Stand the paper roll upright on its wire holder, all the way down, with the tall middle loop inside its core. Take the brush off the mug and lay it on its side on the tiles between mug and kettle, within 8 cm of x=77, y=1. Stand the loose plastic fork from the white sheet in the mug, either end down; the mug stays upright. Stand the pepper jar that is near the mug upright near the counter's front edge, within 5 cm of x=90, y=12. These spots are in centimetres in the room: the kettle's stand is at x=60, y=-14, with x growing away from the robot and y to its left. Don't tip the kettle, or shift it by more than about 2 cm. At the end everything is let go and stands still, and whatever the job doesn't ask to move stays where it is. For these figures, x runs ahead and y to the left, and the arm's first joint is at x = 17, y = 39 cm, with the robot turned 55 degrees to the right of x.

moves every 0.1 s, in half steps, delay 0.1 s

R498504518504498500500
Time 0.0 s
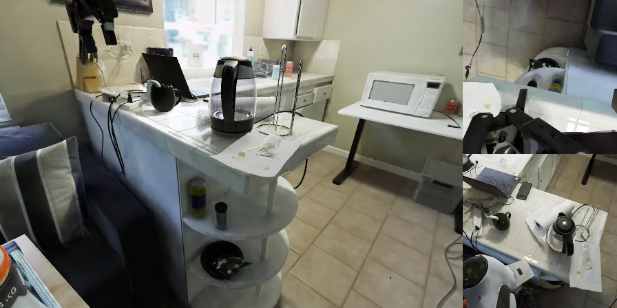C526 R425511384518598491421520557087e388451274

R494508537510496497500
R487516576520492494500
R480526606525490494500
R473534637533488491500
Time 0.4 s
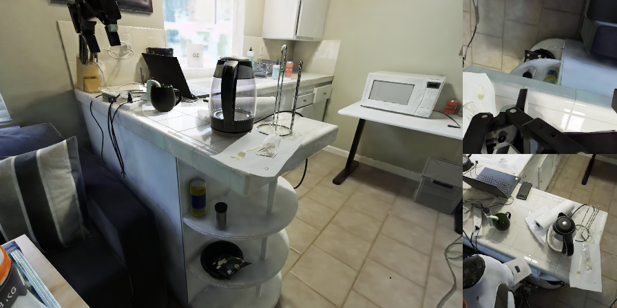C526 R424511393520598500419517556087e389450276

R469540656537486490500
R470542664539484490500
R472542667539484488500
R476542669537486488500
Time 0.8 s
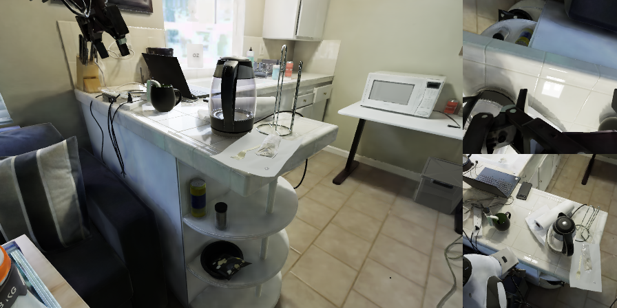C526 R419517417524595522414509551087e391448284

R478540671535486489500
R479540673535488491500
R477536677533488491500
R476534683531488493500
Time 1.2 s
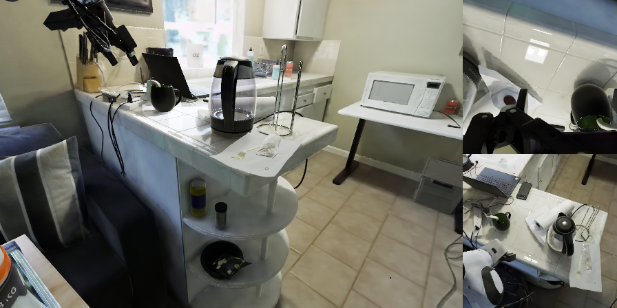C526 R415523441528586542411506546087e397447298

R472532688532488495500
R472532692530488499500
R471534696530488501500
R472532690528490503500
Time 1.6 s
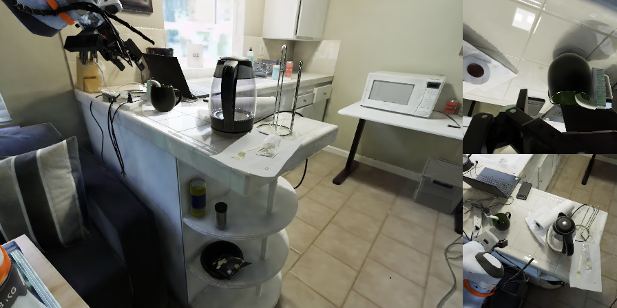C526 R411528466530577557409506540087e409449317

R473532681526490503500
R476526649520492502500
R481520620516494502500
R488506580512498501500
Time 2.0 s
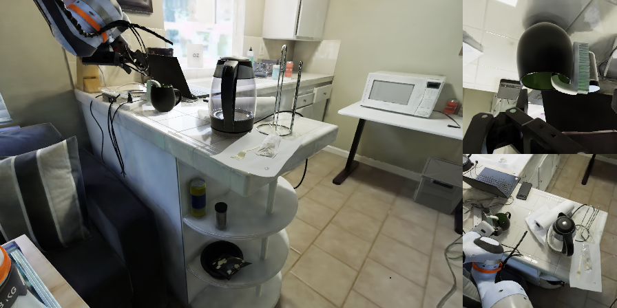C526 R407534487526571566407501536087e420457335

R495496549508500499500
R499490526
R504488516
R505490510
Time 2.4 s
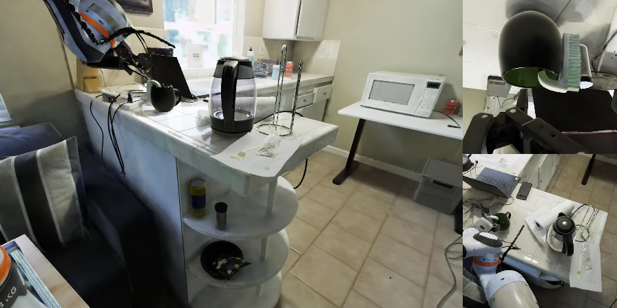C526 R406534492525569568406499535087e422460341

R507492507
R507496505
R504498504
hold
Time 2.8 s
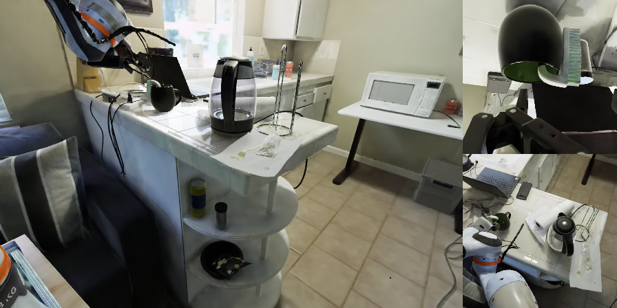C526 R406533493526568569406500535087e422460341

hold
hold
hold
hold
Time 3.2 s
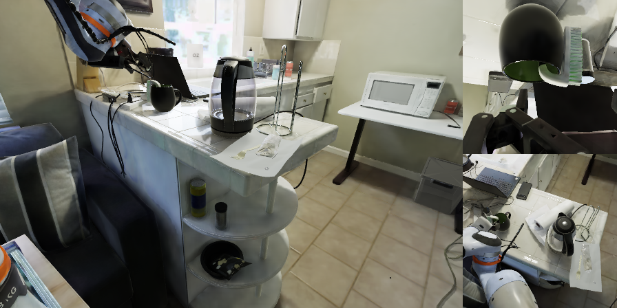C526 R407533493526568568407500536087e422461341

hold
R505512510
R508524521
R514542539
R517556555
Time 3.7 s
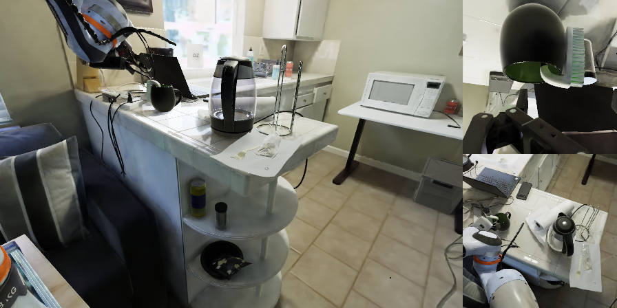C526 R408535495527568568407501536087e422463344

R518562563
R518562567
R514554561
R511544555
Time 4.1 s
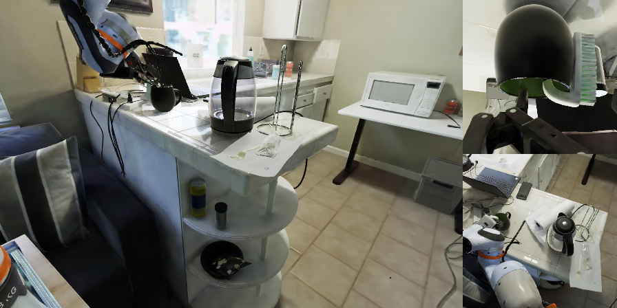C526 R411545502527569568407501536087e424469351

R509534547
R508526543
R505514530
R502506520
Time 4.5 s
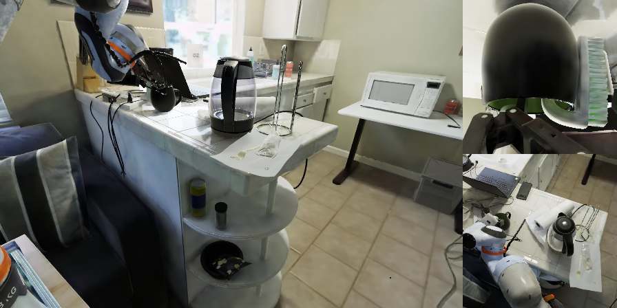C526 R413550508527569568407500537087e425475356

R501500512
R501496506
R500496504
R500496502
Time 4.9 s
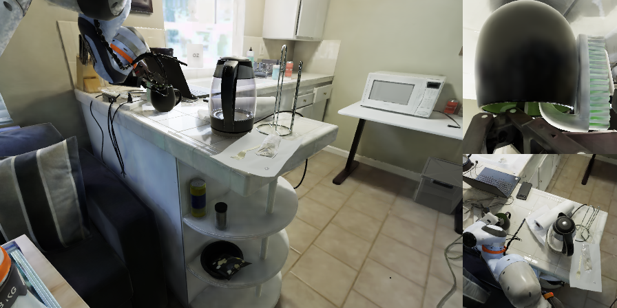C526 R413550509526568568407499537087e425477357

hold
hold
hold
hold
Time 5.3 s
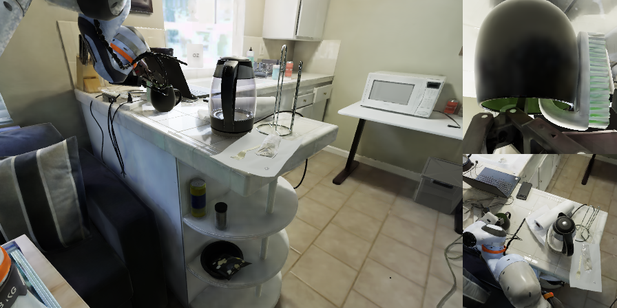C526 R413550509526568568407500536087e425477357

hold
hold
R500500498500500502460
R500500498500500502460
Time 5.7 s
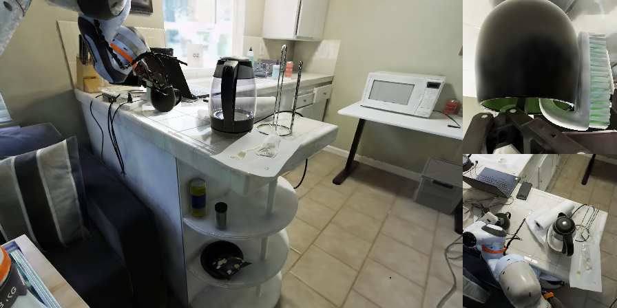C526 R413550509527568568407501536084e425477357

R500500498500500502460
R500500498500498502460
R500500498500500502460
R500502498500498502460
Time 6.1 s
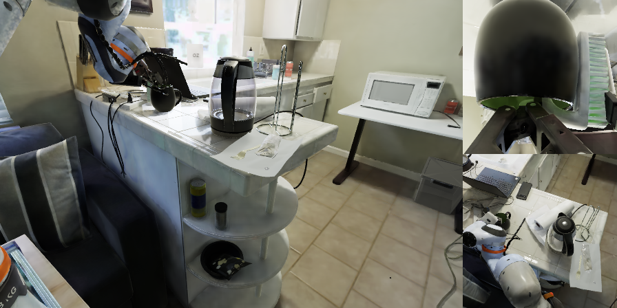C526 R413550509527568568407501536059e425477357

R498484498500498502460
R498466498500498502460
R498428498
R498390498
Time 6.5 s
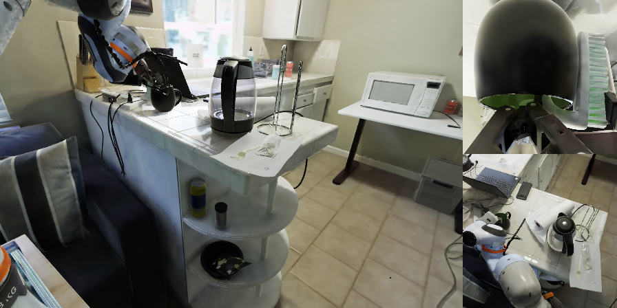C526 R413548510526568568406500535059e425476357

R497362494
R499350490
R507360473487492489490
R514376460476482482490
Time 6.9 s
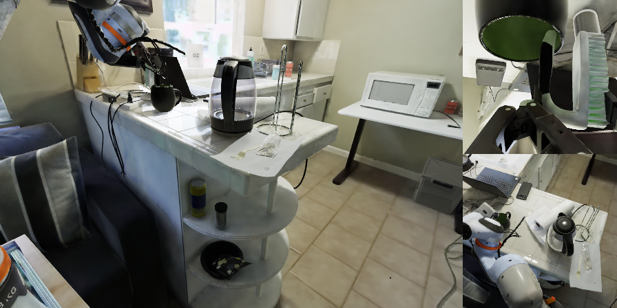C526 R412528511524568569406499533059e425472353

R528428439459466472490
R541474424448452463490
R548510415440442458490
R550526411436438458490
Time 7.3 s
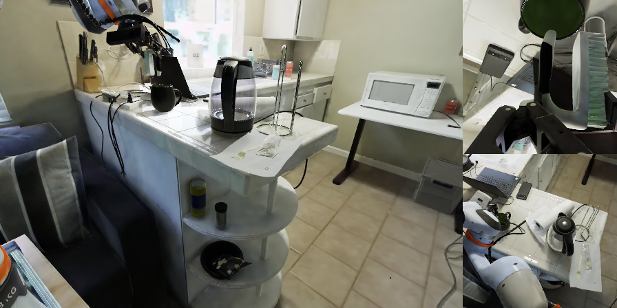C526 R417520503523579557403521511059e426468349

R547528409435438456490
R543524409435436456490
R541518410435436456490
R544516411436436458490
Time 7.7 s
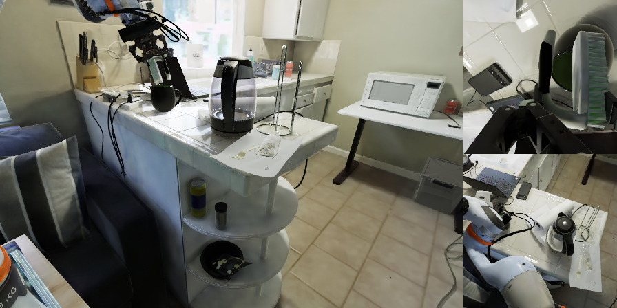C526 R425527490527589536413539469059e428468348

R546514413436438458490
R548512415436438458490
R548516419435438456490
R551518423437436454490
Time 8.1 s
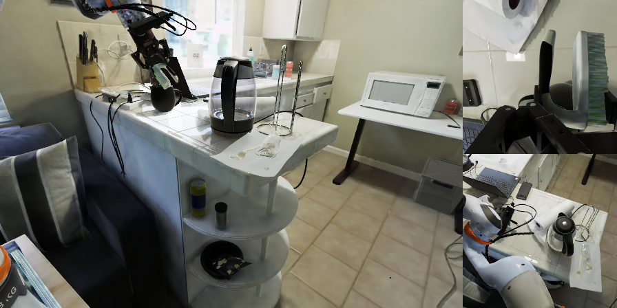C526 R431532477537592516438537430059e427468348

R550540431439436452490
R550562435439436450490
R541600450443442453490
R533628463447446455490
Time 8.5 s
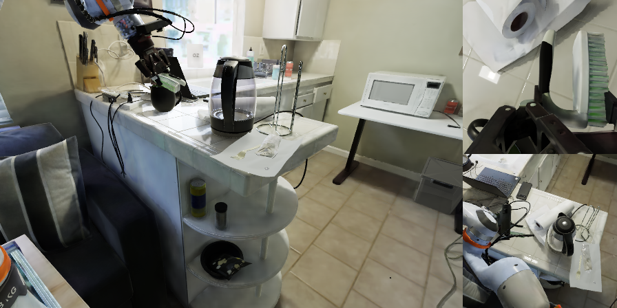C526 R437541467553585502472520406059e426469350

R522636480458456462490
R517634490465464469490
R512602499478476478490
R511572505489484485490
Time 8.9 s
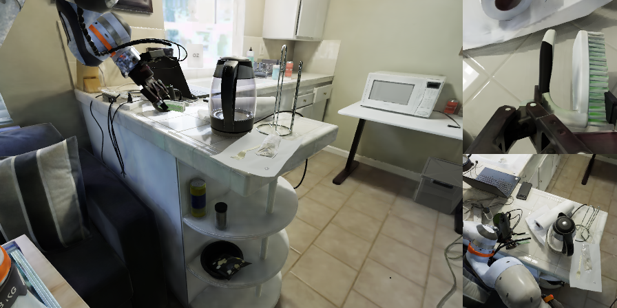C526 R438564463565576496493501400059e425474355

R511542509497490490490
R509526511501494492490
R507508511505494493490
R505498514506496495490
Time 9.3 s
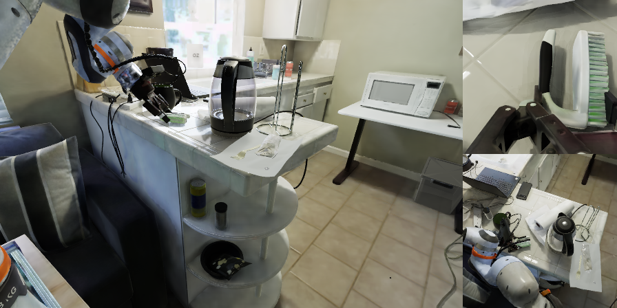C526 R439572463567574495496497400059e426478358

R503496512506496495490
R505496512506496495490
R505494512506496495490
R505496512506496495490
R503496510506496495490
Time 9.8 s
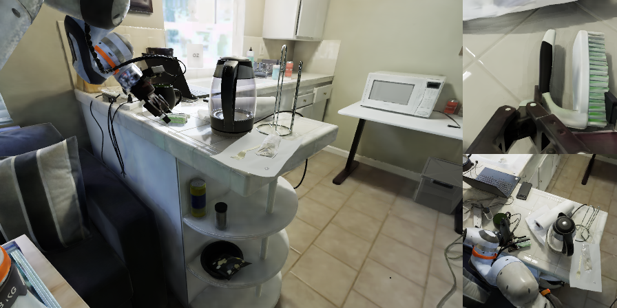C526 R440572464567574496497498400059e426478359

R501496506
R500496502
R500496498
R500496498
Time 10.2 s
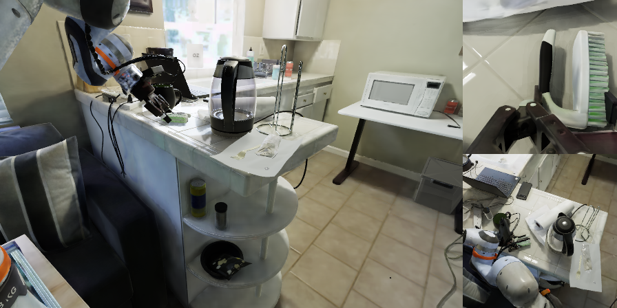C526 R440572465568573498499499400059e426478359

R502496498
R502496498
R502496498
R502496498
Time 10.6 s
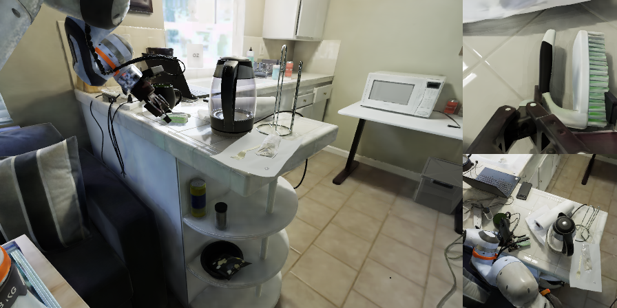C526 R440572465568573499498500400059e425478359

R502496498
R500496498
R500496498
hold
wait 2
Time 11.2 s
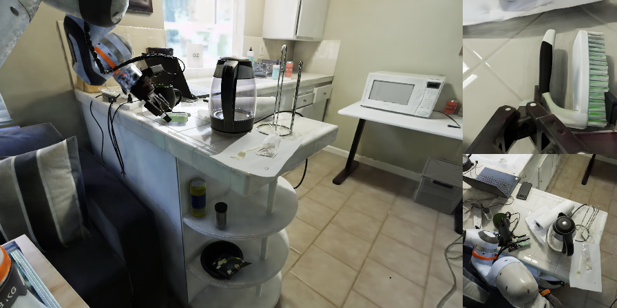C526 R440571465569573499498500400059e425478358

hold
hold
R500502500500502502521
R500502500500502502521
R500500500500502502521
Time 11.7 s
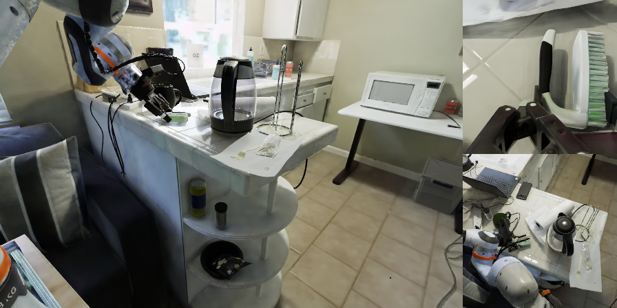C526 R440571464569573499498500400071e425478358

R498500500500500502514
R494484499500500502505
R492470499
R484432498
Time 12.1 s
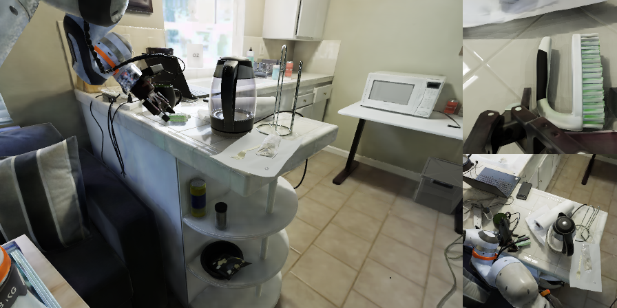C526 R440570465569573500498501400080e425477357

R476400496
R460370500503510510500
R448350505508518517500
R437370516521532530500
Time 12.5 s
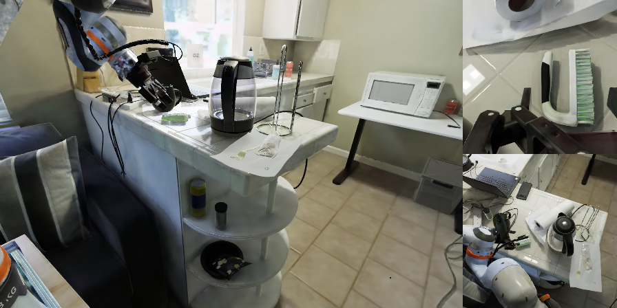C526 R436553466567574501495507400080e423472354

R430398527532542541500
R431432533541552548500
R433456539543558554500
R434466545548558556500
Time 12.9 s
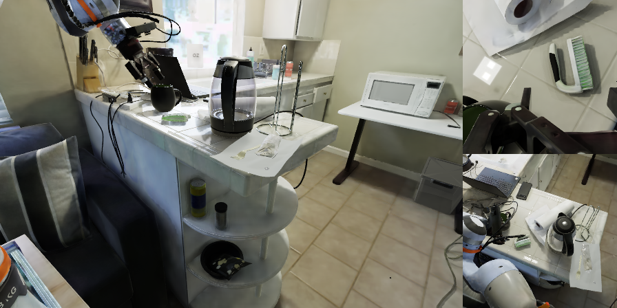C526 R425538471551586506470524408080e421469351

R436468548548558558500
R436464548550558557500
R436458546550558557500
R438460546550558555500
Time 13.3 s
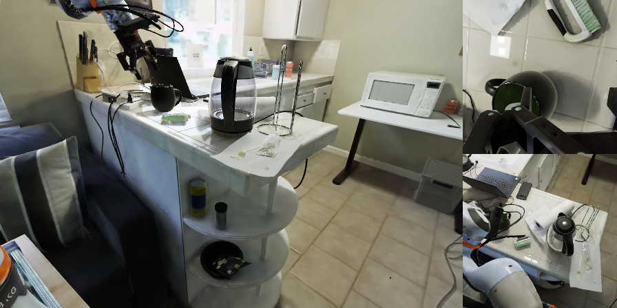C526 R415532480528594520437534430080e423467349

R440466542547558554500
R447482549547558552500
R453494559547558552500
R466522580545556552500
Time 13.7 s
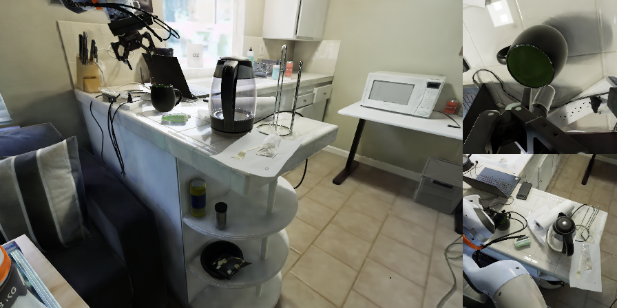C526 R406526490512590541412529462080e425466347

R479544598545556552500
R495562611541550548500
R500576623536544543500
R498570607527534532500
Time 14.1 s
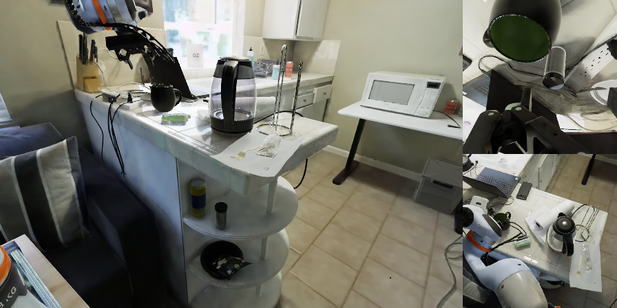C526 R405530504504580560401510493080e426469350

R497558593520526524500
R496534567513516515500
R498518546507508507500
R503508530
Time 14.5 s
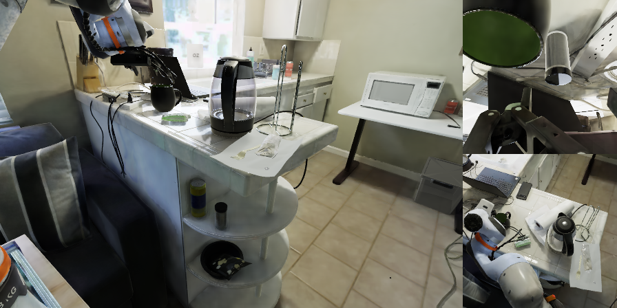C526 R404537513502575566400499503080e426475356

R504506522
R504510518
R502514516
R501516514
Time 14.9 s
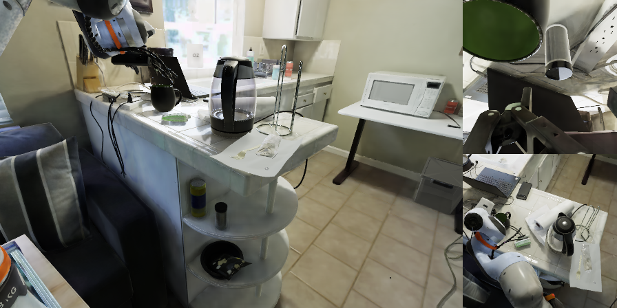C526 R404536514502574567400499504080e426477357

R503514510
R503508506
hold
R502498498
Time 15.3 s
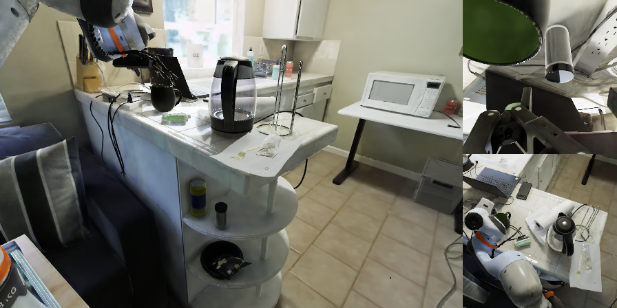C526 R404538516502574567400499504080e426479359

R500496496
R499498494
R499500494
R499500494
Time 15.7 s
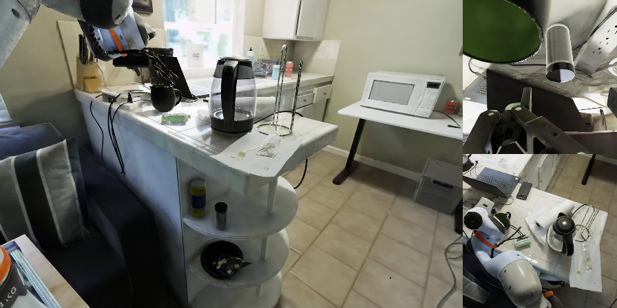C526 R404538516502574567400500504080e425480360

R499500494
R499500494
R499500494
R499500494
R500512504
R500524516
R499544534
R499562554
R499570568
R499572576
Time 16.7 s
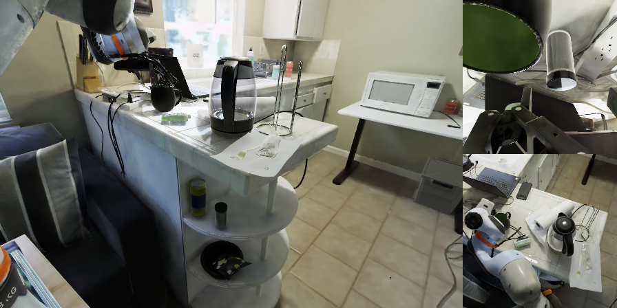C526 R404544519503575566400500505080e425484363

R501564574
R503554570
R506544562
R505538556
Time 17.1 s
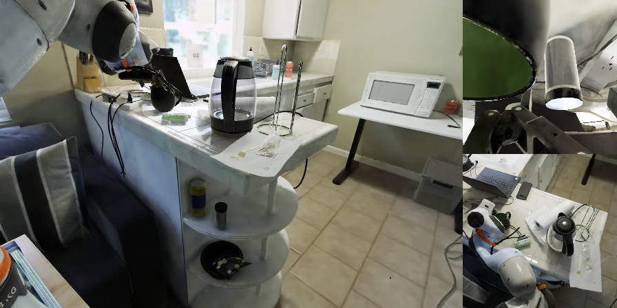C526 R404553526502576565400499505080e422494369

R506526544
R505518532
R504510524
R506506518
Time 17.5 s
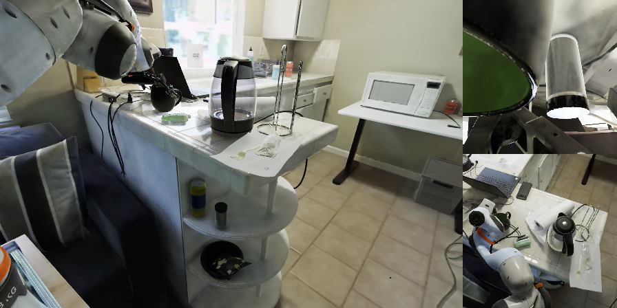C526 R404555529502575566400499505080e421501371

R503506514
R503506512
R501508510
R501508508
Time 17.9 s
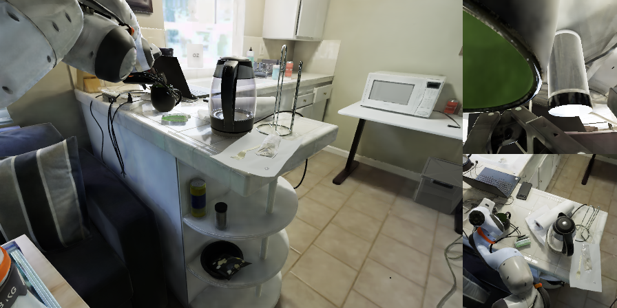C526 R404555531503575567400500504080e420502372

R500504504
hold
hold
hold
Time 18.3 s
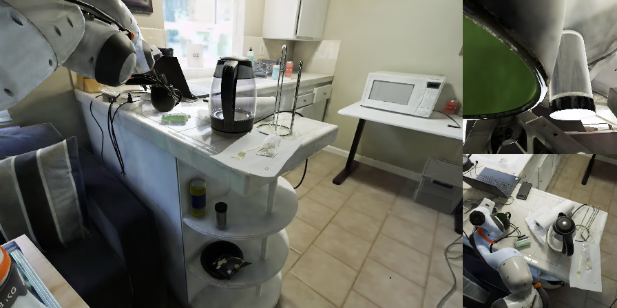C526 R405556532503574567400500504080e419504373

hold
hold
hold
R500500498500500500460
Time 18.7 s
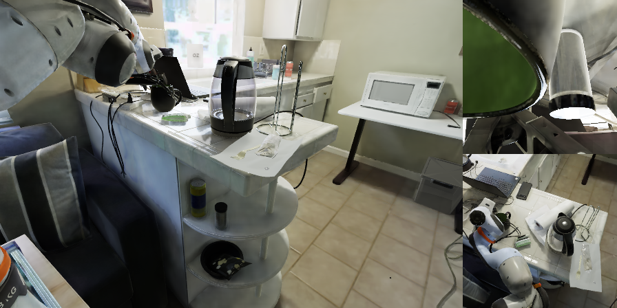C526 R404556532502574567400500504080e419504373

R500500498500500498460
R500500498500500498460
R500498498500500500460
R500498498500500500460
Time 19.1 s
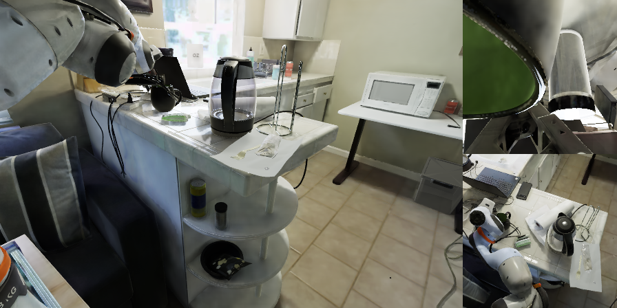C526 R404556532502574567400500504047e419504373

R500498498500500500460
R500498498500500500460
R500498498500500500460
R500480498500500500460
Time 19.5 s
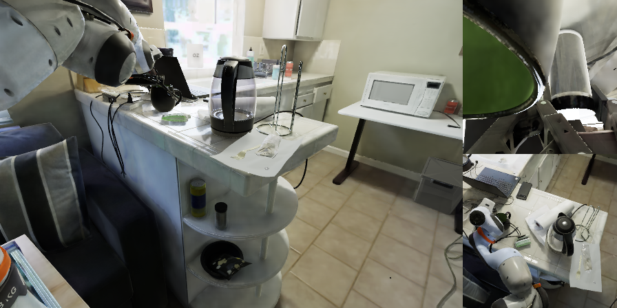C526 R404556532502574567400500504043e419504373

R500462498
R493438473500504500490
R485422445500506500490
R472434398498512500490
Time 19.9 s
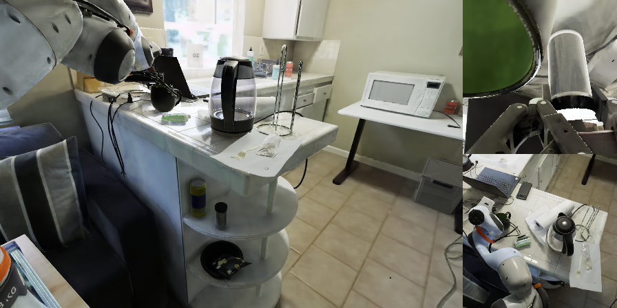C526 R403550531503574568400500504043e419498370

R468454360498518500490
R480476331498520498490
R491498308496522496490
R515530298494522497490
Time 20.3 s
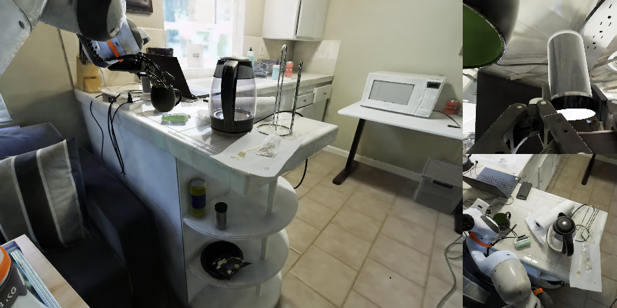C526 R399539517508572569401498514043e419480360

R530552294492522497490
R543566319494518499490
R550556354498514500490
R533546402502508500490
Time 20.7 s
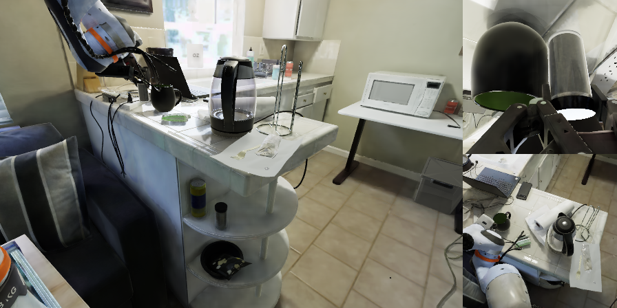C526 R406548494517576563403501526043e418465347

R510540439
R487536469506498501490
R473532487506494501490
R469518495506494501490
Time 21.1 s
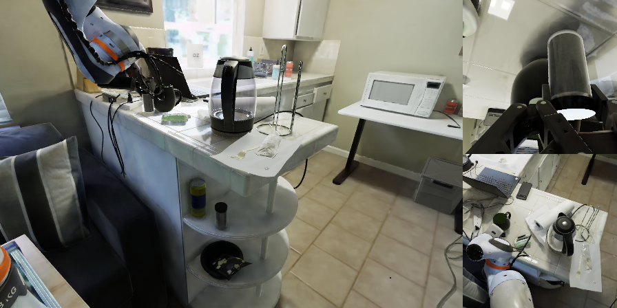C526 R412555486520576562404502529043e418462343

R466506501506494501490
R466500505506492501490
R467496507506492501490
R469496507504492504490
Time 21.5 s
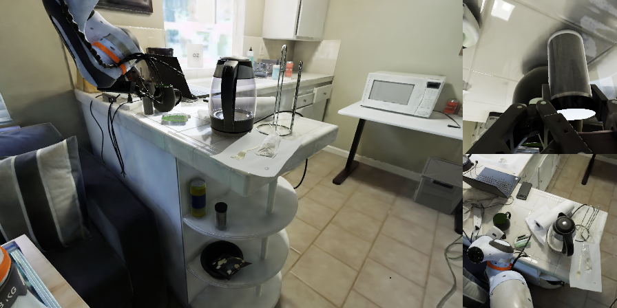C526 R411556485521576562404502530043e417462343

R469496507504492504490
R474498504504494502490
R480500504
R488502503
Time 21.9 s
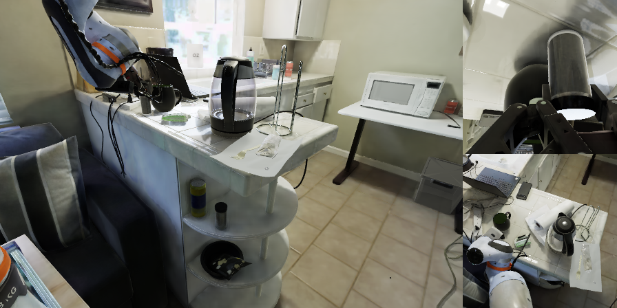C526 R408556486518574564404501527043e417462343

R494502503
hold
hold
R502500504
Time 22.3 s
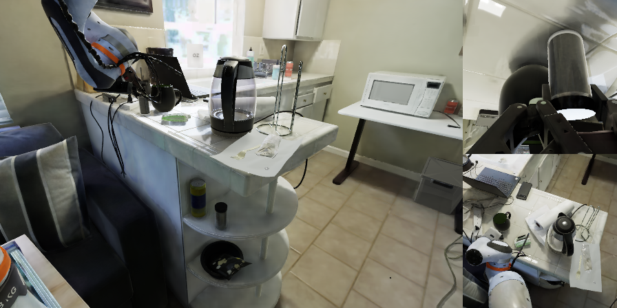C526 R407556486518574564404500527043e417462344

R502500504
R502500504
R502498504
R502498504
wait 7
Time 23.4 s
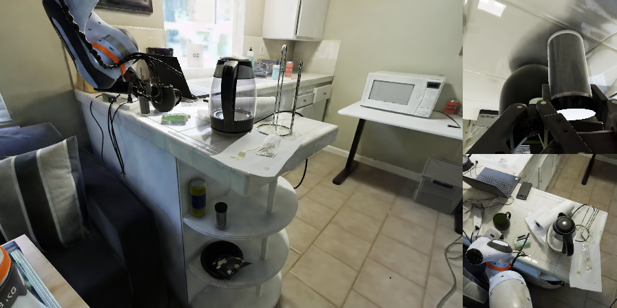C526 R407556486518574565404500527043e417462344

hold
R500500500500500500532
R500500500500500500532
R500500500500500500532
R500500498500500500524
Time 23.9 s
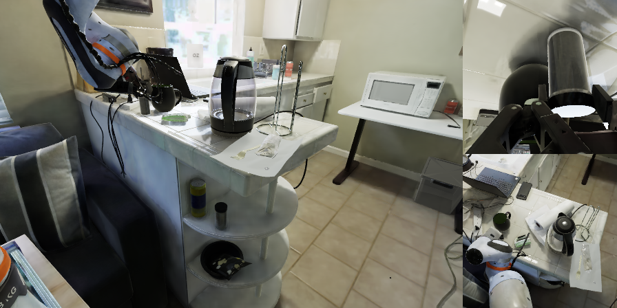C526 R407555486518574565404500527060e417462344

R497488486498500500514
R494472476498500500505
R492440457
R490412437
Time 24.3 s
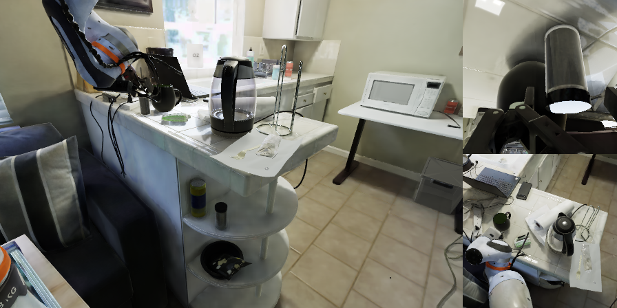C526 R406553487517574566403499526075e417460341

R492394414
R494388396496504496500
R529414367493508495500
R561440343493510495500
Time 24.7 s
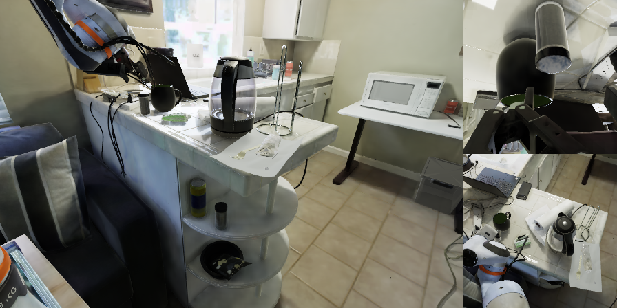C526 R403536480515572568403497525075e414454330

R600478328491514495500
R621502321493516495500
R631516321498516496500
R632520323500516498500
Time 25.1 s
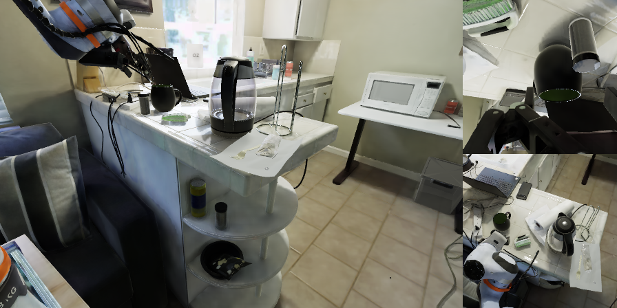C526 R419533461521573565405500531075e410448313

R630518325500516500500
R626514327500516500500
R622512329502516500500
R618510332502516500500
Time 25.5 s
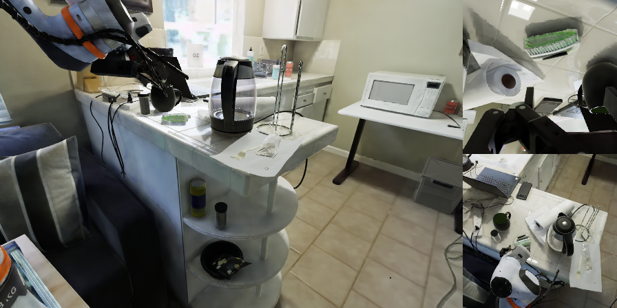C526 R439537440526573563407501538075e407445299

R614510332502516500500
R613510336502516502500
R613512340504514502500
R612514347504514502500
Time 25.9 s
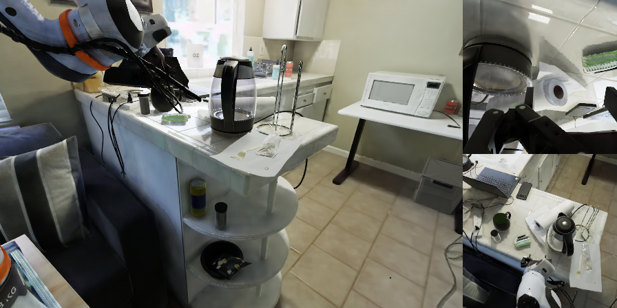C526 R460539418532573561411502545075e405446287

R613522356504514502500
R616526366504514502500
R626538387504512502500
R635546405504512502500
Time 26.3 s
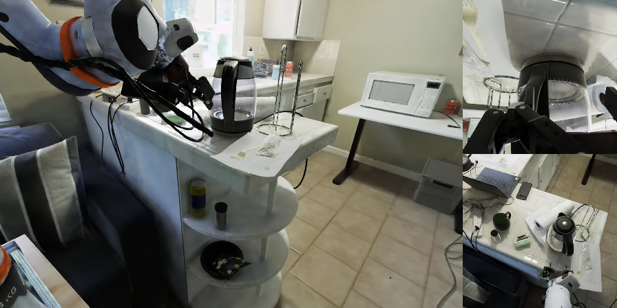C526 R480542399537572559415501552075e408447280

R634556435504510502500
R631566461502510502500
R607562486500506500500
R588552499
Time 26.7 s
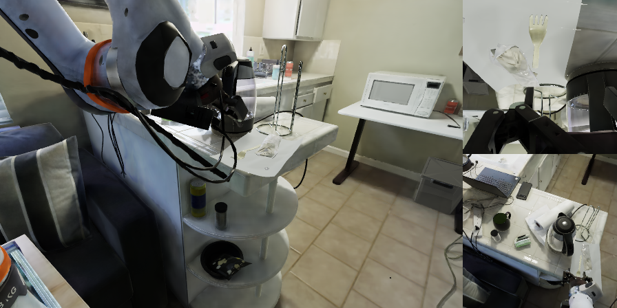C526 R499550389540570559418498557075e416446283

R557532507
R533516507
R515506507
R506500503
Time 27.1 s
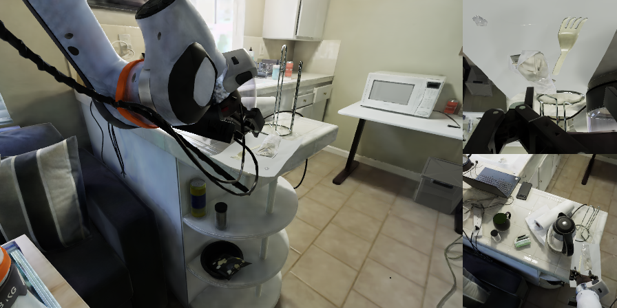C526 R506554390541571558418501557075e424447290

hold
hold
hold
hold
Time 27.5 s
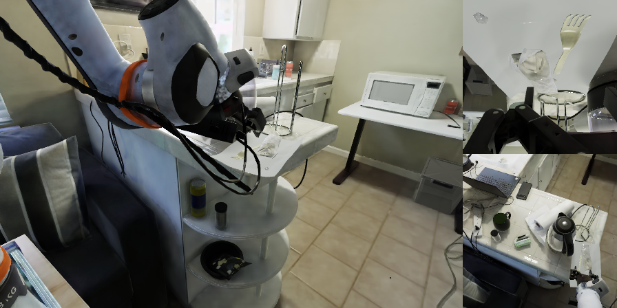C526 R507554390541570558418501557075e424447290

hold
hold
R503510508500504502460
R508522515500506502460
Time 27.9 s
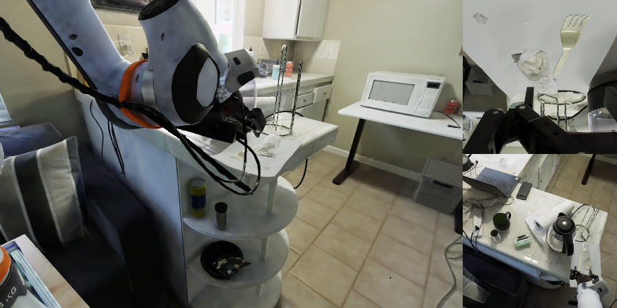C526 R506554390541570558418500557072e424447292

R515538527500508500460
R522552536498512500468
R523560534498512500478
R521562532498510500488
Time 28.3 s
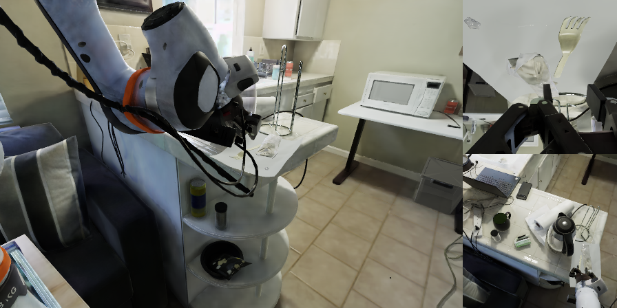C526 R507558393542570557420499560032e426447300

R518558522498508498500
R517552512498506498500
R513544509
R511540505
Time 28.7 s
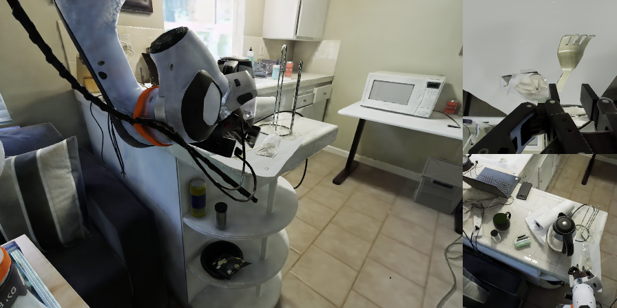C526 R509566395543571556421500561030e427449312

R510528503
R510518501
R510510499
R510506497
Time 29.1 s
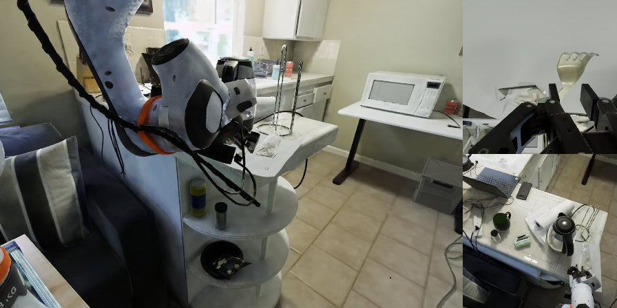C526 R509569396544571555421501561030e428451317

R508504497
R508504497
R506504497
R504504498
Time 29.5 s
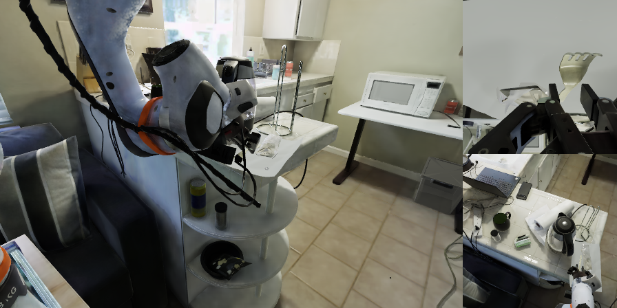C526 R510569396544571555422500563030e428451318

hold
hold
hold
hold
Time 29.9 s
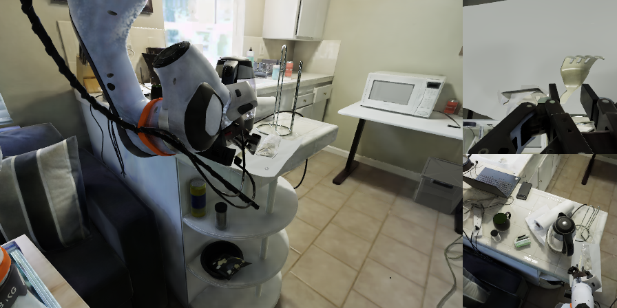C526 R510569396545571555422500563030e429451318

hold
hold
hold
R500498500500500500470
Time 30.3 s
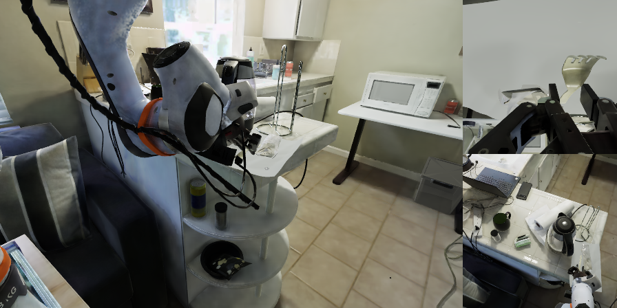C526 R510569396545571555422500563030e429451318

R500498500500500500470
R500498500500500500473
R500498500500500500484
R500498500500500500491
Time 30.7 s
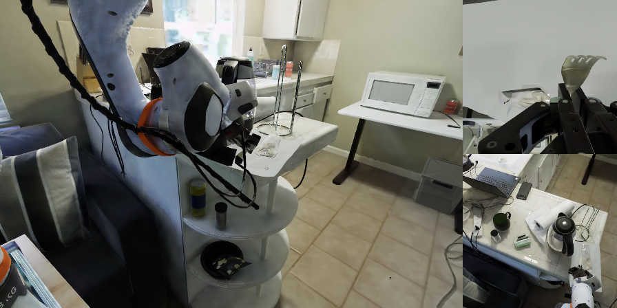C526 R510569396545571555422501563009e429451318

R500498500500500500491
R500498500500500500491
hold
R493482491502504504491
R486466483503508508491
R471432467506514516491
R451406452508520525491
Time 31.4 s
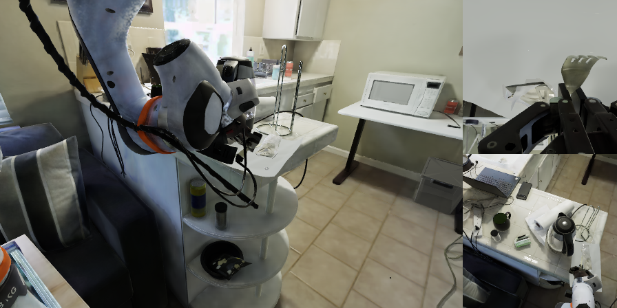C526 R512566395547570554425499566009e426449312

R443370453511522535491
R444342457516522541491
R463318465518520542491
R479310472518522544491
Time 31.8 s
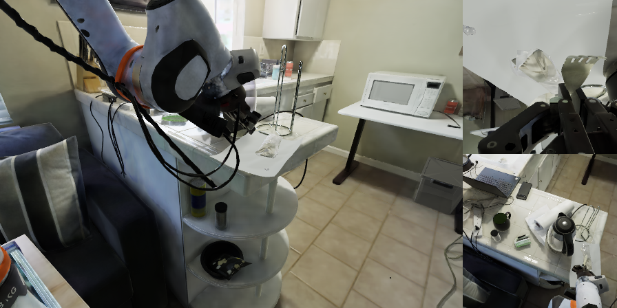C526 R509546391542574552436483575009e418447289

R490310483519524546491
R497316494517526547491e475524404
R497324508515530551491e491516447
R496330518515532555491
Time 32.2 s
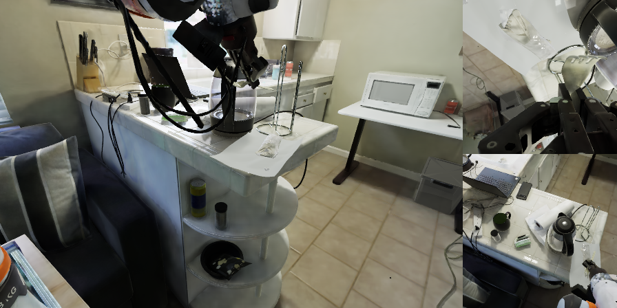C526 R509516388532577556451463579009e411449270

R474344547514540563491
R456356569511546567491
R425392598507550570491
R409424617503554572491
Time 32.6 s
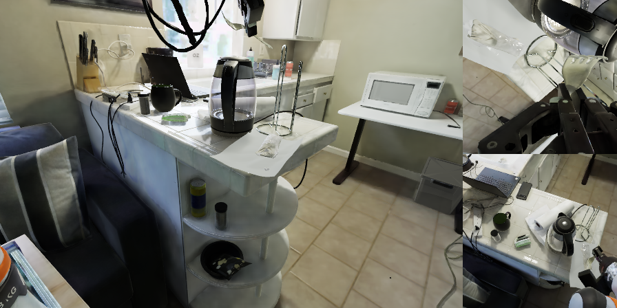C526 R502491395519578559481444580009e410449269

R396466633497554569491
R393494637494552567491
R393514639492550563491
R393524637490548559491
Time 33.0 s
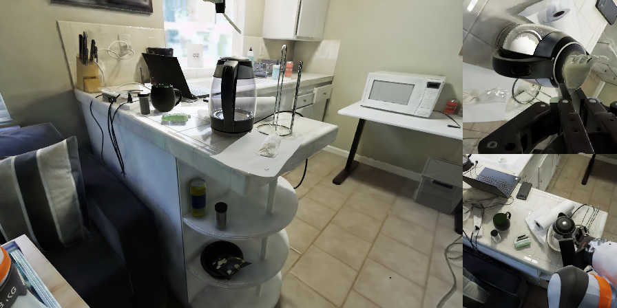C526 R483485414506581558518442579009e411447279

R397532639487544555491
R399536640487540553491
R406544646485538552491
R410552647483534548491
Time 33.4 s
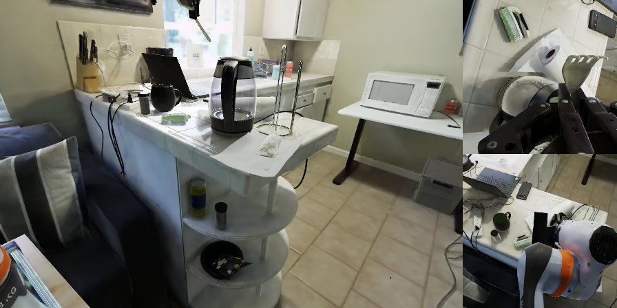C526 R465488434495583556546452575009e413446292

R416560653480530544491
R419566657480528542491
R423570658478524540491
R423572660478524538491
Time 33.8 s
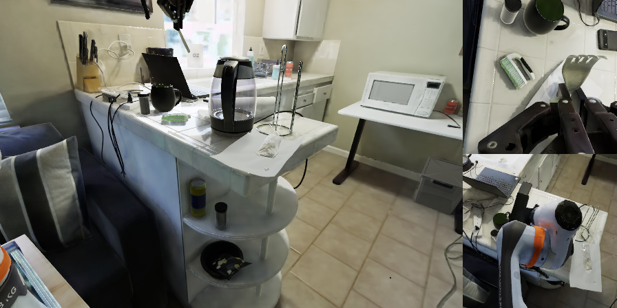C526 R450495455484584552562468571009e416447310

R425574662477522536491
R423574664477522536491
R421578664477518534491
R421580662479516532491
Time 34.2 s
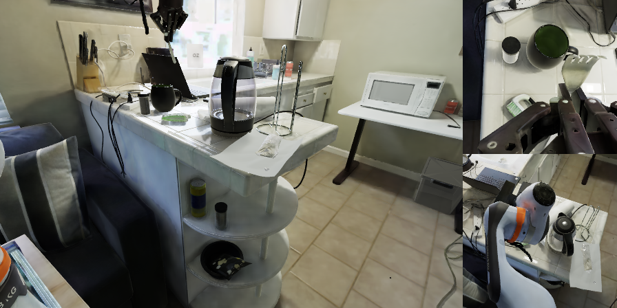C526 R436504476473584547571485568009e418455331

R424582652480512524491e526618662
R425584644484508518491e521630655
R443572616485506513491
R466562590487506507491
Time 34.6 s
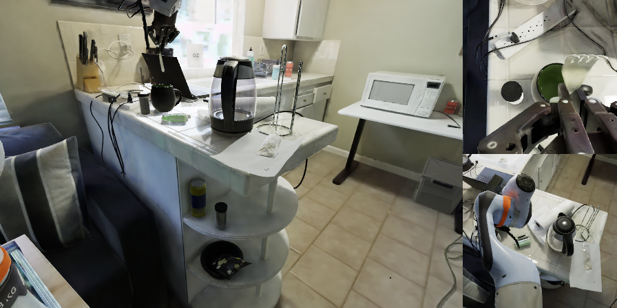C526 R422514496464582544573496568009e419467349

R491544555488506503491
R505530532490506499491
R509522513490506499491
R511520505490506499491
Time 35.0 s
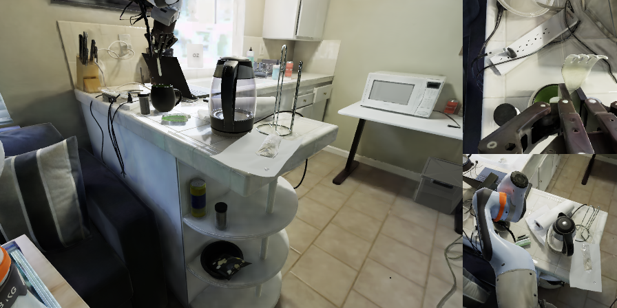C526 R420516503462582543573498569009e420475357

R510524499488508497491
R510528499488508497491
R506526501490506499491
R504520502494504499491
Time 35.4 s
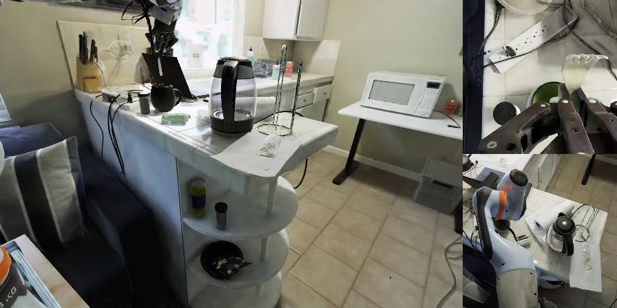C526 R421518503463583541574500567009e421477358

R502510502
hold
R498496498
R498496496
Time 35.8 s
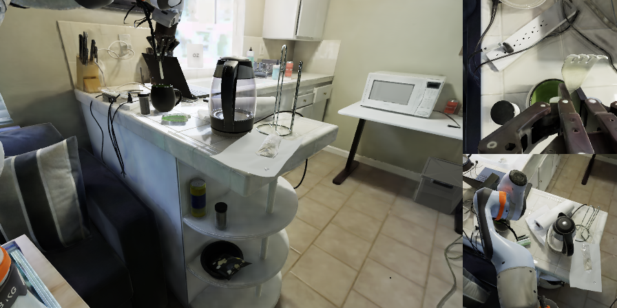C526 R421519503464584540575500566009e421479360

R498498496
R498500496
R498500496
R498500496
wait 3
R500516496
R502532496
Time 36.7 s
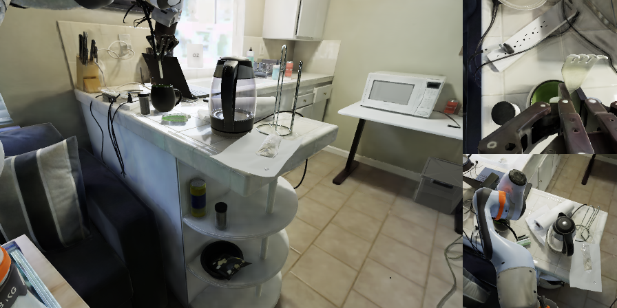C526 R421519503464584540575500566009e421479360

R502560496
R502578498
R502590498
R500592496
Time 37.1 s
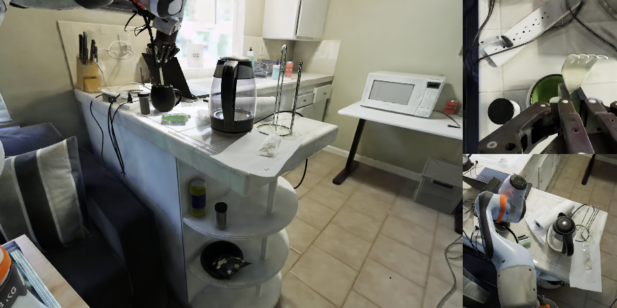C526 R421530503465585538575501566009e421479360

R500584496
R500574498506500503491
R498558500506500503491
R498548502506500503491
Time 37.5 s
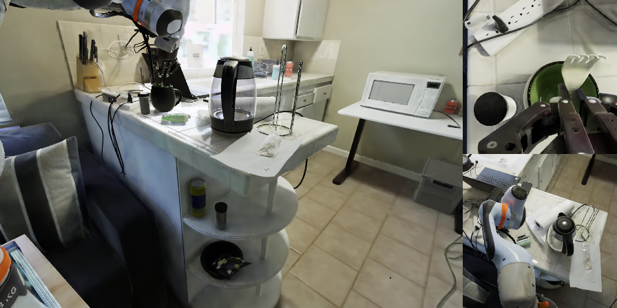C526 R422543502465586538575501566009e420479360

R498540504506500503491
R499536506509500505491
R499524508509500505491
R501514510509500505491
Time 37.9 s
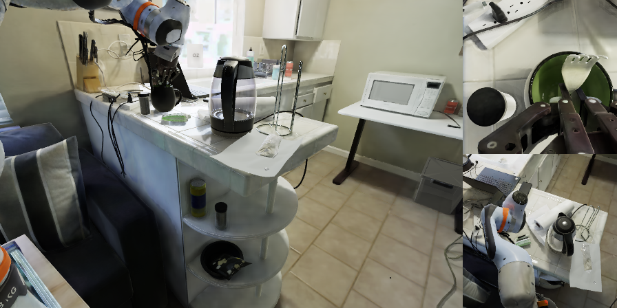C526 R421549501465586537575501567009e420479360

R501504510508502503491
R503500512508502503491
R501498510506502503491
R501498510506500503491
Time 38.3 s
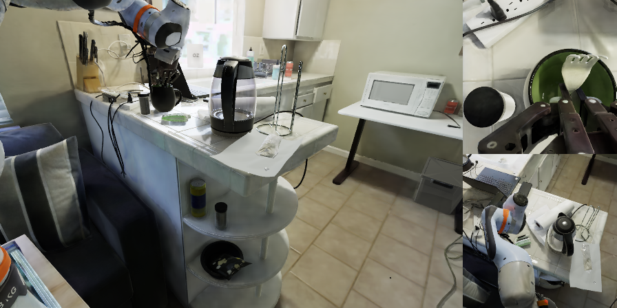C526 R421550501465586538575501566009e420479360

R501500508506500503491
R503500506
hold
hold
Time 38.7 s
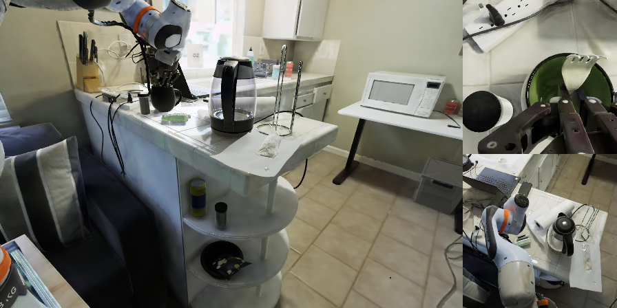C526 R421550502464584541575500566009e420479360

hold
hold
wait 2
R500498500498500500527
R500498500498500500527
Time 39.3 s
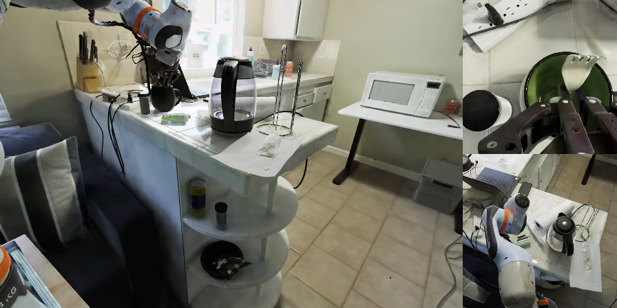C526 R421550502464584541575500566010e420479360

R500498500498500500526
R500498500498500500516
R500498500498500500507
R500498500
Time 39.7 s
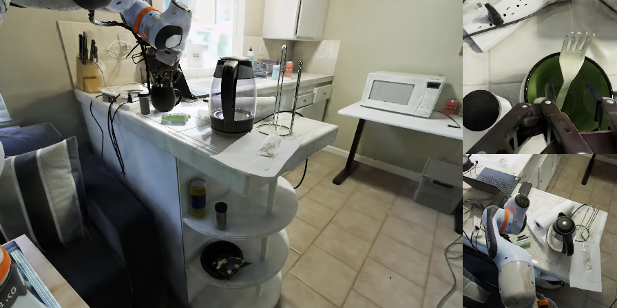C526 R421550502464584541575500566036e420479360

R500482500
R500466498
R502436496
R507414489
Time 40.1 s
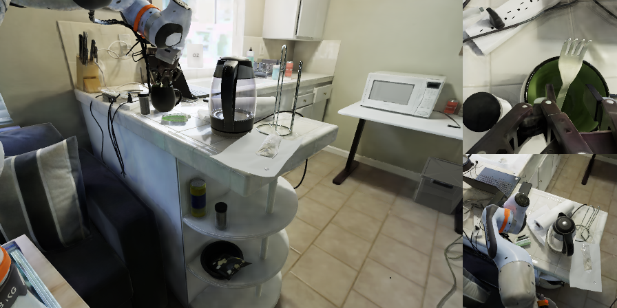C526 R421546503463583541575500567036e420478359

R522384476499498490500
R539364464502494480500
R558390452508486457500
R571422445512478437500
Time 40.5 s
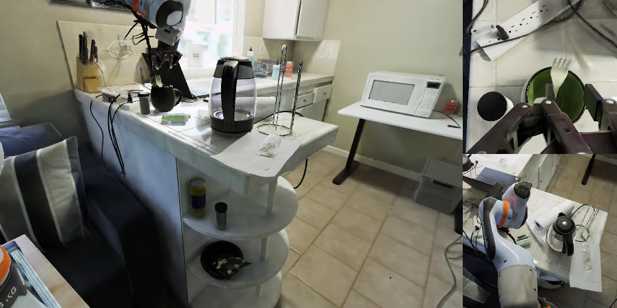C526 R425527501468584543572492569036e420473355

R575464441515470422500
R575488441516466414500
R582506438510458413500
R590512431504454413500
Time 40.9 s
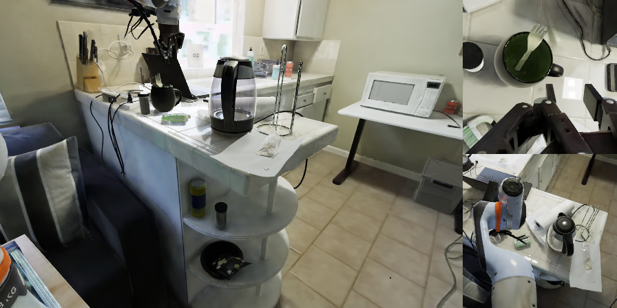C526 R437520495496588547551462577036e417465348

R604524432488446419500
R614530433474444422500
R619540442459444432500
R618550450446446439500
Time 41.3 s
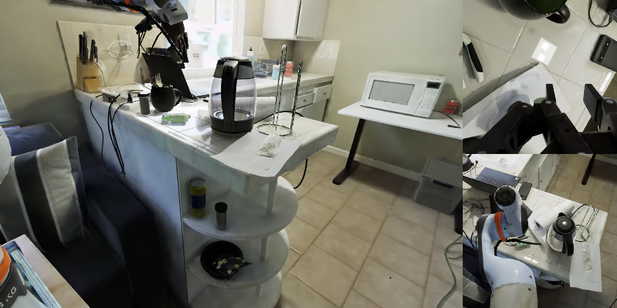C526 R454524486519590540512457590036e416462344

R611552461438450446500
R613552479437454448500
R594542495448462457500
R577534507458470464500
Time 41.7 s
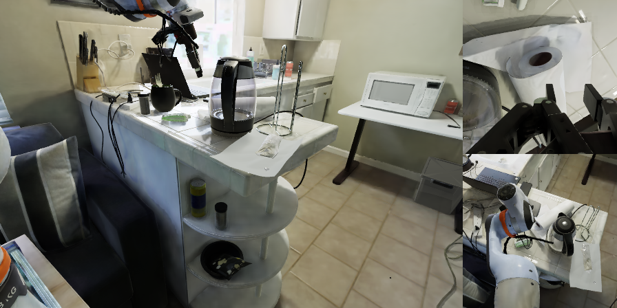C526 R470532478534592518484487598036e418466349

R550520515474480476500
R530506517484486483500
R515496515493490489500
R511492511495494490500
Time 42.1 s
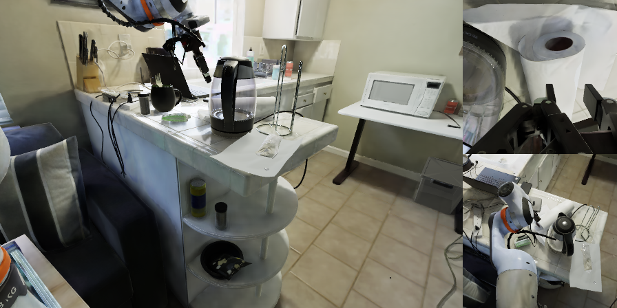C526 R475535478539591512476498597036e419471354

R509492509497494492500
R509494507497496492500
R507498507497496494500
R505502506
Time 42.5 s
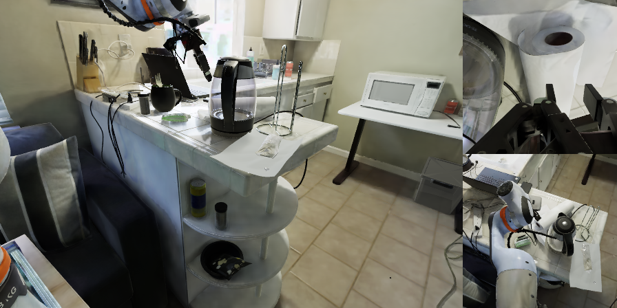C526 R476534479541590512475499597036e419472355

R502502504
hold
hold
hold
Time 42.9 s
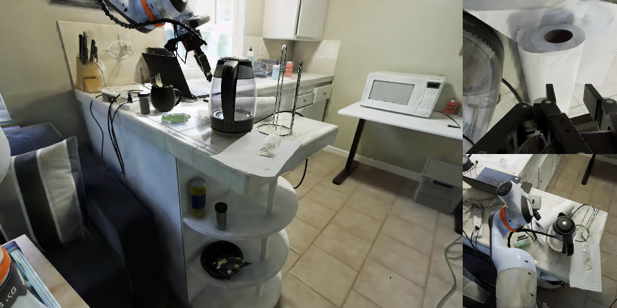C526 R476535480542590511474500597036e419473355

hold
hold
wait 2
R514492503502498496540
R531486507501496492540
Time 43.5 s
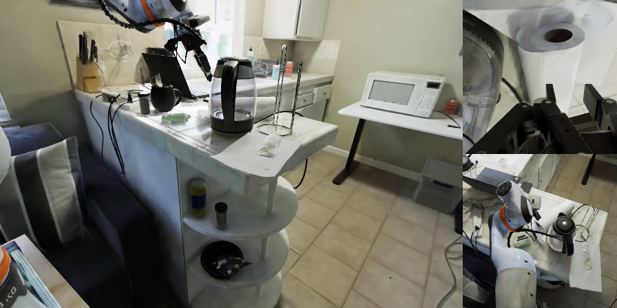C526 R477534480543590511474500597038e419473356

R549500511503496490540
R562520520505494487539
R559548524505496491529
R551570527506496495520
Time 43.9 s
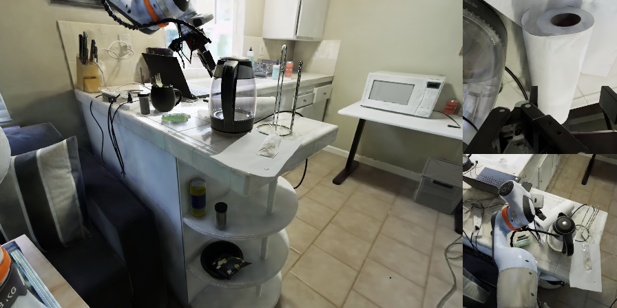C526 R484535480547587512473502596076e420474357

R543580526504496498511
R539580524504496498500
R536574523506496499500
R534570523506496499500
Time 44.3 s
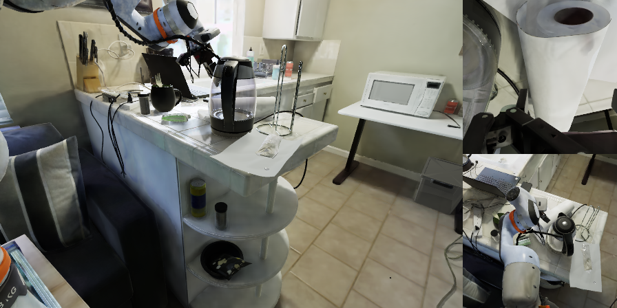C526 R489547482548587511472503596087e422479360

R532560519506498499500
R528556519
R526548520506498499500
R524544520506498501500
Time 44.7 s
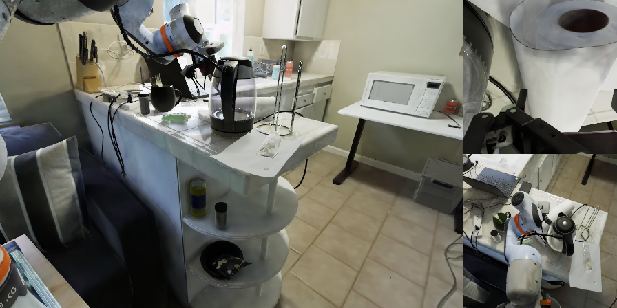C526 R493556482548587511472503596087e424483362

R524542520506498501500
R524540520506498501500
R522540522506498501500
R520540522506498501500
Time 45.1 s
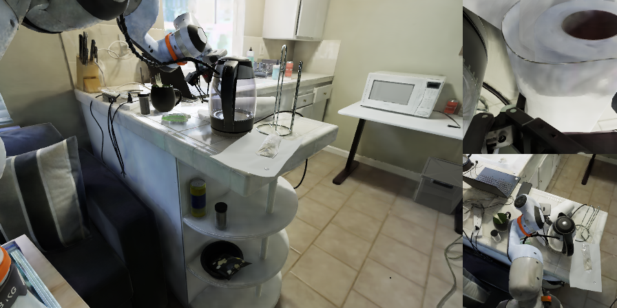C526 R496561483549587511472503596087e425486364

R516530519506498501500
R512520517508498501500
R508510517508498501500
R506504516508500503500
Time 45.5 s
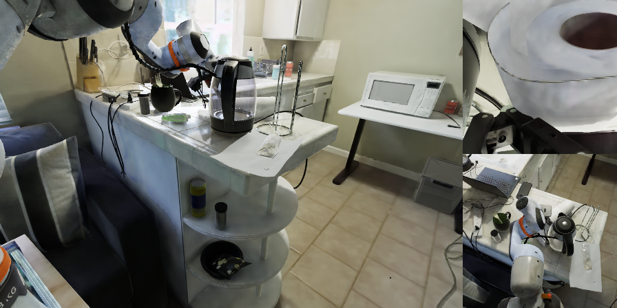C526 R497565484549586512471503596087e426488365

R505502514506500503500
R505502512506500503500
R503506510506500503500
R499506508
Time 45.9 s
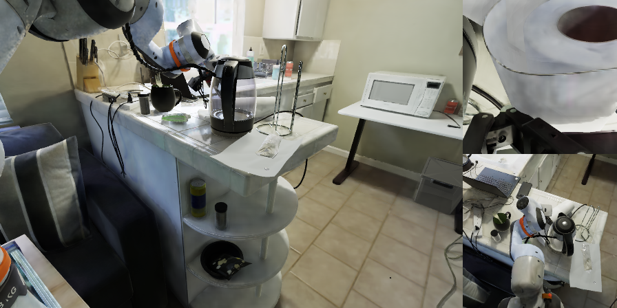C526 R498564485549586513471502596087e426488365

R494506505
R492504503
R494502501
R496500500
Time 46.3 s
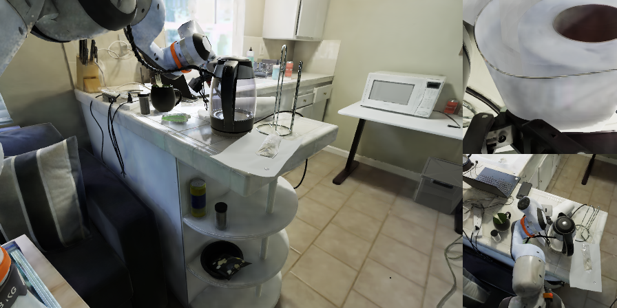C526 R498565486548587514471500596087e427489365

hold
hold
R500498498500500500460
R500498498500500500460
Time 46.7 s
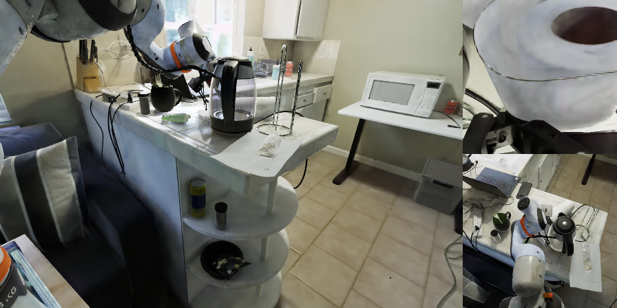C526 R498565486548587514471500596084e427489365

R500498498500500500460
R500500498498500500460
R500502496498500500460
R500502496498500500460
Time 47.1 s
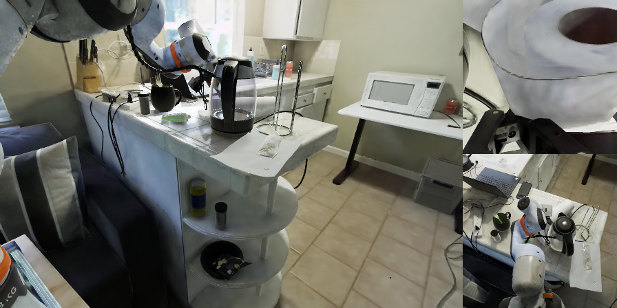C526 R498565486548587515471500596075e427489365

R498484500498500500460
R498468504
R495430513
R494396519
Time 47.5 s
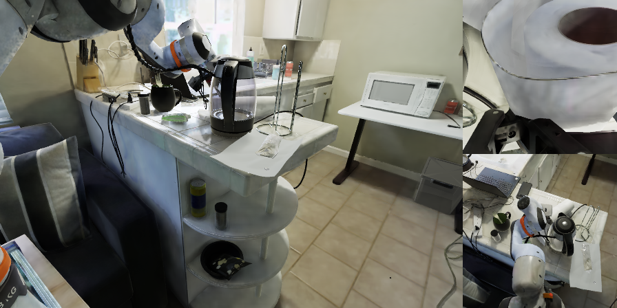C526 R497563486548587515472499596075e427489365

R494368519502498502490
R494352519508498503490
R499342508521496506490
R502336496529496509490
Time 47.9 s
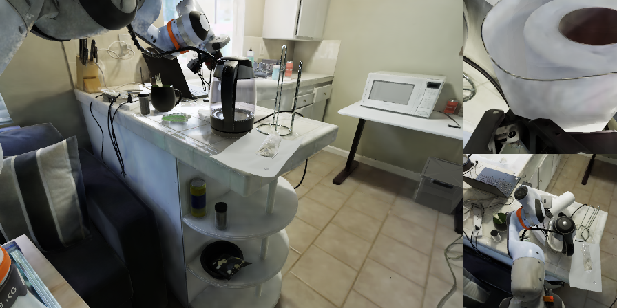C526 R497543491547586520472493596075e428486363

R506328479542496514490
R507326467552494519490
R509330449555500527490
R510336435556508535490
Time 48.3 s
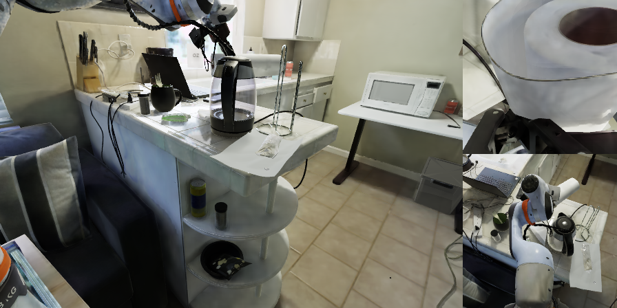C526 R500516492540581542474466590075e429475354

R513342424553518545490
R519346422551526553490
R527354421546534562490
R535358424545542568490
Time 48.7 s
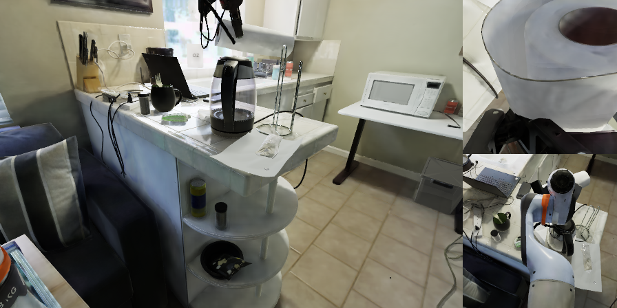C526 R506491483526575561498437578075e432464341

R539370426539548575490
R541374430534550579490
R544374435532550581490
R547372441532550583490
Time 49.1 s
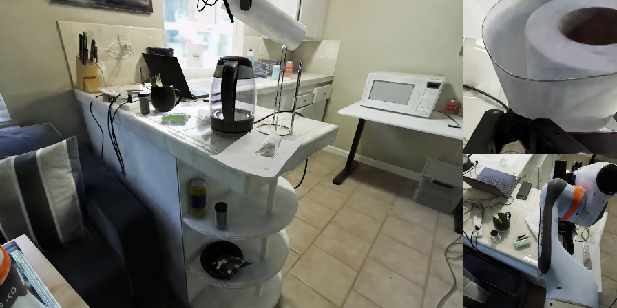C526 R514471472515568571542430558075e435460334

R551372443532552585490
R555374444532552585490
R563388442530554585490
R571404441526554586490
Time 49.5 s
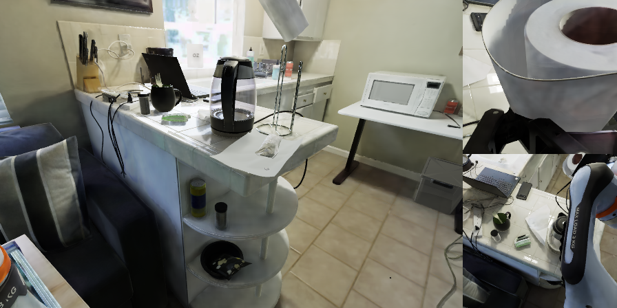C526 R522451462508559581581450529075e439460331

R578444436520554584490
R584476434514552581490
R567510449508540564490
R549532465503528548490
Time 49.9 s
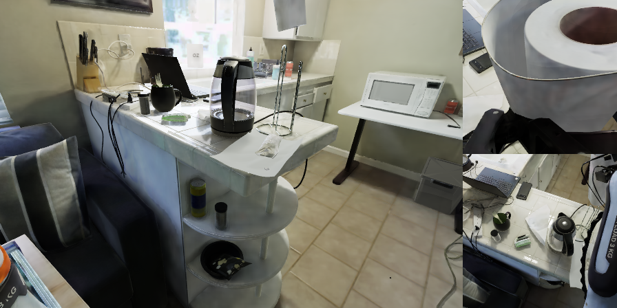C526 R534444451507553584599485501075e444461328

R523540484501516530490
R505546493500508518490
R498532496499504510490
R497518494501504506490
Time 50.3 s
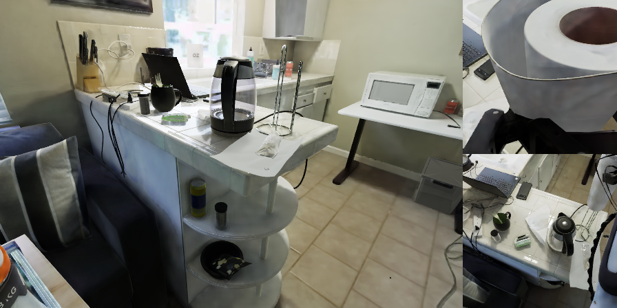C526 R537451450505554584600496496075e446461328

R497504494
R495498492
R495496492
R495498492
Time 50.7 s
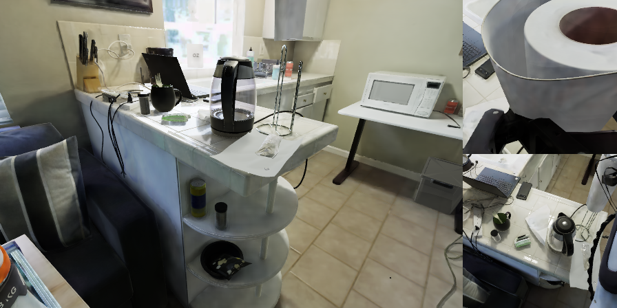C526 R538451450505554584600497496075e445461327

R495498492
R495500494
R498500496
hold
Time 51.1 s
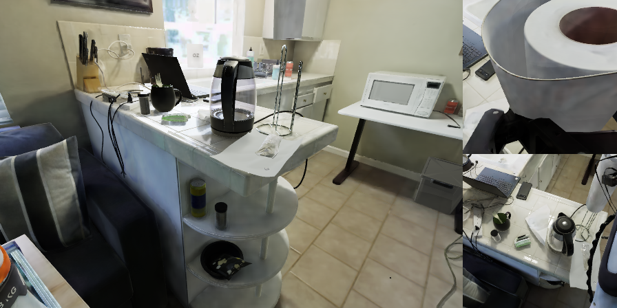C526 R537451449506554584600497495075e444460327

hold
hold
hold
hold
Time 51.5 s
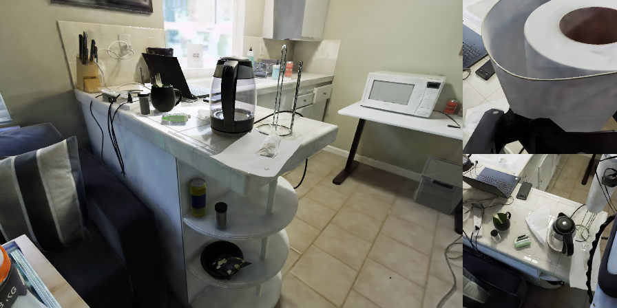C526 R537451449506554584600497495075e443459326

hold
R494506505
R488512505
R488520505
R488524501
R490526497
R491526495
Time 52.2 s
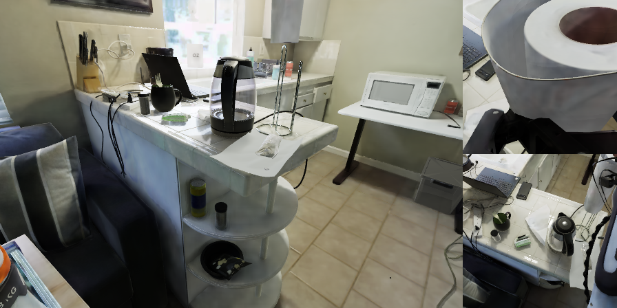C526 R536454450506554584600498494075e442459326

R493526495
R493526495
R493528495
R491528495
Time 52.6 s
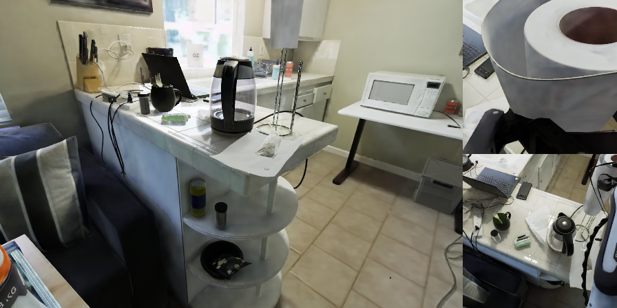C526 R536458450507554584600498493075e441458325

R493544493
R495558490502498500490
R497572490
R497580488502496502490
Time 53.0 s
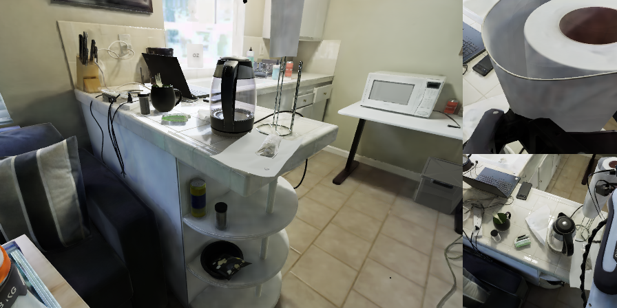C526 R537466449506553584600499493074e439457324

R493584489502496502490
R493584489504496502490
R491588489
R489590491
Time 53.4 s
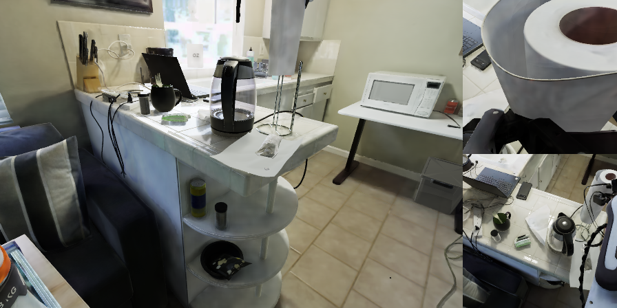C526 R538480449505552585600502493074e439456324

R487592491
R487594493
R487592493
R489592493
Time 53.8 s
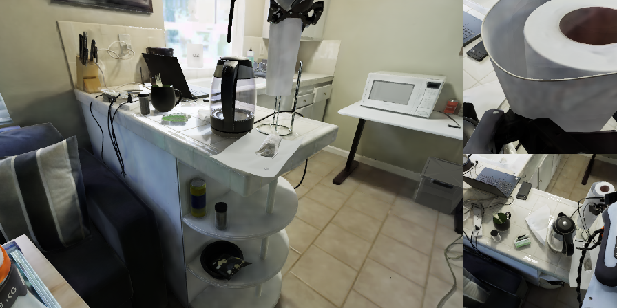C526 R537496448505552585600503493074e438456324

R491592495
R494594499
R498590500
R502588504
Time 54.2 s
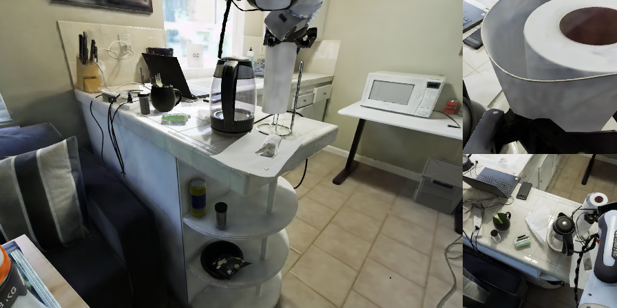C526 R535511447505552585600503493074e439457324

R505570506
R507554507
R507540509
R507530511
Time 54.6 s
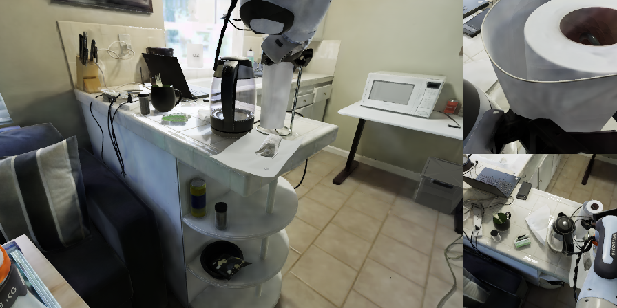C526 R535522447505553585600503493074e440458326

R507518509
R507506509
R507498509
R507496509
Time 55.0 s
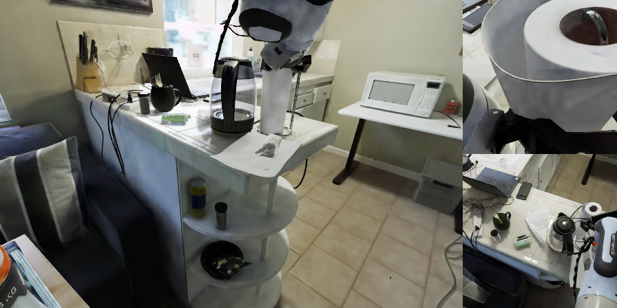C526 R535525447505553585600502493074e441458327

R507496509
R507496509
R507496509
R507496509
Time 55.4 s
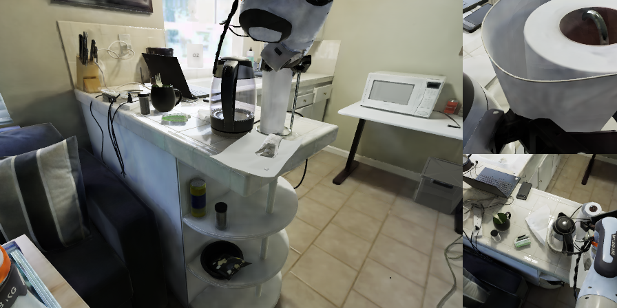C526 R535525447504552585600501494074e441458326

R507496507
R507496507
R505498506
R502498504
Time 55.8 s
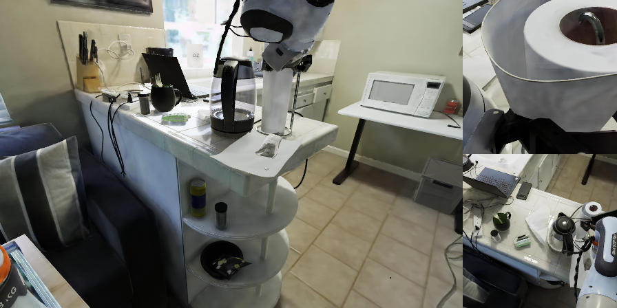C526 R536524448505552585600501494074e442459327

hold
hold
hold
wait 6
R496500498500500502514
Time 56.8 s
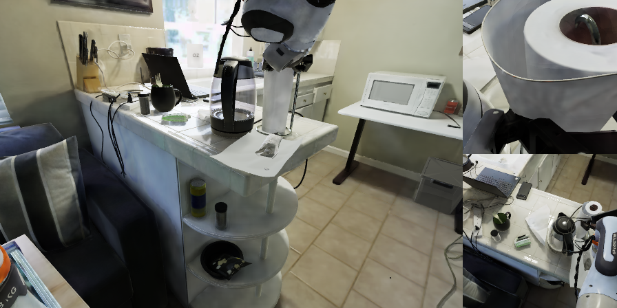C526 R537524448505552585600500494074e442459327

R496500498500500502513
R496500498500500502513
R496500498498500500507
R497490488
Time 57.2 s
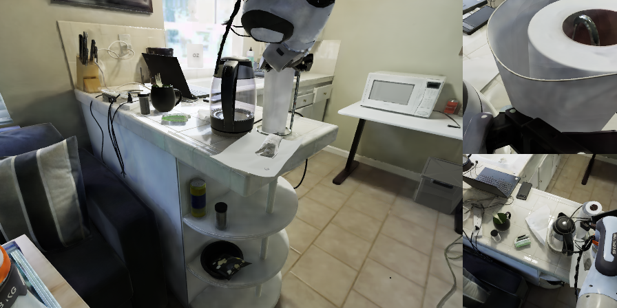C526 R537524448505552586600501494087e442459327

R496478476
R494458456
R492442434
R488434417
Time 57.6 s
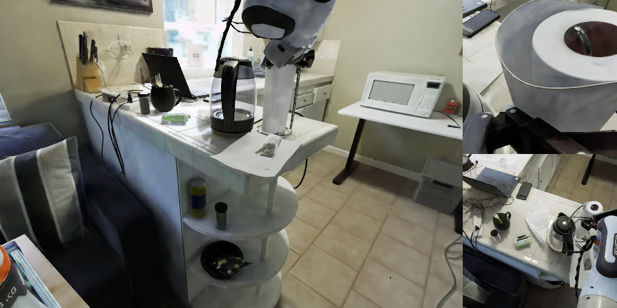C526 R538519446505550586600500494087e440458325

R483434407
R479438404494498503500
R475442406494498503500
R476456416492500503500
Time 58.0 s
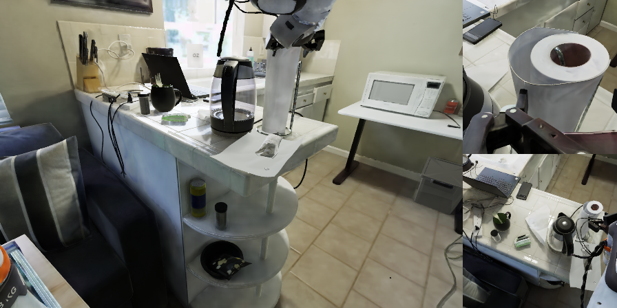C526 R538506436505549587600500494087e436453318

R477468428492500503500
R477488450492500503500
R481504466492500503500
R484516475492500503500
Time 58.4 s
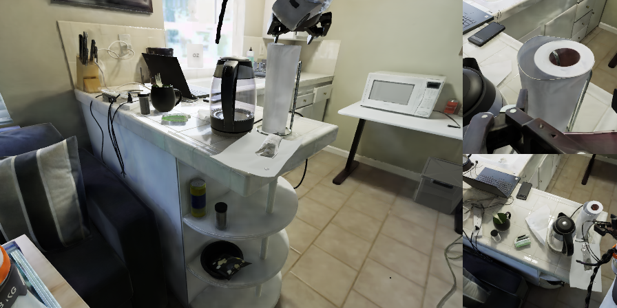C526 R537500429505549587600500494087e433451313

R488518481490498503500
R488518481492498501500
R490514483492500501500
R492510485494500501500
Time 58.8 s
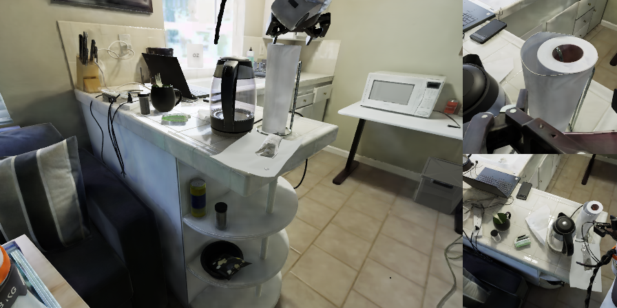C526 R536502428504551586600501495087e432450313

R493504489
R495500492
R498498496
hold
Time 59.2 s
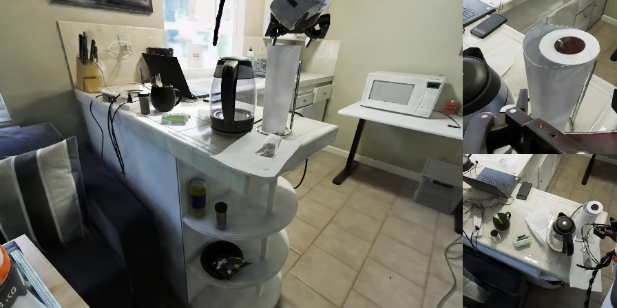C526 R535502426504552585600501494087e431450312

hold
hold
hold
hold
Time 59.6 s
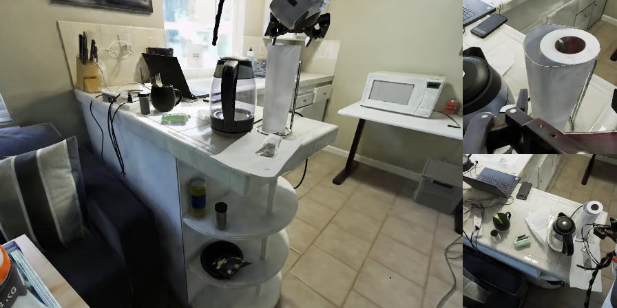C526 R535502426504552585600501494087e431450312

hold
hold
hold
hold
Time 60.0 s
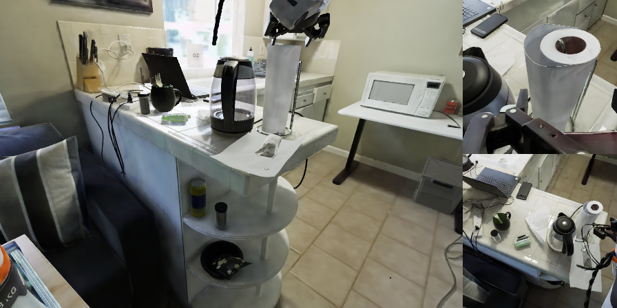C526 R535502426504552585600501495087e431450312

hold
hold
hold
hold
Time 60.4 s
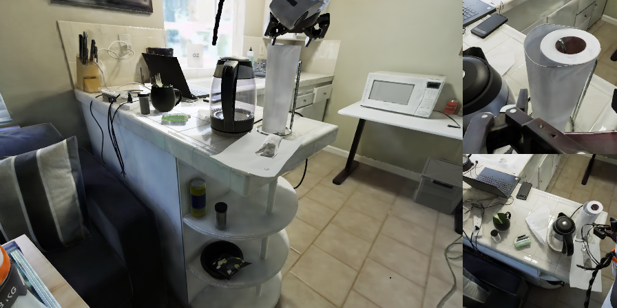C526 R535502426504552585600501495087e431450312

done
